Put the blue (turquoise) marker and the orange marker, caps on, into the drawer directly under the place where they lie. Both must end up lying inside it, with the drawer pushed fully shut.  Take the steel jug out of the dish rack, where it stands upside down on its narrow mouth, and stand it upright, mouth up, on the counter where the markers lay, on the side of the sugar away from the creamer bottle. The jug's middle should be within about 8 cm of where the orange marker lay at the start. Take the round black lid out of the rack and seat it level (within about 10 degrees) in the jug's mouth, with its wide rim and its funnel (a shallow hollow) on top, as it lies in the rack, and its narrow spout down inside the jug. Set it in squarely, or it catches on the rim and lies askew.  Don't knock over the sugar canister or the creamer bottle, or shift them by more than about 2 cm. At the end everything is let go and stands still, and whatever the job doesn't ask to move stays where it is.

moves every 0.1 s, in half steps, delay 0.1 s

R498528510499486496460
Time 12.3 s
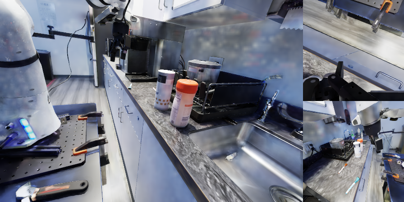C523 R461520402498593464429524566088e392412339

R496556523496470493460
R498552521496472493460
R496566525495464491460
R499574528493458490464
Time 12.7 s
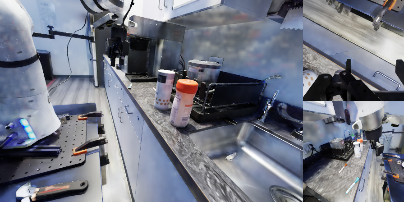C523 R460526404503593463424526559062e394411340

R502584534493452487473
R497592535493448487482
R496596539493448487491
R496596539493448487500
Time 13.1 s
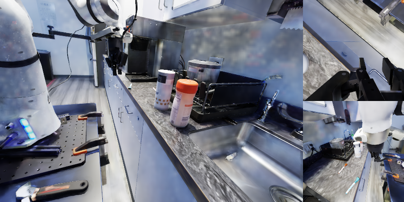C523 R459537408518591462414533539030e399411345

R494596541495450489500
R494598544495450489500
R493598545495452489500
R491600546495452489500
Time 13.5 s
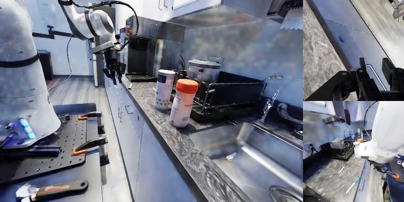C523 R459550413534588466409540513030e407412353

R490602548496454490500
R489602549496454490500
R487600553497454491500
R488600560497454491500
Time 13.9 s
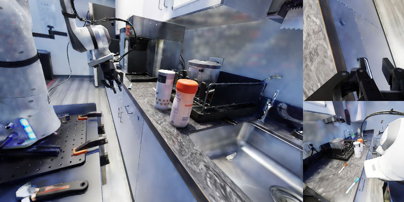C523 R458564417547584472412546488030e419415363

R495598559499460490500
R504592551500468489500
R511578541500478486500
R519564535502488484500
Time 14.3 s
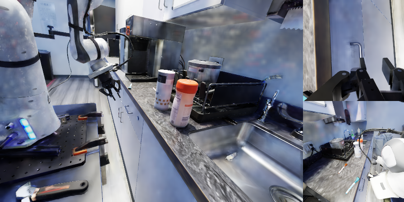C523 R456577423556581483419549469030e429422374

R523552530503494483500
R526540528506498483500
R525532523508500485500
R522526521506500486500
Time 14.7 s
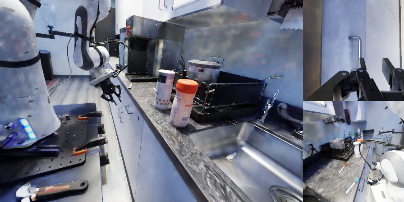C523 R458585426561578486423554466030e435429382

R521520519506500486500
R521518519505500487500
R519518518506500489500
R519518518506500489500
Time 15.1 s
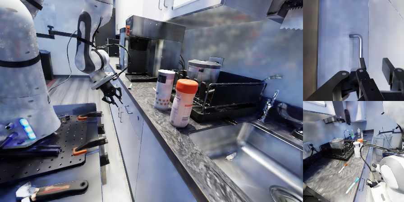C523 R459588427564576487425557467030e436432386

R517512515505500490500
R515508513503500492500
R512502513503500492500
R512500513504500493500
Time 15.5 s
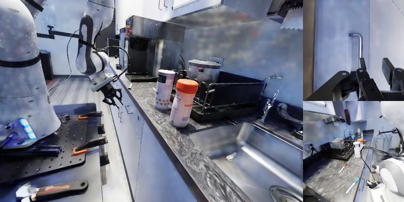C523 R460590427565575488426559467030e437434387

R511498512504500493500
R512498510504500493500
R508498509
R505500506
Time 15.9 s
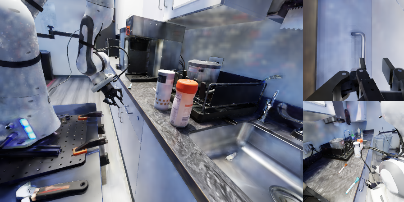C523 R461590428567574489427561468030e437435388

hold
hold
hold
hold
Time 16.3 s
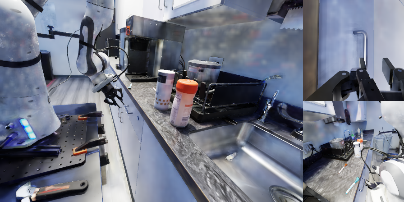C523 R462590429568573489428562468030e437435389

hold
R510510505
R520520509
R520524509
R520528509
R515528510
R514526509
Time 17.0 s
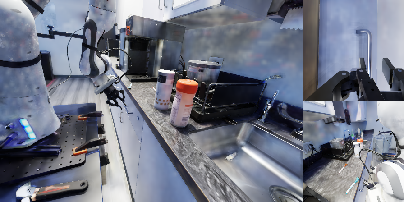C523 R465593430568573489429562468030e439437390

R510520507
R508518506
R508516506
R510516507
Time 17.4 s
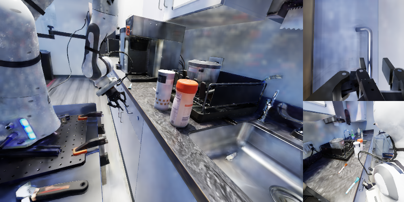C523 R467596431568573489428562468030e441440392

R510518507
R507514504
R503510503
R500506500
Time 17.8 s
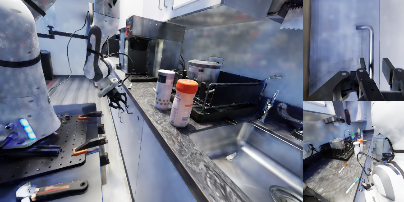C523 R468598432568573489428562468030e442442393

hold
hold
R499500501499500501470
R499500501499500501470
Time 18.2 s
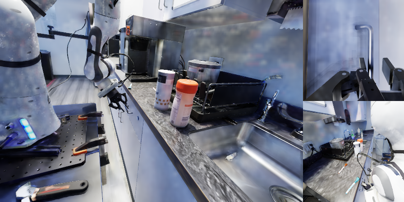C523 R468598432568573489428562468028e442442393

R500500500499500501473
R499500499499500501482
R472504488497500506491
R453502479497500508491
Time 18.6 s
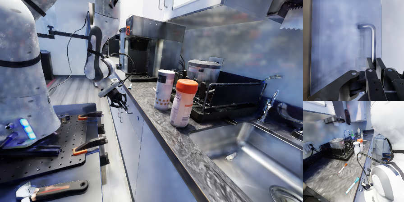C523 R469598432568572489429563468009e442442393

R437502471495500510491
R423502465495500513491
R418502462495500513491
R427502467495500513491
R433502470497500511491
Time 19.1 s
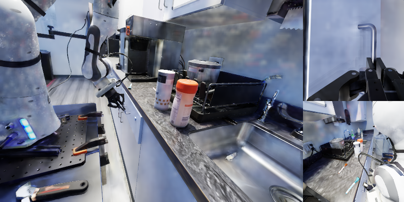C523 R465598430567573489428561467009e441442393

R440500474495502510491
R444500476495502510491
R444500476495502510491
R446500474495502510491
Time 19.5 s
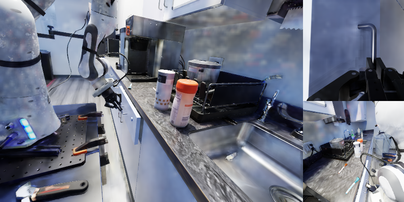C523 R461598428566574488427560467009e440441393

R446500474497502511491
R447500476498502510491
R453500479497502508491
R458500482497502508491
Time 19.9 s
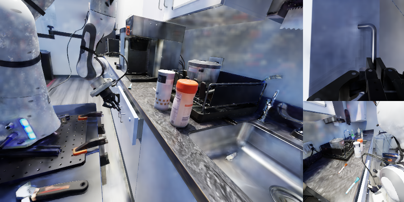C523 R458598427565575488426559466009e440440392

R462500483497502508491
R464500485498502507491
R465500483498502507491
R465500483498502507491
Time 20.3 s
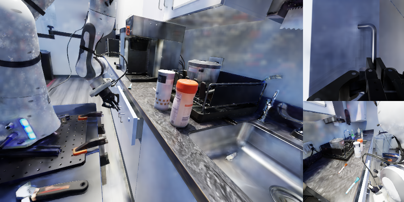C523 R457598427565575488426558466009e439440393

R468500486498502507491
R475500488498500507491
R486500494
hold
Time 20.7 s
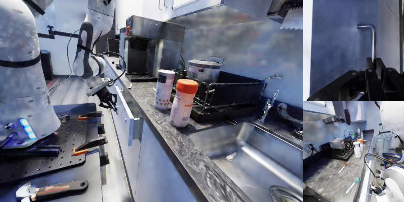C523 R453598425563576486425556466009e438439393

R506500503
R508500503
R508500503
R508500503
R508500503
R508500503
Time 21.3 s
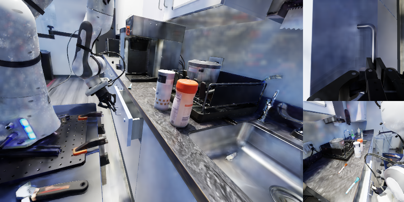C523 R452598424562577487424556466009e438439392

R508500503
R508500503
R508500503
R504492502500500500540
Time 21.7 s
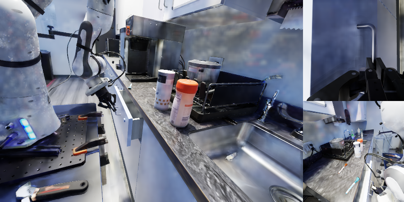C523 R452598424562577487424555466009e438439392

R500482500500500500540
R489460494500500497540
R482434487499500496534
R472400493499498493525
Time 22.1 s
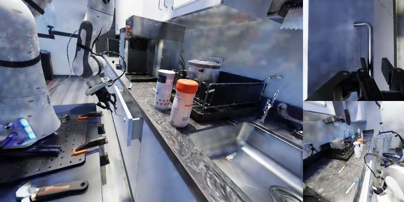C523 R450598425560579487422553467032e437438391

R465374503502496493517
R477360525503494494508
R493354539503494494500
R524378552502494496500
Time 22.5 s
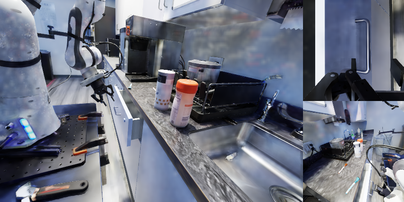C523 R443585428558581488421552467053e431429384

R545404557502496496500
R551436548500496497500
R558470553499498501500
R559494560497498503500
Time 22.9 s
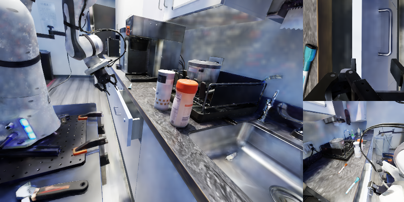C523 R447572437558581492422553466053e425422376

R549520550496500504500
R537542539494500505500
R518562522493500507500
R505572511491500508500
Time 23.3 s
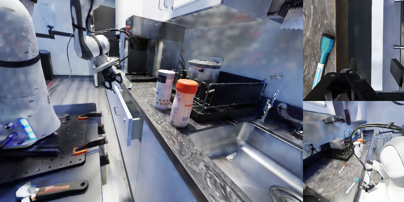C523 R453572444555583492420550466053e429424377

R498568504491498508500
R494560503491498508500
R489542500491498508500
R486526497491498511500
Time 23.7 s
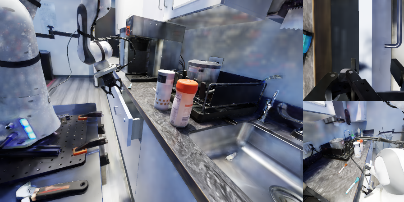C523 R451581443549586490417543465053e434428382

R482514492490498512500
R469510485488500517500
R454506477488500517500
R440506471488500517500
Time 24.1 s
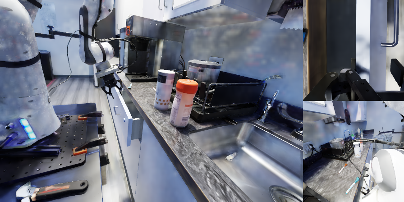C523 R450582444544589488415537463053e436429382

R426504465488500517500
R419502461490500515500
R418502459490498515500
R433502467491498511500
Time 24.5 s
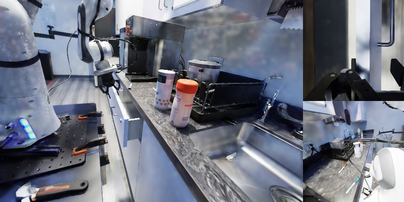C523 R445582441538591484412530463053e436429381

R443502468491498508500
R451502472493498507500
R460500472493498504500
R463500472493500504500
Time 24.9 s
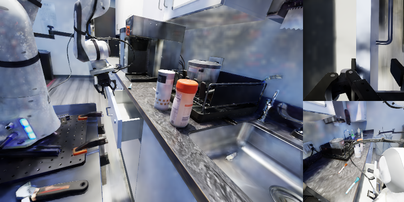C523 R439582439534592483411526462053e435428381

R463498472493500504500
R461498470493500504500
R461498470493498504500
R466498472494498503500
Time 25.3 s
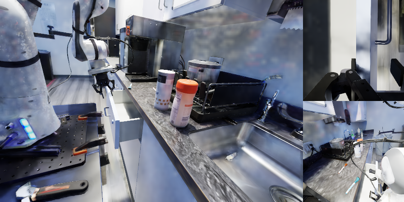C523 R436582438533593482411524462053e434427380

R471498475
R477498478
R481498480
R484498480
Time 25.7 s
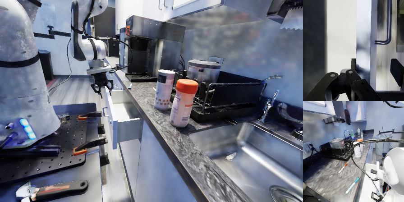C523 R434582437532593482411523461053e434427380

R485498481
R489498483
R498500486
R505500490
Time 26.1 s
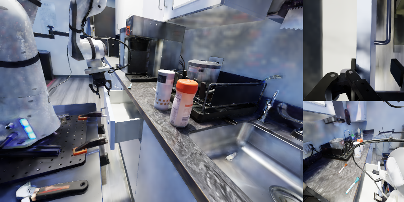C523 R431582436531593482411522460053e433427380

R510500493
R511498495
R511498495
R510498499
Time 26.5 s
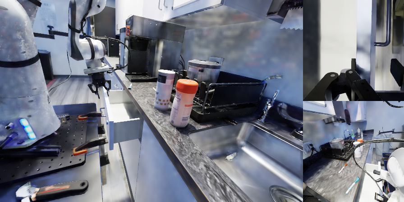C523 R431582435531593481411522460053e433427380

R508498503
R507498507
R505498509
R505498509
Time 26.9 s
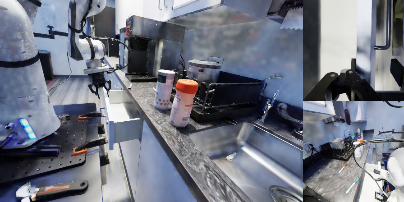C523 R431582434532593480411522460053e433426379

R505498509
R508458512
R512418513
R530392521507504504500
R552378523510508507500
R576384522514514509500
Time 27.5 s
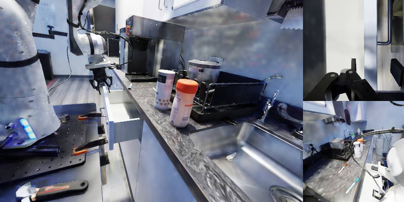C523 R433573437528594480409520463053e429422374

R587394523517516515500
R592410528519518518500
R592422534522520521500
R591442541523520519500
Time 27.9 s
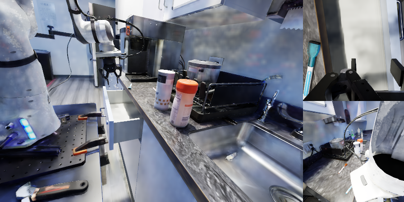C523 R446557440520597483405515474053e421416363

R583460545523518519500
R572476545519516518500
R548490537514510515500
R540498537512508513500
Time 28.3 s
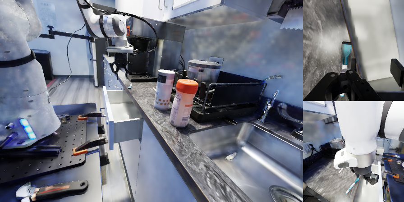C523 R459550444511599490402510485053e420415360

R531504536512508513500
R530506538512508513500
R530508535512508513500
R527508532511506512500
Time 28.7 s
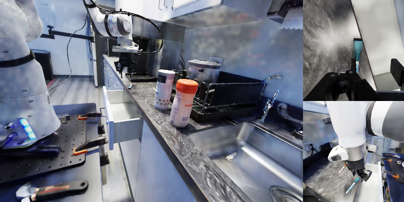C523 R464549446507600494401507490053e423415360

R523508530511504512500
R520508530510504510500
R520508530510504510500
R522508529508504509500
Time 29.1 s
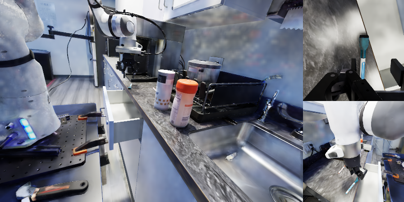C523 R468548448504600496400504493053e426416360

R518508527508502509500
R513510523507502507500
R508510520505500506500
R505510520505500506500
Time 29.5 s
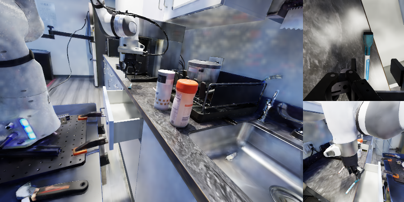C523 R470548449502600498400502495053e428416360

R504508519505500506500
R504508519505500506500
R504508516504500504500
R502508511
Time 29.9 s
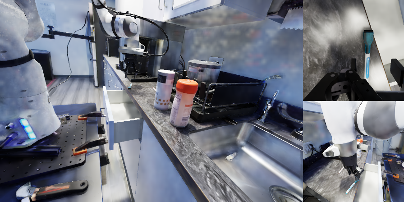C523 R470548450501600499400501495053e429417361

R501506507
hold
hold
R500496497
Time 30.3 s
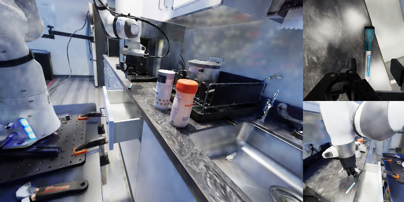C523 R470550452499600500400499495053e431418361

R502496496
R502496496
R502496496
R502496496
R502496496
R502496496
R502496496
R500498497
R499498496
R499500496
R499502496
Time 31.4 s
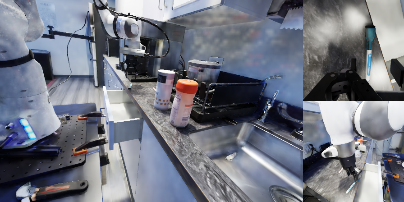C523 R471549452499600500400499495053e431418361

R497502494
R497502494
R497526494499498499477
R497544494499498499477
R499558496500498500480
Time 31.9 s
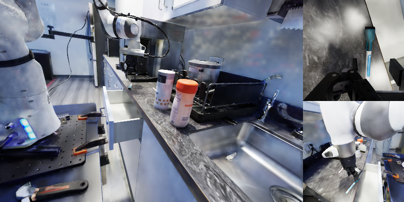C523 R470550451500600500400500494045e431418361

R497562503501500501489
R495552510
R497546514
R497540517503506500500
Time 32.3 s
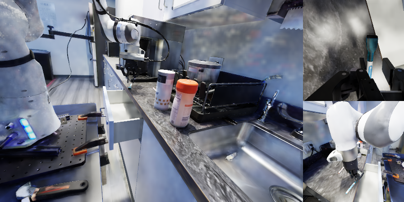C523 R470556449500600499400500492030e434419362

R498538518503506500500
R497536517503506500500
R498536516
R498534516
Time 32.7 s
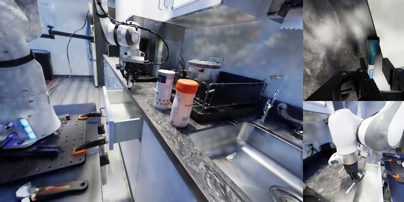C523 R470559449500600499400500492030e437421364

R498534516
R498530516
R498524516
R498518516
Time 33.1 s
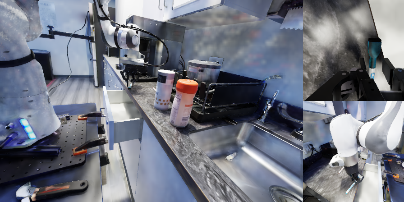C523 R470562449500600499400500492030e438422364

R499516517
R499514517
R500512514
R500510511
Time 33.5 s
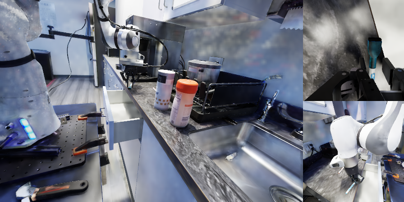C523 R470563449500600499400500493030e439422365

R503504509
R504500507
R504498504
hold
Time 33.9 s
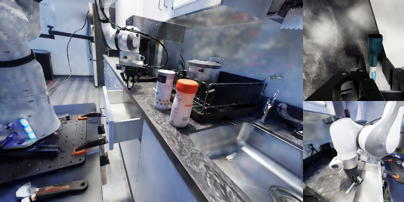C523 R470564451500600500400500494030e441423366

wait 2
R499498496
R499498496
R499498496
R499498496
R500498497
R499498496
R499498496499500499470
R499498496499500499470
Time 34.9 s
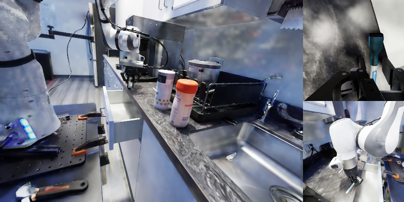C523 R470565451500600500400500494029e441423366

R499498496499500499473
R499498496499500499482
R500500494499500499490
R500498494499500499490
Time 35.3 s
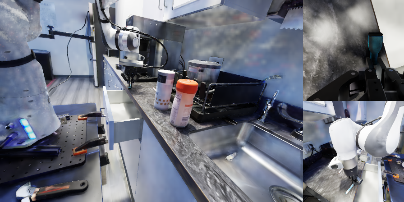C523 R470564451500600500400500494010e441423366

R495466494497502500490
R489434494
R461434496496510498490
R431444496494516497490
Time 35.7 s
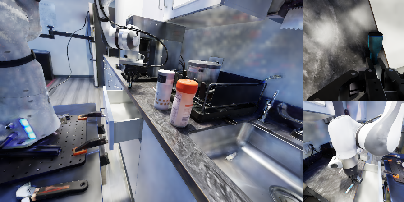C523 R470562451500600499400500495010e438422365

R412464494493520496490
R397482490492524497490
R391492489492526497490
R393494488492526497490
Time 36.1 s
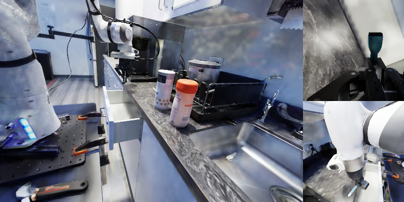C523 R459557451504600495400504504010e430419365

R400508490492526497490
R406522490492524497490
R435550492493518498490
R465574495496510498490
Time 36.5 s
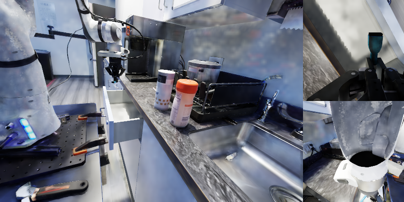C523 R444558450506599490401507516010e426418366

R487568498
R504582510501508504490
R515592522504512507490
R512576527505512506490
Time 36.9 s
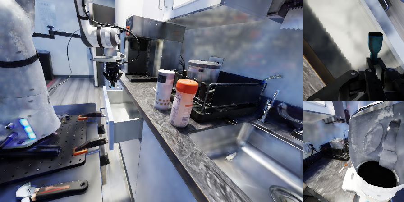C523 R443566447508599487403511520010e429421371

R505578531507524504490
R500578533507536502490
R498582532508544500490
R496586531507550499490
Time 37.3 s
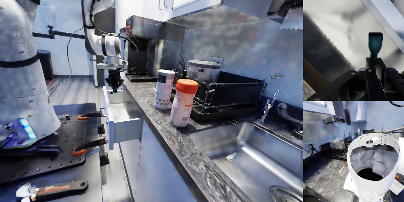C523 R445576448508599487406511532010e435426376

R500588530507552499490
R503590530507552499490
R506594530507550499490
R505592528507544499490
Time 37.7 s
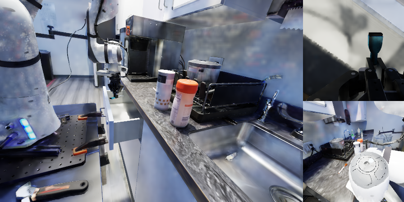C523 R446587449507599487418513556010e438432384

R503580527506534500490
R499570525506522503490
R496562523506514503490
R495554521506508503490
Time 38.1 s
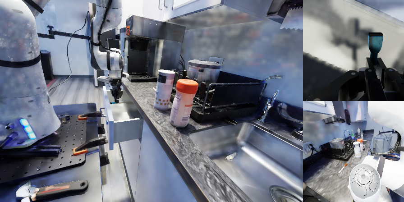C523 R448596450507599487429514569010e440438390

R495550518504504502490
R492544518
R492540518
R492538518
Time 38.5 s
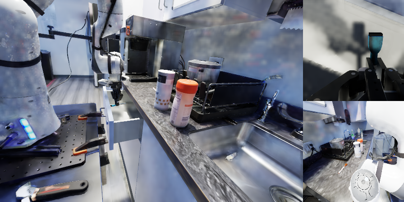C523 R448601450507599487431514571010e440441393

R494538517504502504490
R495538515504502504490
R495532515504500504490
R494528514
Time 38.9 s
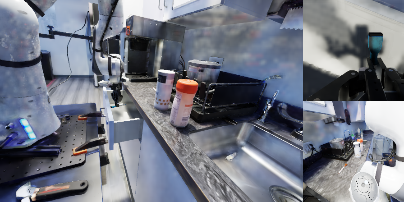C523 R448604450507599487431514571010e441443395

R492522515
R492518515
R492518515
R493518512
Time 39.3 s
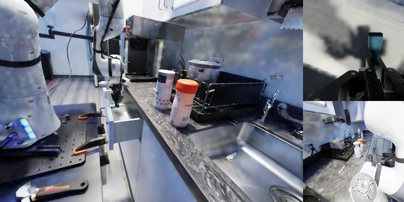C523 R448605451507599487431514571010e441444395

R493516510
R496514507
R498508504
hold
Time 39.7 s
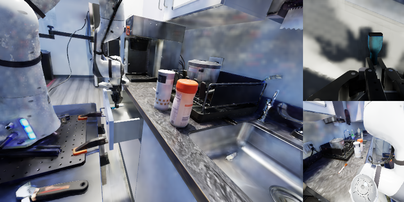C523 R447607452505599488431512571010e442446396

hold
R501494499
R501494499
R500496497
R500496497
R500496497
R500496497
R500496497
R500496497
R500494497500500500520
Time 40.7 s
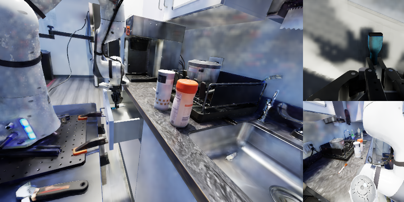C523 R447607452505599489431512571010e442447397

R500494497500500500520
R500496497500500500520
R500496497500500500511
R497450494
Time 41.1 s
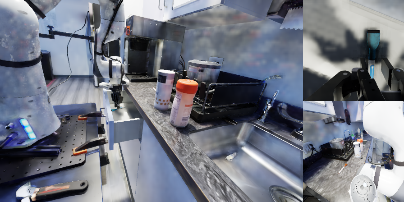C523 R447607453505599489431512571029e442446396

R495402494
R493358493
R493330484
R492318477
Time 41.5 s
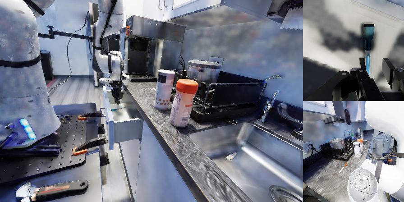C523 R447596455506599491431510572030e440439391

R490320471493498501500
R491330467494496503500
R493340466493494504500
R520378460491478505500
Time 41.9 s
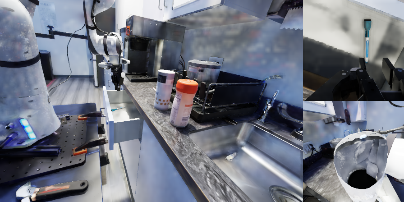C523 R447571455507599491432511572030e432425377

R544414453490466510500
R539454460490470510500
R548476463490464512500
R552484465490458515500
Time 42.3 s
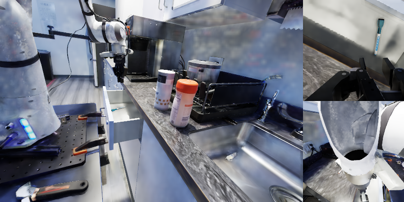C523 R455557450509599488424514563030e425418368

R538488476491464514500
R549482476491462514500
R556476478490458515500
R544476486491464514500
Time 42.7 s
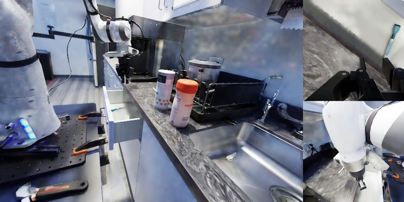C523 R463556444508599485413514547030e427418366

R556474489491462514500
R564474489491456514500
R553478495491462514500
R565482499491462514500
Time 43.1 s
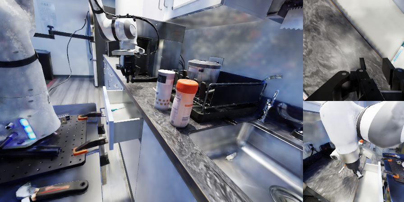C523 R473553441508598483405513530030e428418364

R573486505491458514500
R568492511493462512500
R579498517491460514500
R586504521491458514500
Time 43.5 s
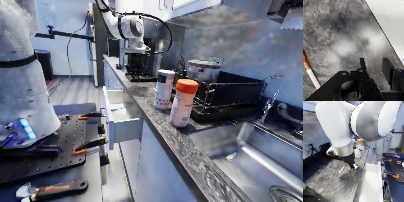C523 R482550439509598481401512512030e431418364

R579506522491460514500
R586508524491460514500
R584508522491460514500
R580506524491462514500
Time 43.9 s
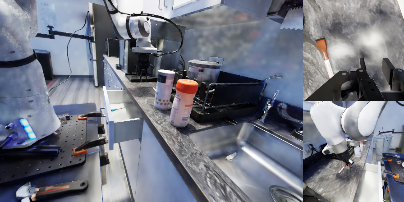C523 R494549440510597479401509494030e436421365

R559508522493472512500
R550508521494476511500
R543510520494476511500
R542508518494478511500
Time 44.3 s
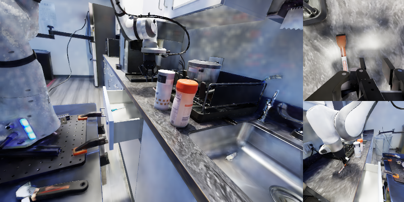C523 R503548441511597477402506481030e442424367

R538508517495480510500
R535508517495484510500
R531508515495484510500
R529508514495486510500
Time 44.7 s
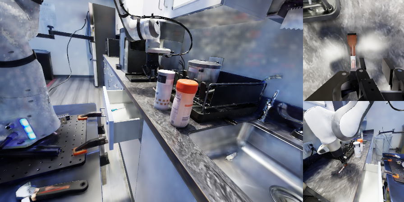C523 R507548441511597476404505473030e444426368

R526510514497486508500
R528510512497486508500
R521510511497488508500
R515510510498492510500
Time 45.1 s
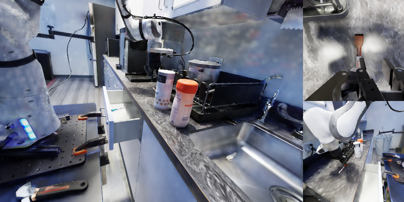C523 R510548442512596476405504469030e446427368

R510510510498494510500
R507510510498494507500
R505510511498496507500
R505510511498496507500
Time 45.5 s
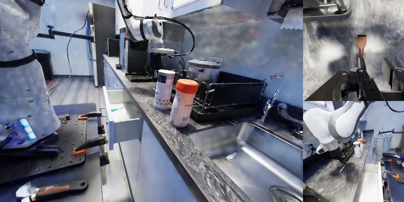C523 R512548442512596476406503467030e447428368

R502510511498496507500
R501508510500498506500
R497504508
R496500507
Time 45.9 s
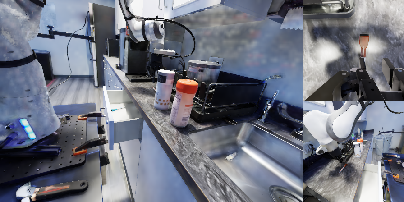C523 R513549442510596475406501466030e448429369

R493496504
R493496501
R496496498
R496498496
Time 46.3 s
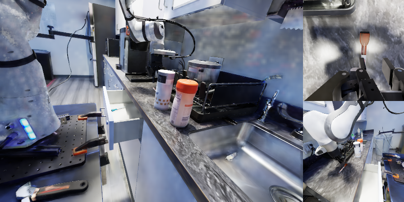C523 R512549444509596475406500465030e449430370

R496498496
R496498496
R499498496
R499498496
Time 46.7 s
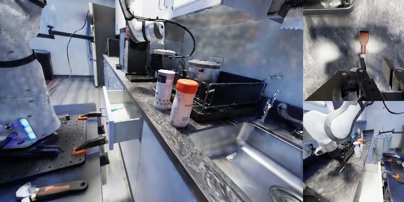C523 R512549444509597475406500466030e449430370

R499498496
R499498496
R499498496
R499498496
R506516495
R511534495
R516550493
R519560496
R520562503
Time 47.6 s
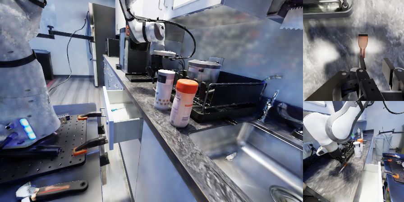C523 R512551442508596474406499467030e450431370

R520558506
R518552508
R518544508503498494500
R518540508502498493500
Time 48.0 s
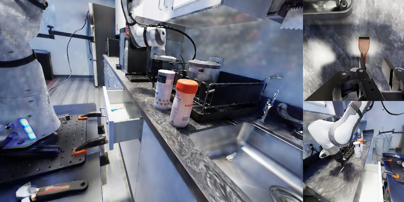C523 R513557441506597474406497467030e452433370

R518538508502498493500
R517538506502498493500
R515536508502498493500
R515530510503498492500
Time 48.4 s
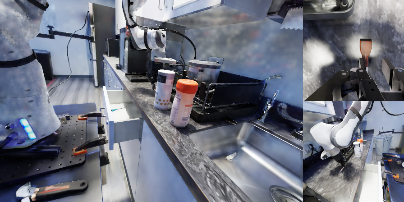C523 R514560440505596474406496467030e453434371

R515526510503498492500
R514522512503498492500
R512520510502498493500
R512518510502498493500
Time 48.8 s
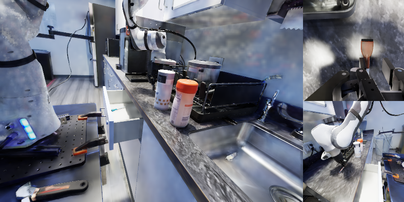C523 R514561440505597475406497467030e454434371

R512518510502498493500
R510518510502500493500
R505514506
R501508504
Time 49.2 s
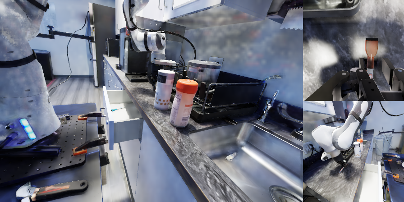C523 R515563441508597475406499466030e454435371

hold
R501496501
R501494499
R501494499
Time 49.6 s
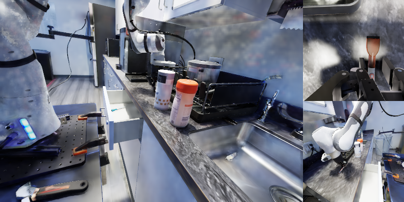C523 R515564441509597476406500466030e455436372

R501494499
R501494499
R501494499
R501494499
R501496499
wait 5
R499500499499500501470
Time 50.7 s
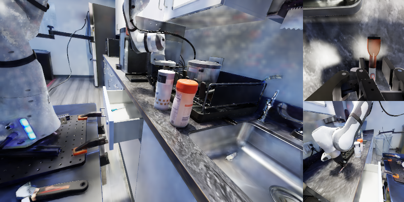C523 R516564441509597476406501467030e455436372

R499500499499500501470
R499500499499500501473
R499500499499500501482
R499500499499500501490
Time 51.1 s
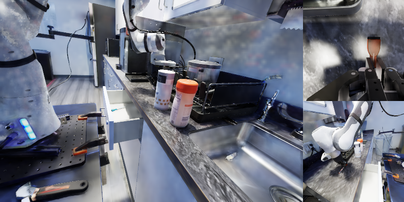C523 R516564441509597476406501467010e454435372

R499500499499500501490
R494468500499500501490
R490436498500502500490
R460434499503508500490
R429444498506514500490
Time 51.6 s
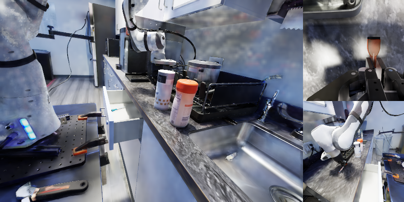C523 R516560441510596475406501467010e453434371

R408466493507518502490
R393486485507520502490
R387496482508522500490
R390498485510524499490
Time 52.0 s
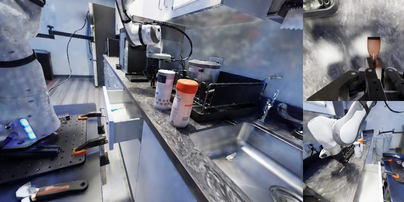C523 R506555441508597476404502474010e447428369

R389498487511524498490
R389496487511524498490
R393494488513524496490
R391494487513524496490
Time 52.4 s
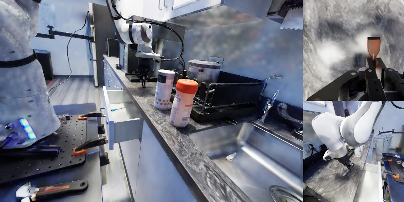C523 R491555440507597478401503484010e440424367

R391494487513526496490
R394494487513526496490
R394494487513526496490
R394494487513524496490
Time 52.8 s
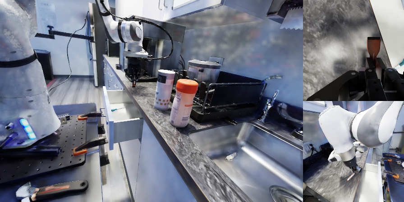C523 R476555439505598480400505495010e432419365

R397494487513524496490
R397494487513524496490
R397494487513526496490
R401494488511524495490
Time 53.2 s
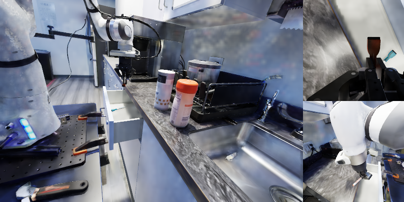C523 R462556438504599484400505506010e424416362

R414512487511522495490
R427532489510518496490
R452560493509514497490
R473582495507510499490
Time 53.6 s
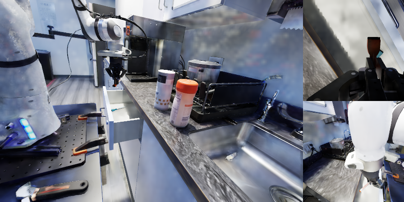C523 R449557436505599486401507515010e418414361

R489568502506506500490
R500580511504510502490
R509588519504514502490
R509574522506512500490
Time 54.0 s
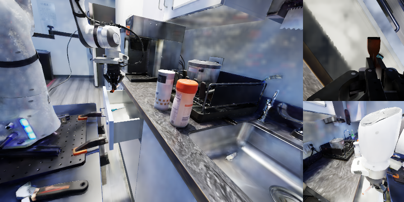C523 R448567434506599487402509519010e423417364

R503576524506524500490
R499578525507536499490
R505580528507546496490
R509584530507552496490
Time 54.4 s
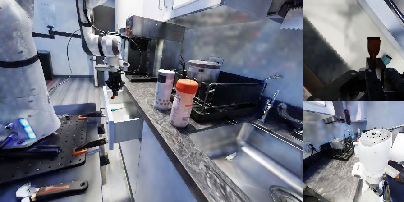C523 R450576434506599487406510532010e431421370

R512586530507554496490
R513588532507554496490
R510592529506550497490
R505588526506544497490
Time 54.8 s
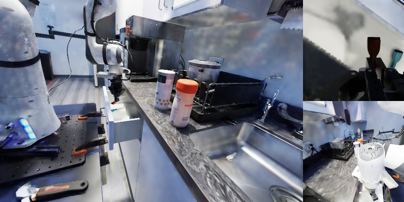C523 R452587435506599487418512556010e436427378

R501578524506536497490
R498568521506524500490
R497558520506514500490
R498550518506508500490
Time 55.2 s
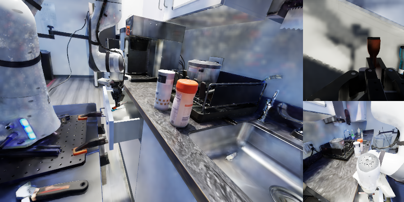C523 R452596436505599487429513569010e439434386

R497544517506506500490
R497538517
R495536515
R495530515
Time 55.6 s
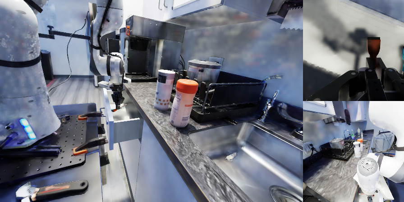C523 R453601436505599487431513571010e440437389

R495530513
R495530513
R495526513
R494522514
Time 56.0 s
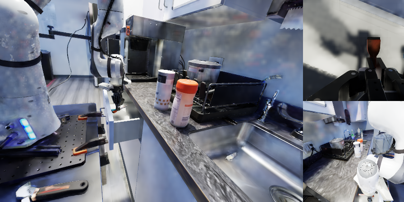C523 R453603436505599487431513571010e440439391

R494518514
R494516514
R495512510
R497510506
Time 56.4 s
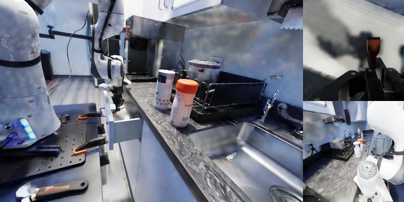C523 R453605438505599488431512571010e441440392

R499504501
hold
hold
hold
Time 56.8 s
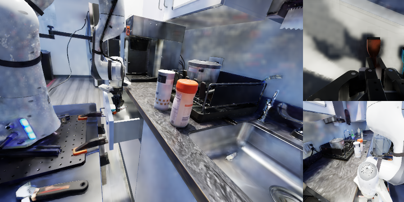C523 R452606438505599489431511571010e441442393

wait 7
R500496500499500499521
R500496500499500499521
R500496500499500499520
R499498499499500499512
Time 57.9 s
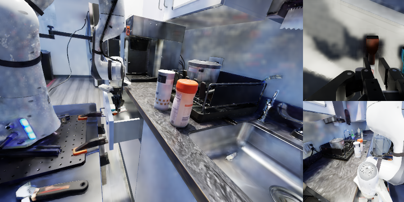C523 R452606438505599489431511571023e441441392

R497450497
R496404496
R493360490
R489330483
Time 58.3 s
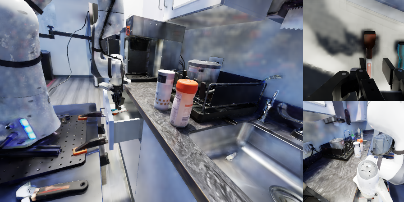C523 R452601440506599490431511572030e440438389

R488318473
R487318466496496504500
R457354463494506503500
R428388464494516500500
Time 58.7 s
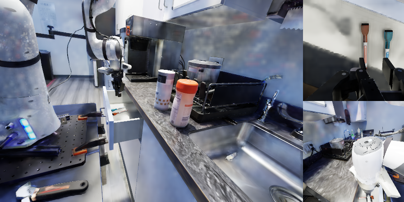C523 R452576442506599490433511573030e431423375

R403436467493522498500
R389470472493528498500
R386490478494532497500
R413500483496526501500
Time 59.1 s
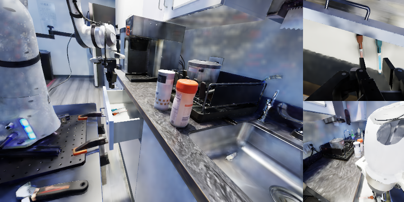C523 R440565439508599488441514579030e420416366

R416504486494528500500
R417508487496530498500
R414510490494532497500
R431538491496522496500
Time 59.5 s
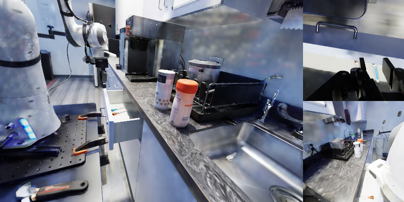C523 R428566439509599487453516587030e416416367

R455566493493514493500
R478576494495506494500
R501592504495502491500
R518596519498500489500
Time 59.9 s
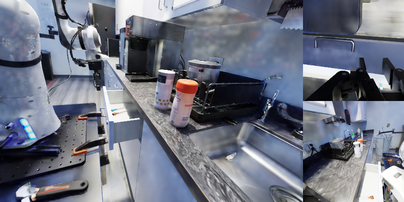C523 R422571436515598484460521589030e416418371

R525576529499500493500
R523556533
R523534533
R526522533
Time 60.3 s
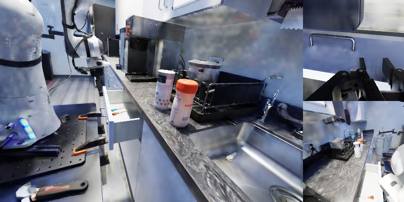C523 R426580437520596483461524589030e421422379

R530520532501498501500
R540520534501498499500
R561532542506494486500
R578542551508492473500
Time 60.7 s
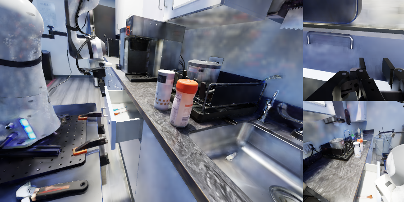C523 R430581439522596484461524589030e422424381

R590550555509490469500
R593556558509492469500
R568548546505494479500
R571546546505496482500
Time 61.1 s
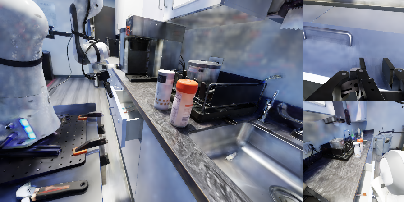C523 R441584445537592491461525589030e422427386

R572544545503496483500
R564536539503496486500
R565536537502496487500
R563534535502496487500
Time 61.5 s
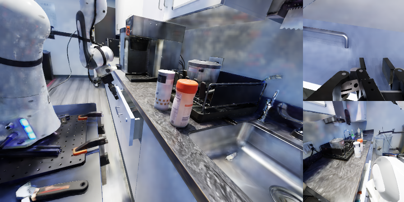C523 R449588449545589495461525589030e423431391

R558532533502496490500
R546530526500498492500
R539528524500498494500
R533526521
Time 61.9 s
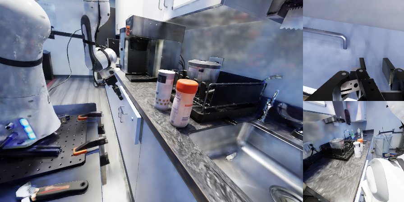C523 R456589452549587497461525589030e424434393

R532526519
R531524518497498497500
R531524518
R531522518
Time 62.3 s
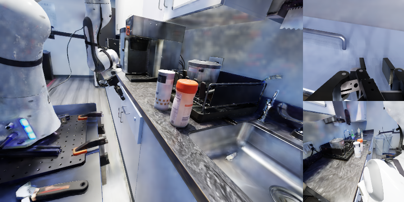C523 R459590454550586498461525589030e425435395

R532522517
R528522515
R522520512
R518520510
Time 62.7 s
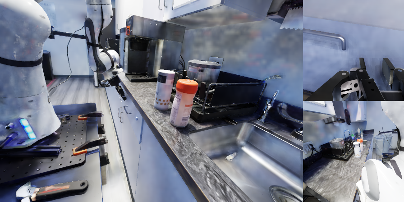C523 R461590455551586498462525589030e425436395

R515520508
R514520509
R514520509
R514520506
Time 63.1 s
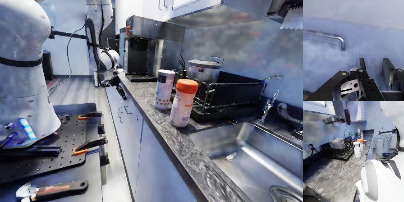C523 R461590456551586498462525589030e426436396

R513516505
R510510502
R506502500
R504496502
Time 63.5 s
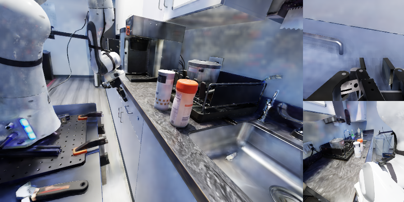C523 R462593456551586497461526588030e427439397

R506494503
R506494503
R506494503
R506494503
R506494503
R506494503
R506494503
R506494503
R480468491501502499515
R454444477501502499515
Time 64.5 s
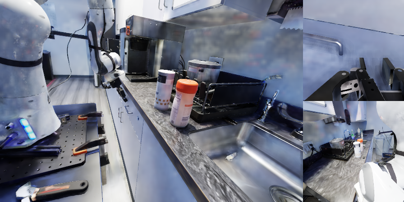C523 R462593456551586497460526588032e427438397

R447404467503502506512
R441370451505504511500
R447340435508506520500
R457368434505506517500
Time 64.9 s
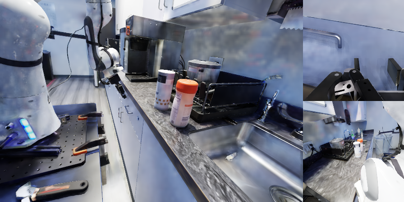C523 R459585457549587499460524588045e425433392

R460366428506504521500
R476370421506504521500
R488364418509502524500
R514364407511502520500
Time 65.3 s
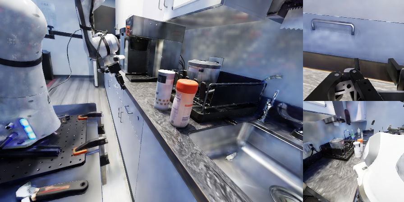C523 R459567453541591500460518590045e422421376

R530370398509500516500
R539378392509500513500
R539386392509498513500
R540390397511498512500
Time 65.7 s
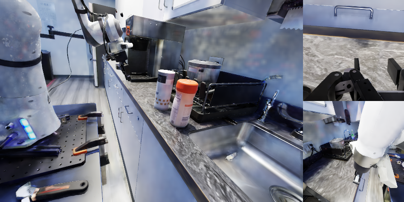C523 R470549443535594502459513590045e416414358

R540392399511498512500
R540394402511498512500
R538398404509498513500
R538402406507498513500
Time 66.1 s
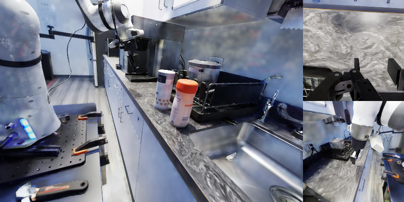C523 R483532432531595507457508590045e409411343

R540408411507500513500
R538424426507500513500
R537438440505500511500
R533452453504500513500
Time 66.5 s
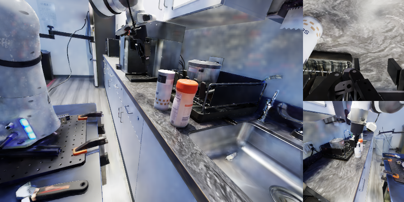C523 R496518420529595509457504590045e405411331

R535464461502500511500
R541470464502500511500
R545474469504500510500
R552480471504500510500
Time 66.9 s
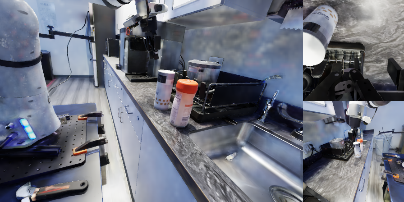C523 R506511412527596510456503590045e405411329

R556486475503500509500
R562492478501500510500
R564494481501500510500
R567494484501500510500
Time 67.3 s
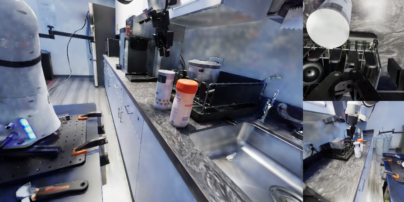C523 R518506406527596511456502590045e409411331

R563494485501502510500
R541498494503502509500
R533500500503502509500
R523502504503500509500
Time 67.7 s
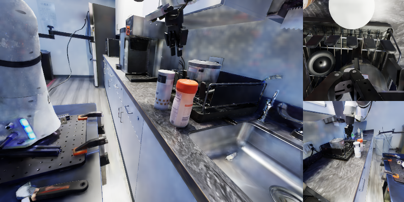C523 R531504401527596510456503590045e414411335

R517502503504500510500
R513502505504500510500
R507502504505500509500
R501502507505502509500
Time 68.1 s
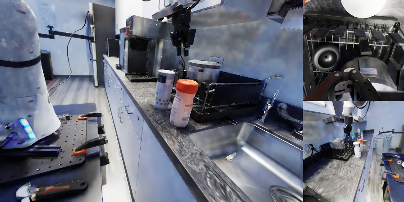C523 R537503399527596510456503590045e417411338

R495504510505502509500
R493504510505502509500
R493504510505500509500
R493504510505500509500
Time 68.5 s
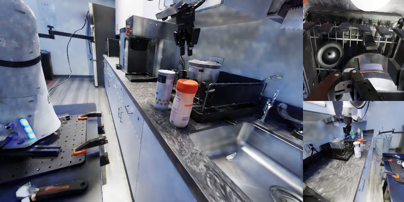C523 R540503398527596510456504590045e419412340

R488506511505500509500
R483506514505502509500
R477508516505502509500
R475508518505502509500
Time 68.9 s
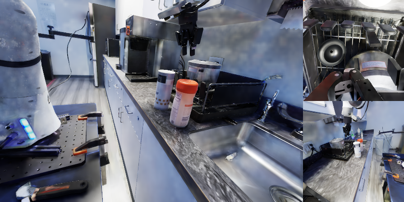C523 R542502397527596509456504590045e420412341

R474508516505502509500
R474508516505502509500
R477506516504500507500
R481504515504500504500
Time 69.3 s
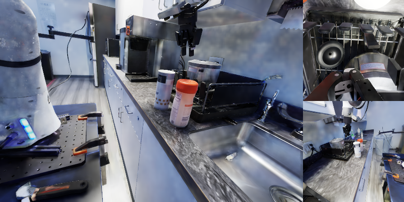C523 R541503398525596510456502590045e420412341

R487502509
R491500505
R494500500
R496500498
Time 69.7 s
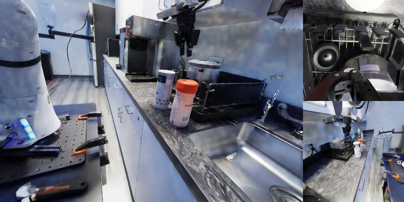C523 R540503400524597511456500590045e420412341

R496500498
R496500498
R496500498
R496500498
R496500498
R496498498
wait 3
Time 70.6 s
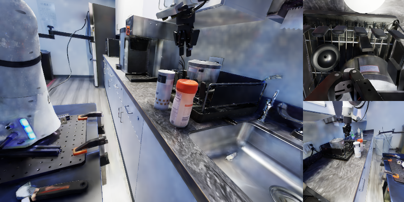C523 R539503400523597512456500590045e419412341

hold
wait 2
R511530500499496499500
R517560503499492499500
R524572505499490499500
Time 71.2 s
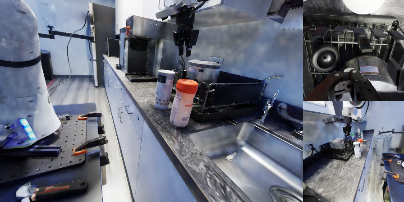C523 R538504400523597512456499590045e419412341

R532586505499492499500
R538586505499494499500
R538568503
R537560504
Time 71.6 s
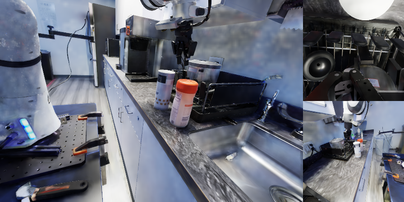C523 R539515401521597513452499588045e423413345

R535550503
R532544502
R531534501
R528530501
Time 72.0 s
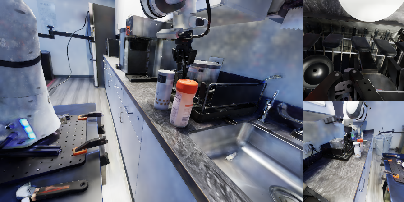C523 R541522402521597513452499588045e426414349

R527526502
R527526502
R525526501
R525530501
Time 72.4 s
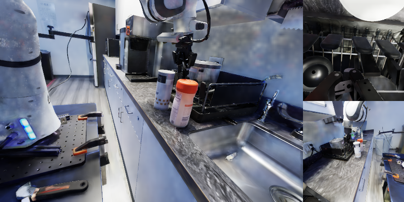C523 R542524402521597513452499588045e428414351

R524534502
R523532501
R520526501
R518518499
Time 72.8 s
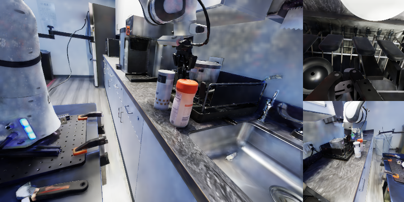C523 R543527402522597513452499588045e429415353

R517514501
R516512499
R516512499
R516510499
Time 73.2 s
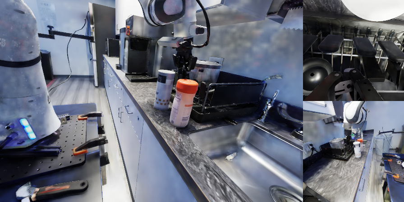C523 R543528402522597513452499588045e429415354

R514508500
R511502503
R510496505
R507492504
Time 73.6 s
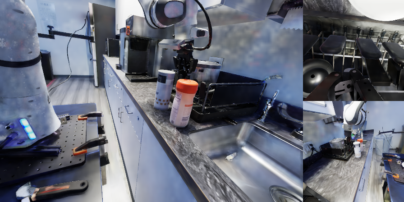C523 R545530402522597512451500587045e431416355

R503492503
R500494500
hold
R496498498
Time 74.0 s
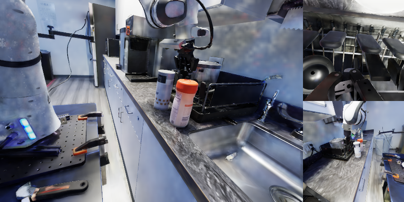C523 R546529402523597512451500587045e431416355

R496500498
R496500498
R496500498
R496500498
R496500498
R496500498
R496500498
R496498498500498500460
R496498498500498500460
R496498498500498500460
R496500498500500500467
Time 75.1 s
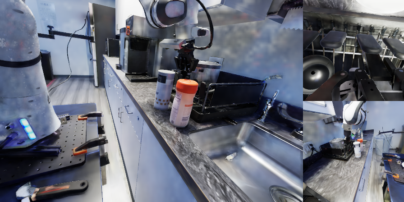C523 R546529402523597512451500587029e431416355

R496500498500500500475
R496500498500500500475
R496500498500500500475
R496500498
R499482501
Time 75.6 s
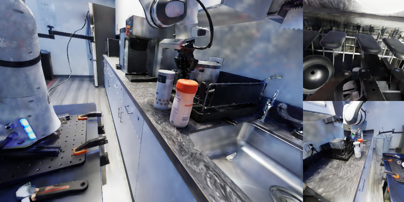C523 R545529402523597512451500587025e431416355

R501466501501500499490
R507446504502500496490
R512426507504500493490
R519412512505500490490
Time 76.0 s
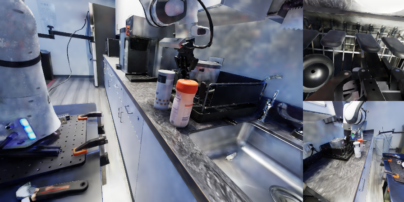C523 R546527403524596514451500587025e430416354

R528408515506500486490
R535408519506500486490
R543412523506502483490
R549414526506502483490
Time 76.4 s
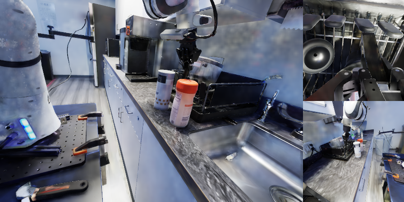C523 R548517404528594518450498587025e427414350

R553416527506502480490
R553416527506502480490
R552414526505502482490
R545412521503502486490
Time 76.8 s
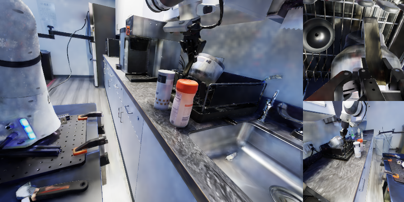C523 R552507407535591522450498587025e426414349

R539408518503502489490
R528400512500502492490
R521388508499504493490
R510370505
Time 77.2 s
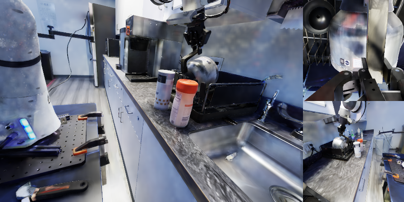C523 R556498409539589524449499586025e425413347

R504350504
R480344499494502508490
R461348493488498517490
R455372490485484519490
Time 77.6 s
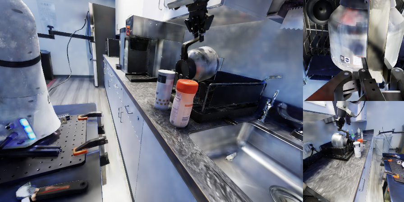C523 R553483409537590524448499586025e422412344

R459396489484472518490
R466420493483460514490
R474430502484454509490
R475436515487450509490
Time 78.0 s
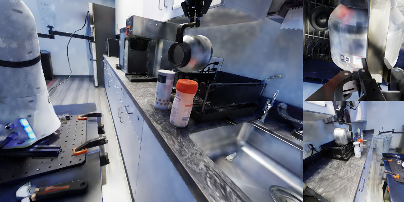C523 R544472407523595521436499577025e419412342

R474438522488448508490
R474444530487448507490
R473450536486448505490
R473458542484448507490
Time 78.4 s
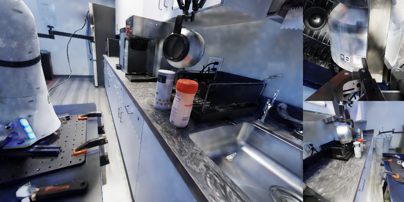C523 R536468407512597519418499557025e419412342

R473464544484448507490
R474468546483450505490
R474468546481450504490
R474470546482448501490
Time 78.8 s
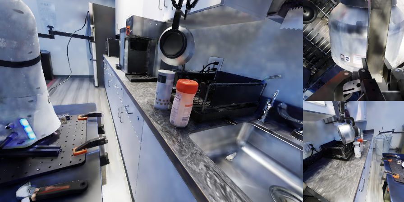C523 R529467411503599514406498533025e421412345

R475470543483448499490
R478470540483448497490
R478470537482448495490
R480470538480448494490
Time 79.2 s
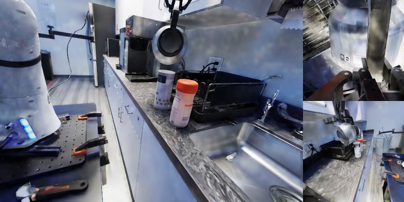C523 R521467417498600509400497506025e422413348

R482472539480448491490
R486472543480448491490
R489474546482448490490
R491474549482448490490
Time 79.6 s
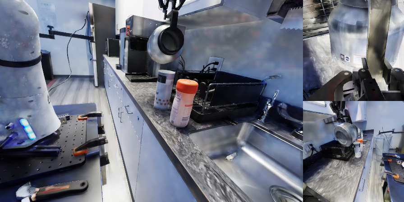C523 R515467423497600503402498478025e421413350

R496474551483448488490
R498474554482448487490
R503472555482448487490
R504472557483448485490
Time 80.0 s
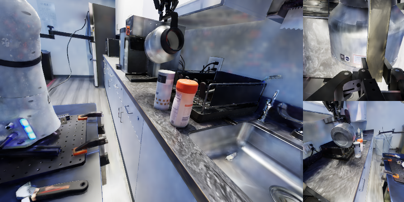C523 R510467430500600497412499452025e421413353

R505472558483448485490
R507474557485448484490
R508474558486448483490
R511480558488448481490
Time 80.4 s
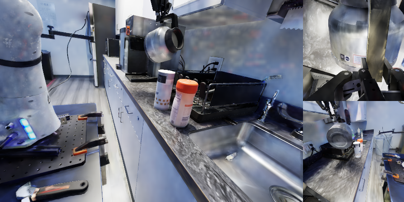C523 R506468438505600493429499429025e421414356

R515486563489448480490
R525496562491448478490
R534508559494448479490
R541518549495446477490
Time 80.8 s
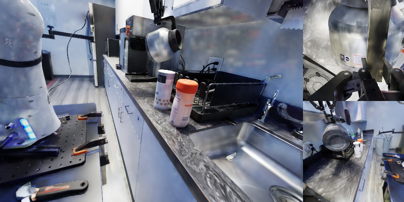C523 R504469445512599491451498413025e421414359

R544528538495446477490
R547530527497446476490
R545530521498446477490
R543528517501446477490
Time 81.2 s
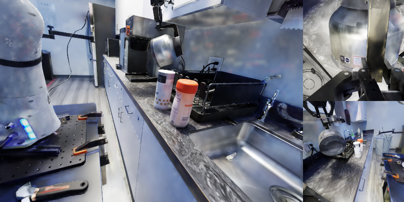C523 R508476451521598494477499403025e421415359

R539524513501446477490
R538520508504446477490
R539518507504446477490
R538518508505446479490
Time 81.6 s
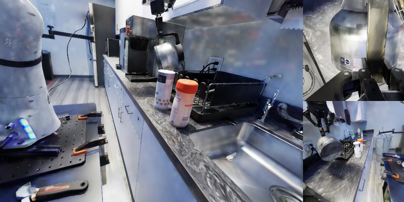C523 R512485453528596501505499400025e420414358

R538518508506446478490
R539522510506446478490
R541524511508446479490
R543532514506462483490
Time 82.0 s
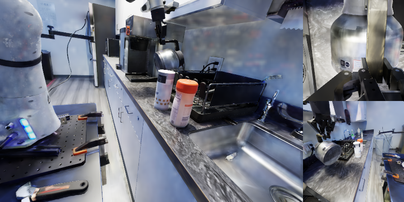C523 R516493454532594511532500405025e420414356

R543532517506478489490
R542528521506492492490
R542524527507496493490
R539508530507498493490
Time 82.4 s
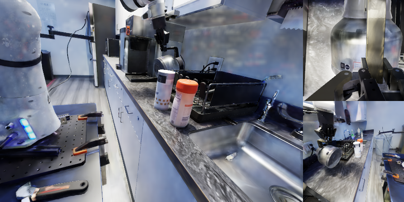C523 R519502454534593515544498410025e421414356

R537502528509500495490
R536496527507500496490
R535494525507500496490
R535494525506500495490
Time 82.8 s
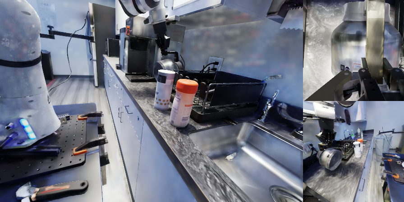C523 R521507455534593515544498410025e423415359

R536492527506502495490
R534492528506502495490
R536492527506502495490
R536488527507502496490
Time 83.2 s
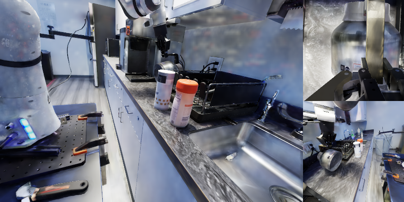C523 R522510455534593515545498411025e424415360

R535482525509502495490
R533478527509502495490
R530474526506500495490
R527472526506500495490
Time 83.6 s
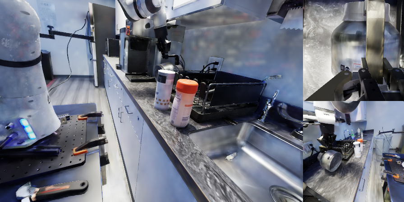C523 R523511455534593515544499410025e425416361

R526472525506500495490
R526472525506500495490
R525476523504502496490
R519482518
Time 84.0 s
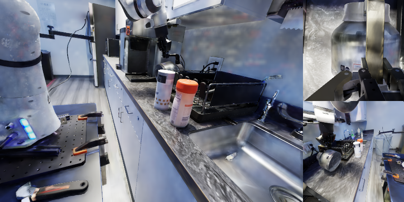C523 R524510457535592517544499410025e425416361

R512492513
R504500507
R497504503
R494504497
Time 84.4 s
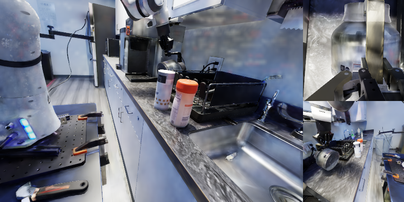C523 R527508459537591518544500410025e426417363

R493502496
R495498494
R496498493
R496498493
R495498494
R495498494
R495498494
R496498496
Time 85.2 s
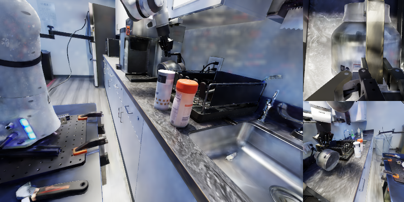C523 R527508459536591517544500410025e426417363

R494496497
R496496498
R496498498
hold
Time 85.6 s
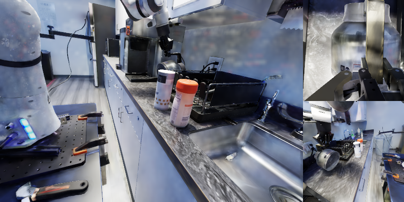C523 R527508459536592517544500410025e426417363

hold
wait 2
R499514499
R499526499
R500536500
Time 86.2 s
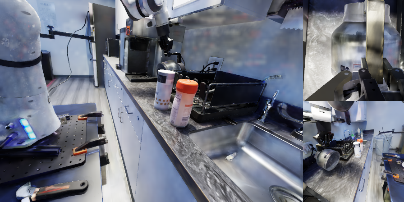C523 R526508458536592517544499410025e426417363

R504542504
R501538504506500495490
R497532506509500489490
R483524497512500481490
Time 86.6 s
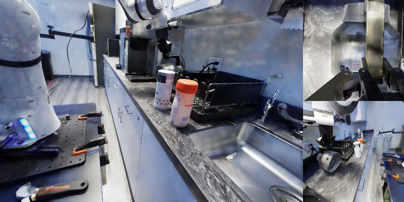C523 R525513457535592517544500410025e426417363

R468514486514500474490
R442516470515498469490
R422520458517498468490
R407526450512498481490
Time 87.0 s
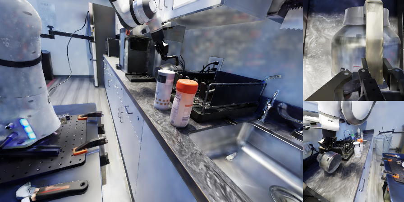C523 R522514457547586522543499410025e423415359

R398530444507498493490
R399538442
R399544442
R401556442498498504490
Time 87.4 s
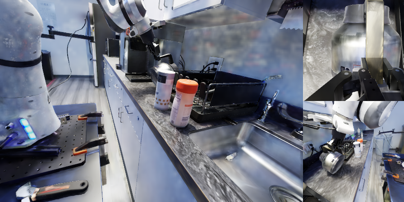C523 R510515451553581525543500410025e417412350

R403566440498498507490
R407576442498498507490
R413582442496498507490
R420592444496498507490
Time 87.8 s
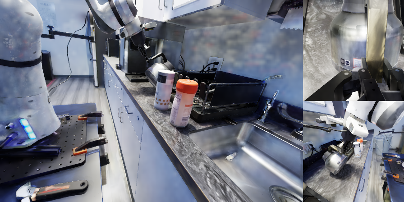C523 R498520444551582525543500410025e413411343

R425598444496498507490
R435604446496498507490
R444606449497498508490
R462584462497500508490
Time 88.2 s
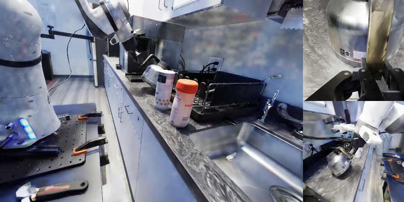C523 R488529438550583524544500410025e411411341

R468580469497500508490
R475574477496500507490
R479570481497500506490
R481570482498500507490
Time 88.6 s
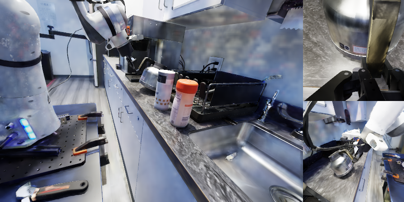C523 R484536434549584524544500410025e411411342

R482566484498498507490
R482564487497498508490
R483558488497498508490
R483558491497498508490
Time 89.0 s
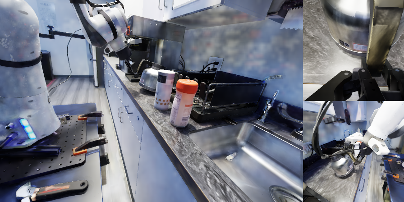C523 R482541432549584524544500410025e413411345

R483556491497498508490
R486556491497498508490
R486556491497498508490
R489552494497498508490
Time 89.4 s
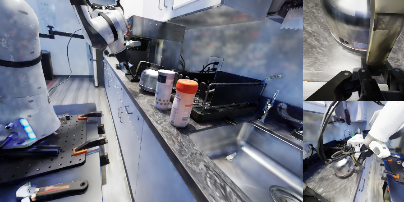C523 R481544432549584523543500410025e414411346

R490546495498498507490
R493540496498498507490
R494536497498498507490
R496534498498498507490
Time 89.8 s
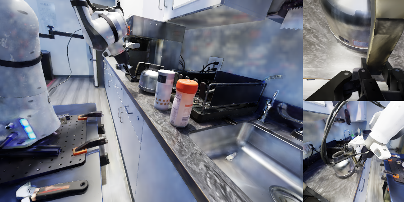C523 R480546431549584523543500410025e415411347

R496534498498498507490
R497530500497498506490
R499524501
R500514506
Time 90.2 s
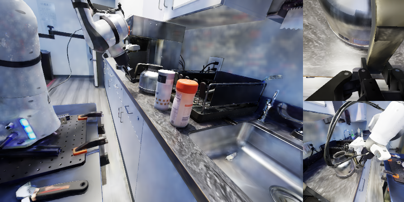C523 R479549430547585523544500410025e416412349

R500504506
R501498504
R500494503
R499492501
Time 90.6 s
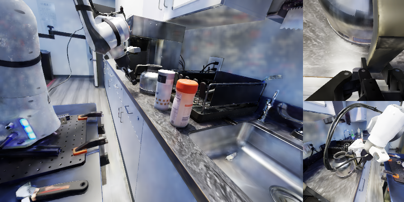C523 R480551431546586522544500410025e418412351

R499492501
R499492501
R499492501
R497492500
R497492500
R497492500
R497492500501500499518
R499492499501500499518
R499494499501500499518
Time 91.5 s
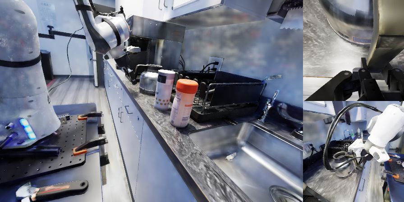C523 R480550431546586523544500410028e418412351

R499498496500500500511
R483488485498506504500
R467476476496512507500
R453460467494516508500
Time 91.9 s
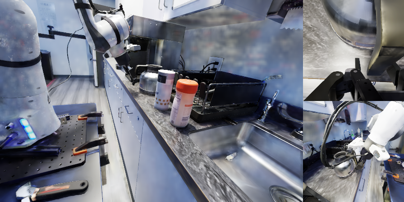C523 R480548432546586524544501410043e416412349

R445446459493516507500
R455426446491516514500
R468412437489514521500
R492390428488512534500
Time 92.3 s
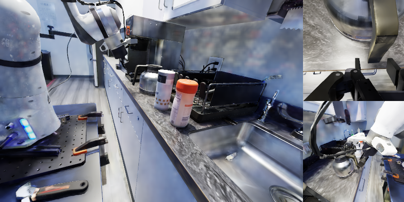C523 R474539430544588518536502407043e408411339

R507378422486508543500
R524384423489508544500
R540392432492508541500
R555426445492508527500
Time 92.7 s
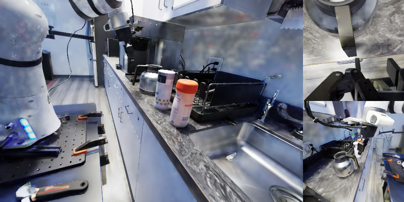C523 R478521420531594511528502404043e403413319

R566458457492508515500
R568484467491508508500
R573500470491510503500
R586508469489512497500
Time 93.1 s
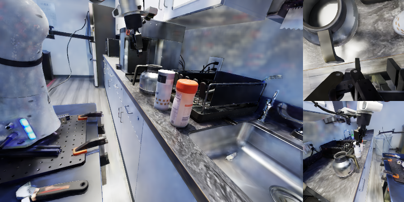C523 R488511413527596510523503403043e403415314

R599512465489512491500
R583514474490510493500
R587516479492510491500
R591514480493512490500
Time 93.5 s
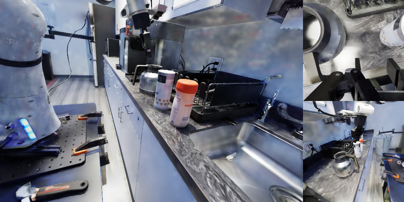C523 R499510408532595506518500402043e404414318

R604514476493514487500
R587514482496514490500
R588516480495514489500
R593514479495514489500
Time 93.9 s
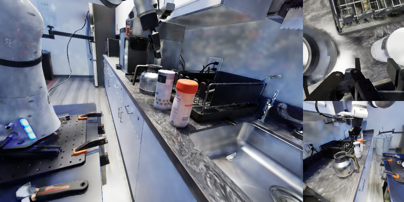C523 R510509404538592503514497401043e406412322

R604514476495516486500
R588516480495514489500
R591516480495514489500
R595516479496516487500
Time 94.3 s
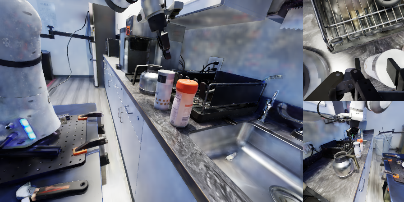C523 R521508401545590500508496400043e408412327

R605516475495516486500
R590518479495514489500
R591524475495514489500
R594530472495516489500
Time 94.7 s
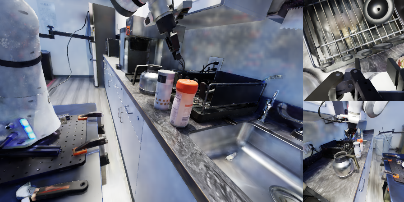C523 R532508397551586496502494400043e412411333

R602534465495516489500
R603546458493518490500
R599558454492518491500
R593564453490516493500
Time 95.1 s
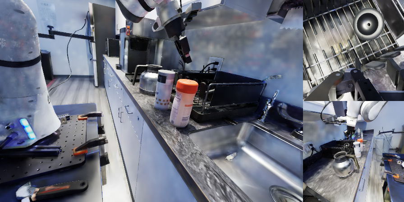C523 R544510392555583491495493400043e417411338

R575558466493514496500
R566554471493512496500
R559548475494510497500
R553544475494510497500
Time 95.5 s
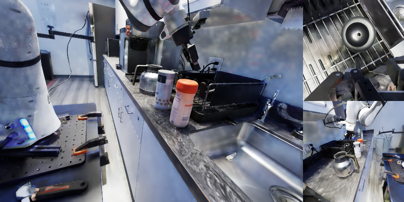C523 R552516386556581486489490401043e424413345

R549542476494508497500
R545538477494508497500
R540536481496506498500
R536532483497506497500
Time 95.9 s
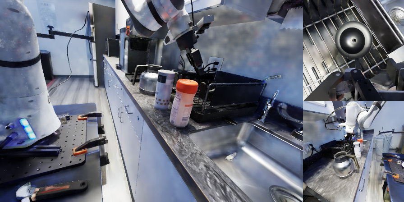C523 R556519383557580483486489402043e427414348

R533530485497506497500
R532530484497506497500
R532530484496506498500
R529528487
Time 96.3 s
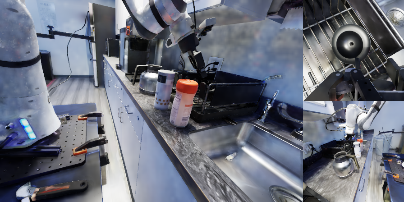C523 R559521381557580482485488402043e429415350

R524524491
R520522492
R519520494
R516520493
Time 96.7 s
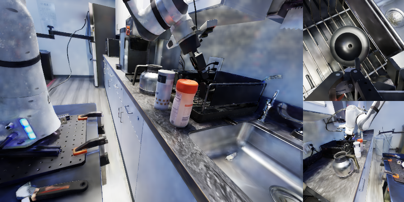C523 R560522381557580480484487402043e431415351

R516520493
R514518495
R511514498
R507506499
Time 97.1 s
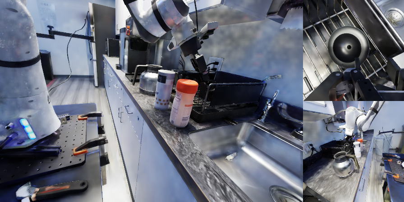C523 R561524380557579479483487402043e432416352

hold
R500496500
R497494500
R496496498
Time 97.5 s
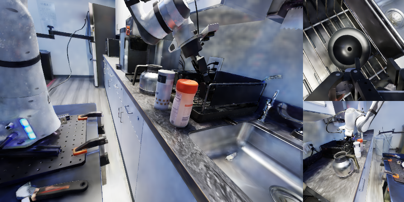C523 R563525380557579479483487402043e433417354

R496498498
R496498498
R494498500
R494498500
R494498500
R494498500
R508512500505508509492
R523528501508516517492
R534542501508522523495
R541550503505520526500
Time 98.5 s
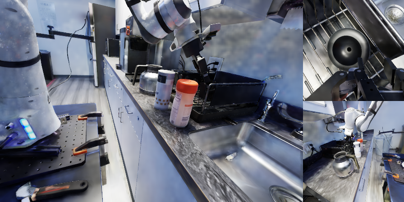C523 R563525379554582480478490403035e434417354

R539548507499516523500
R532550508498510518500
R525546506497506514500
R518542505498502513500
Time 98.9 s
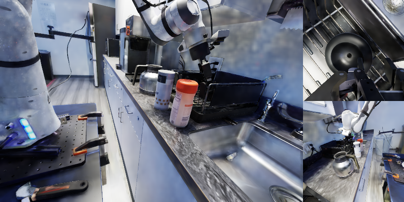C523 R568530379546586478471491405035e440421358

R513532502498502510500
R510528502498500510500
R508528503498500507500
R508530506500498508500
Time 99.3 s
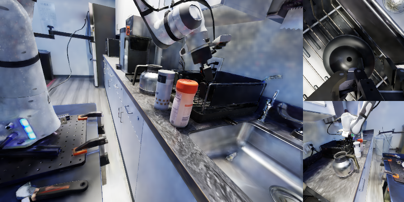C523 R569533378545586477469490405035e443422360

R510532505500498508500
R510528507498498507500
R508524509500498506500
R508520512500498506500
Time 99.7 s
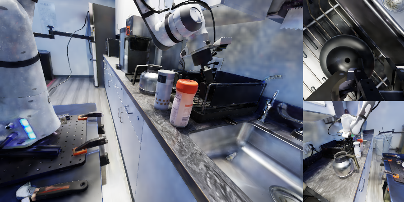C523 R570535377544587476469489406035e444423361

R508516512500498506500
R507514513
R505516511500498506500
R505514509
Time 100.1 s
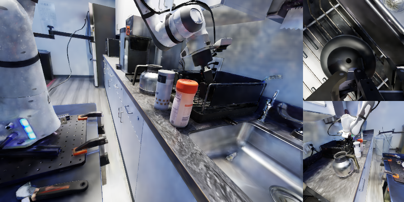C523 R570536378543587476469489405035e444424361

R504512504
R503506500
hold
R497496497
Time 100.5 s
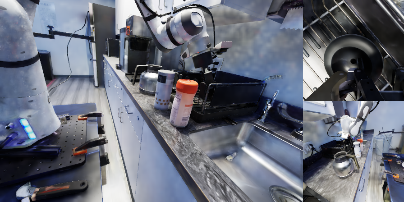C523 R571538379542588476471489405035e446425362

R494496497
R494496500
R494496500
R494496500
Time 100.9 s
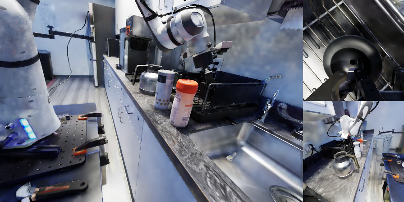C523 R571538379542588476470488405035e446425362

R494496500
R496496498
R496496498
R496496498501500499465
R494496500501500499465
R494498500500500500468
R493502498501500501477
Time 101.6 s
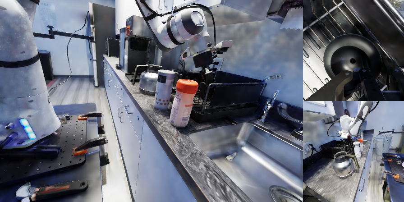C523 R571537379542588476470488405022e446425362

R493504498501500501478
R496502498500500500478
R496476504503500497478
R497450511506500495490
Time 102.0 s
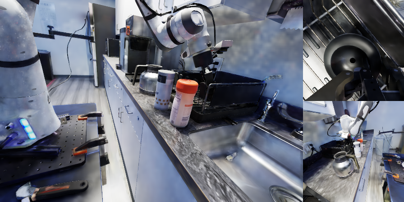C523 R571537379542588476470488405022e445424362

R476418528508498503490
R458394543511498514490
R437382553512498524490
R433374560512496527490
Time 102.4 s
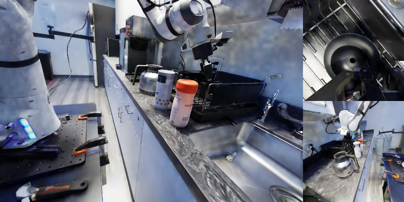C523 R567528382539590479470491405022e441421359

R431388567513496523490
R431406573515496519490
R435438574515498510490
R440460573514498503490
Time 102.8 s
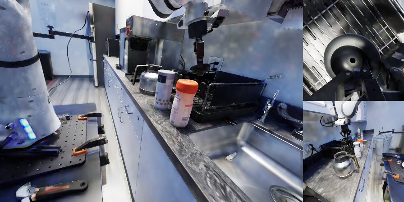C523 R555511393528595487473494404022e432416353

R444476569513498499490
R438486566514500498490
R434488567516504496490
R437484567517504495490
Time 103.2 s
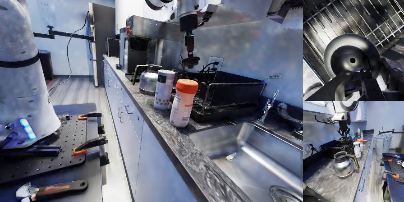C523 R546507403527596493477499403022e427414351

R437482570519504494490
R438482572520504492490
R440484570520506492490
R437488570520506498490
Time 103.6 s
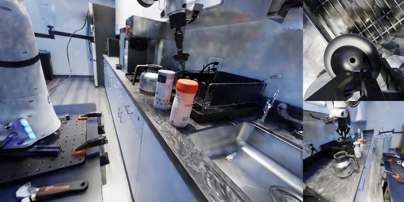C523 R535504413528596499478505403022e421412348

R434490567520506503490
R437492565518504505490
R433496560518504510490
R430500557517504515490
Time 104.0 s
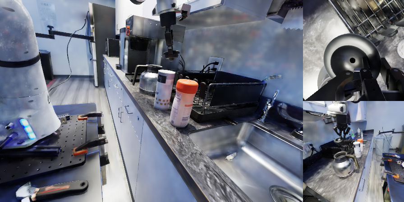C523 R524503423526596506478512403022e417412346

R432502550515504519490
R451502535509504516490
R458502528509504516490
R465502524508502514490
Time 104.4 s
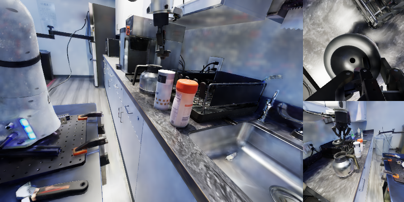C523 R514503430518598512477516404022e415411345

R467502523508502514490
R471502522507500513490
R477500519505500511490
R483500516504500510490
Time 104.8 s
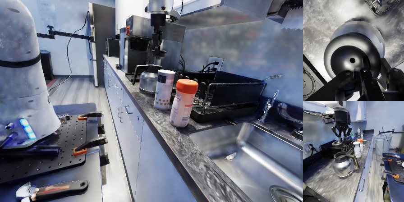C523 R508504433511598514475517405022e414411345

R487498515504500507490
R490498515504500507490
R490496515504500507490
R491496514504500507490
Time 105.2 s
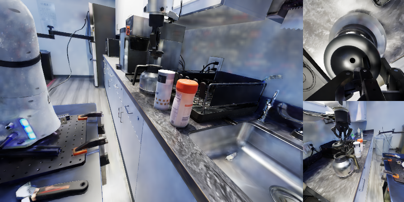C523 R504505434507599515475516405022e414411345

R497496511
R504494510
R508494509
R508494509
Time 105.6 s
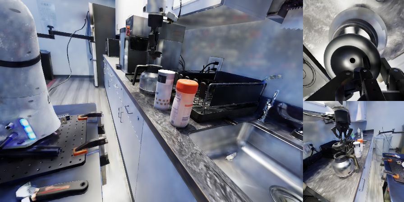C523 R502505435504599516475516405022e414411345

R508494509
R508494509
R510494507
R510494507
R510496505
R507500502
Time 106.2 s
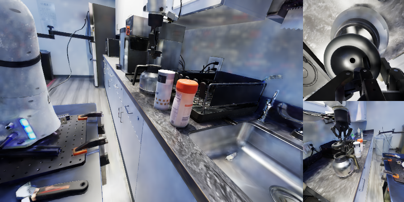C523 R503504435504598517474518405022e414411345

R506504500
R504506502
R503506503
R503504503
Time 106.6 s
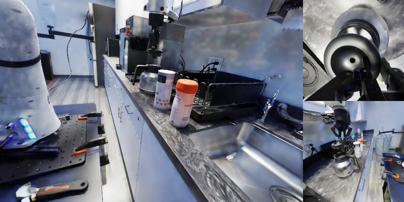C523 R503504435504598517474518405022e414411345

hold
hold
hold
hold
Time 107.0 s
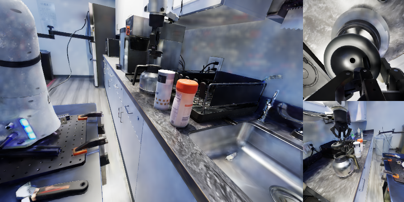C523 R504504436504599517474517405022e415411346

hold
R500522500499500493490
R500544503498500486490
R500546503498500486490
R501554501496500484490
R501554499496502484490
R503540497498502486490
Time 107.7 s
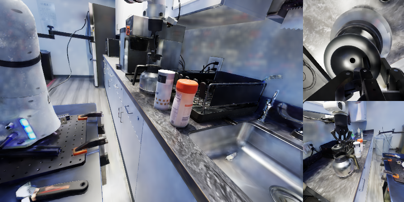C523 R504510437506598516476517404022e416412347

R503536497499504487490
R500532497499504490490
R502532496499504490490
R500532497499504490490
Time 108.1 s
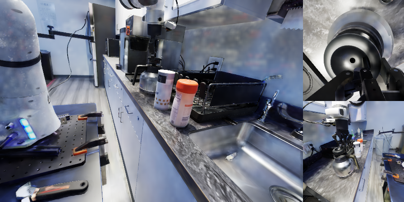C523 R504514437508598516477517404022e417412348

R501530499499504490490
R501528499499504490490
R500526497499504490490
R500526497500504492490
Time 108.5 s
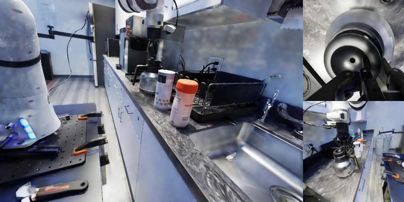C523 R504518437508598515477517404022e417412349

R500520497500504492490
R500514497500504492490
R500510497500504492490
R500506497500504492490
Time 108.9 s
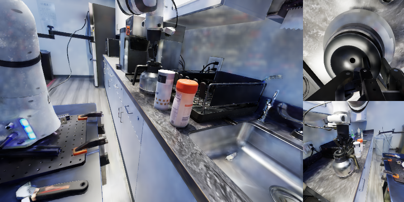C523 R504520437508598515477517404022e418412350

R500506497500504492490
R500506497500504492490
R497506497499504493490
R496502496
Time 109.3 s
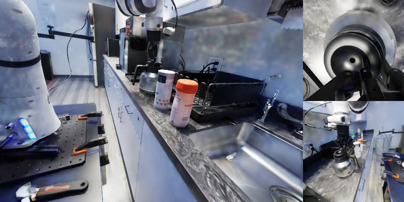C523 R504521437510598515476517404022e418412350

R497498494
R500494494
R502492493
R500494494
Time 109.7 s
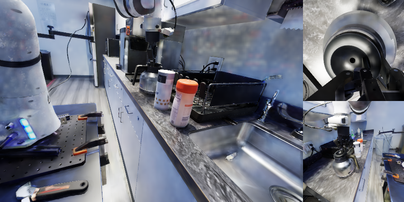C523 R504522437512598515476517405022e418412350

R497496497
R497500500
hold
hold
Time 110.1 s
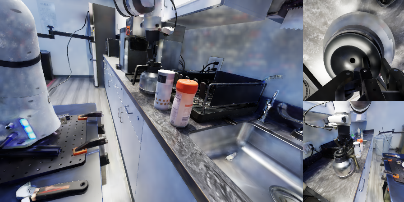C523 R504521436513598515475518405022e417412349

R500502500500498500540
R500502500500498500540
R500502500500498500540
R500502500500498500540
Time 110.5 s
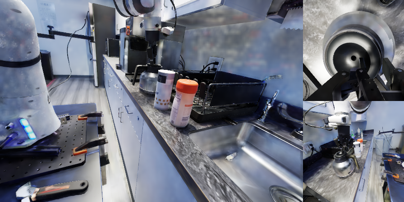C523 R504521436512598515476518405034e417412349

R500476500500498500540
R500450500500498500540
R500420500500498500532
R500398500499500501523
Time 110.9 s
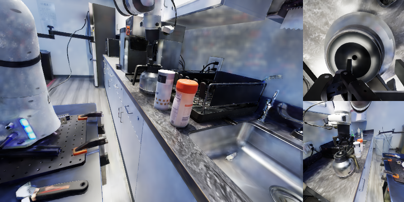C523 R504518436513598516476519405069e416412348

R499384499497500503515
R499380499497500503506
R501414499
R501450499
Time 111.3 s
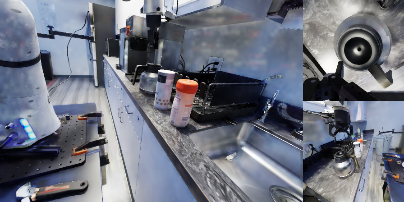C523 R504502436514598517477519405088e412411344

R501484499
R501500501496502504500
R501504501496502504500
R503502503496502504500
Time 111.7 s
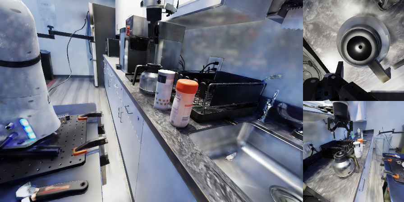C523 R504498436514598517477520405088e411411342

R504502504
R505500506
R505500506
R504500504
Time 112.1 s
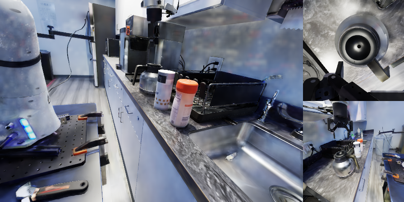C523 R504498436512598515476518405088e411411343

hold
hold
hold
hold
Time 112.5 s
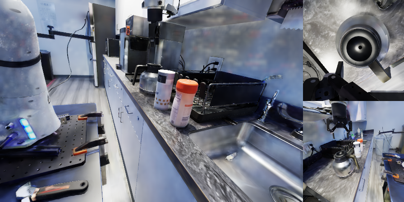C523 R504499437512598515476517405088e412411344

hold
hold
hold
hold
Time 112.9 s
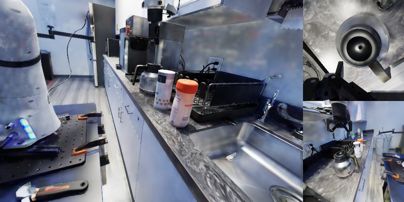C523 R504498437512598515476517405088e412411344

hold
hold
hold
hold
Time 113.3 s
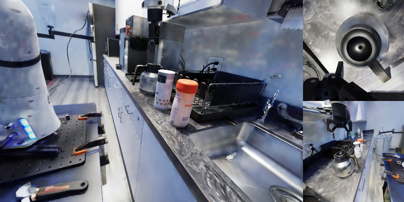C523 R504498437512598515476517405088e412411344

hold
hold
hold
hold
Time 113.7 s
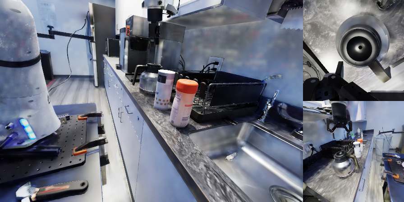C523 R504498437512598515476517405088e412411344

done
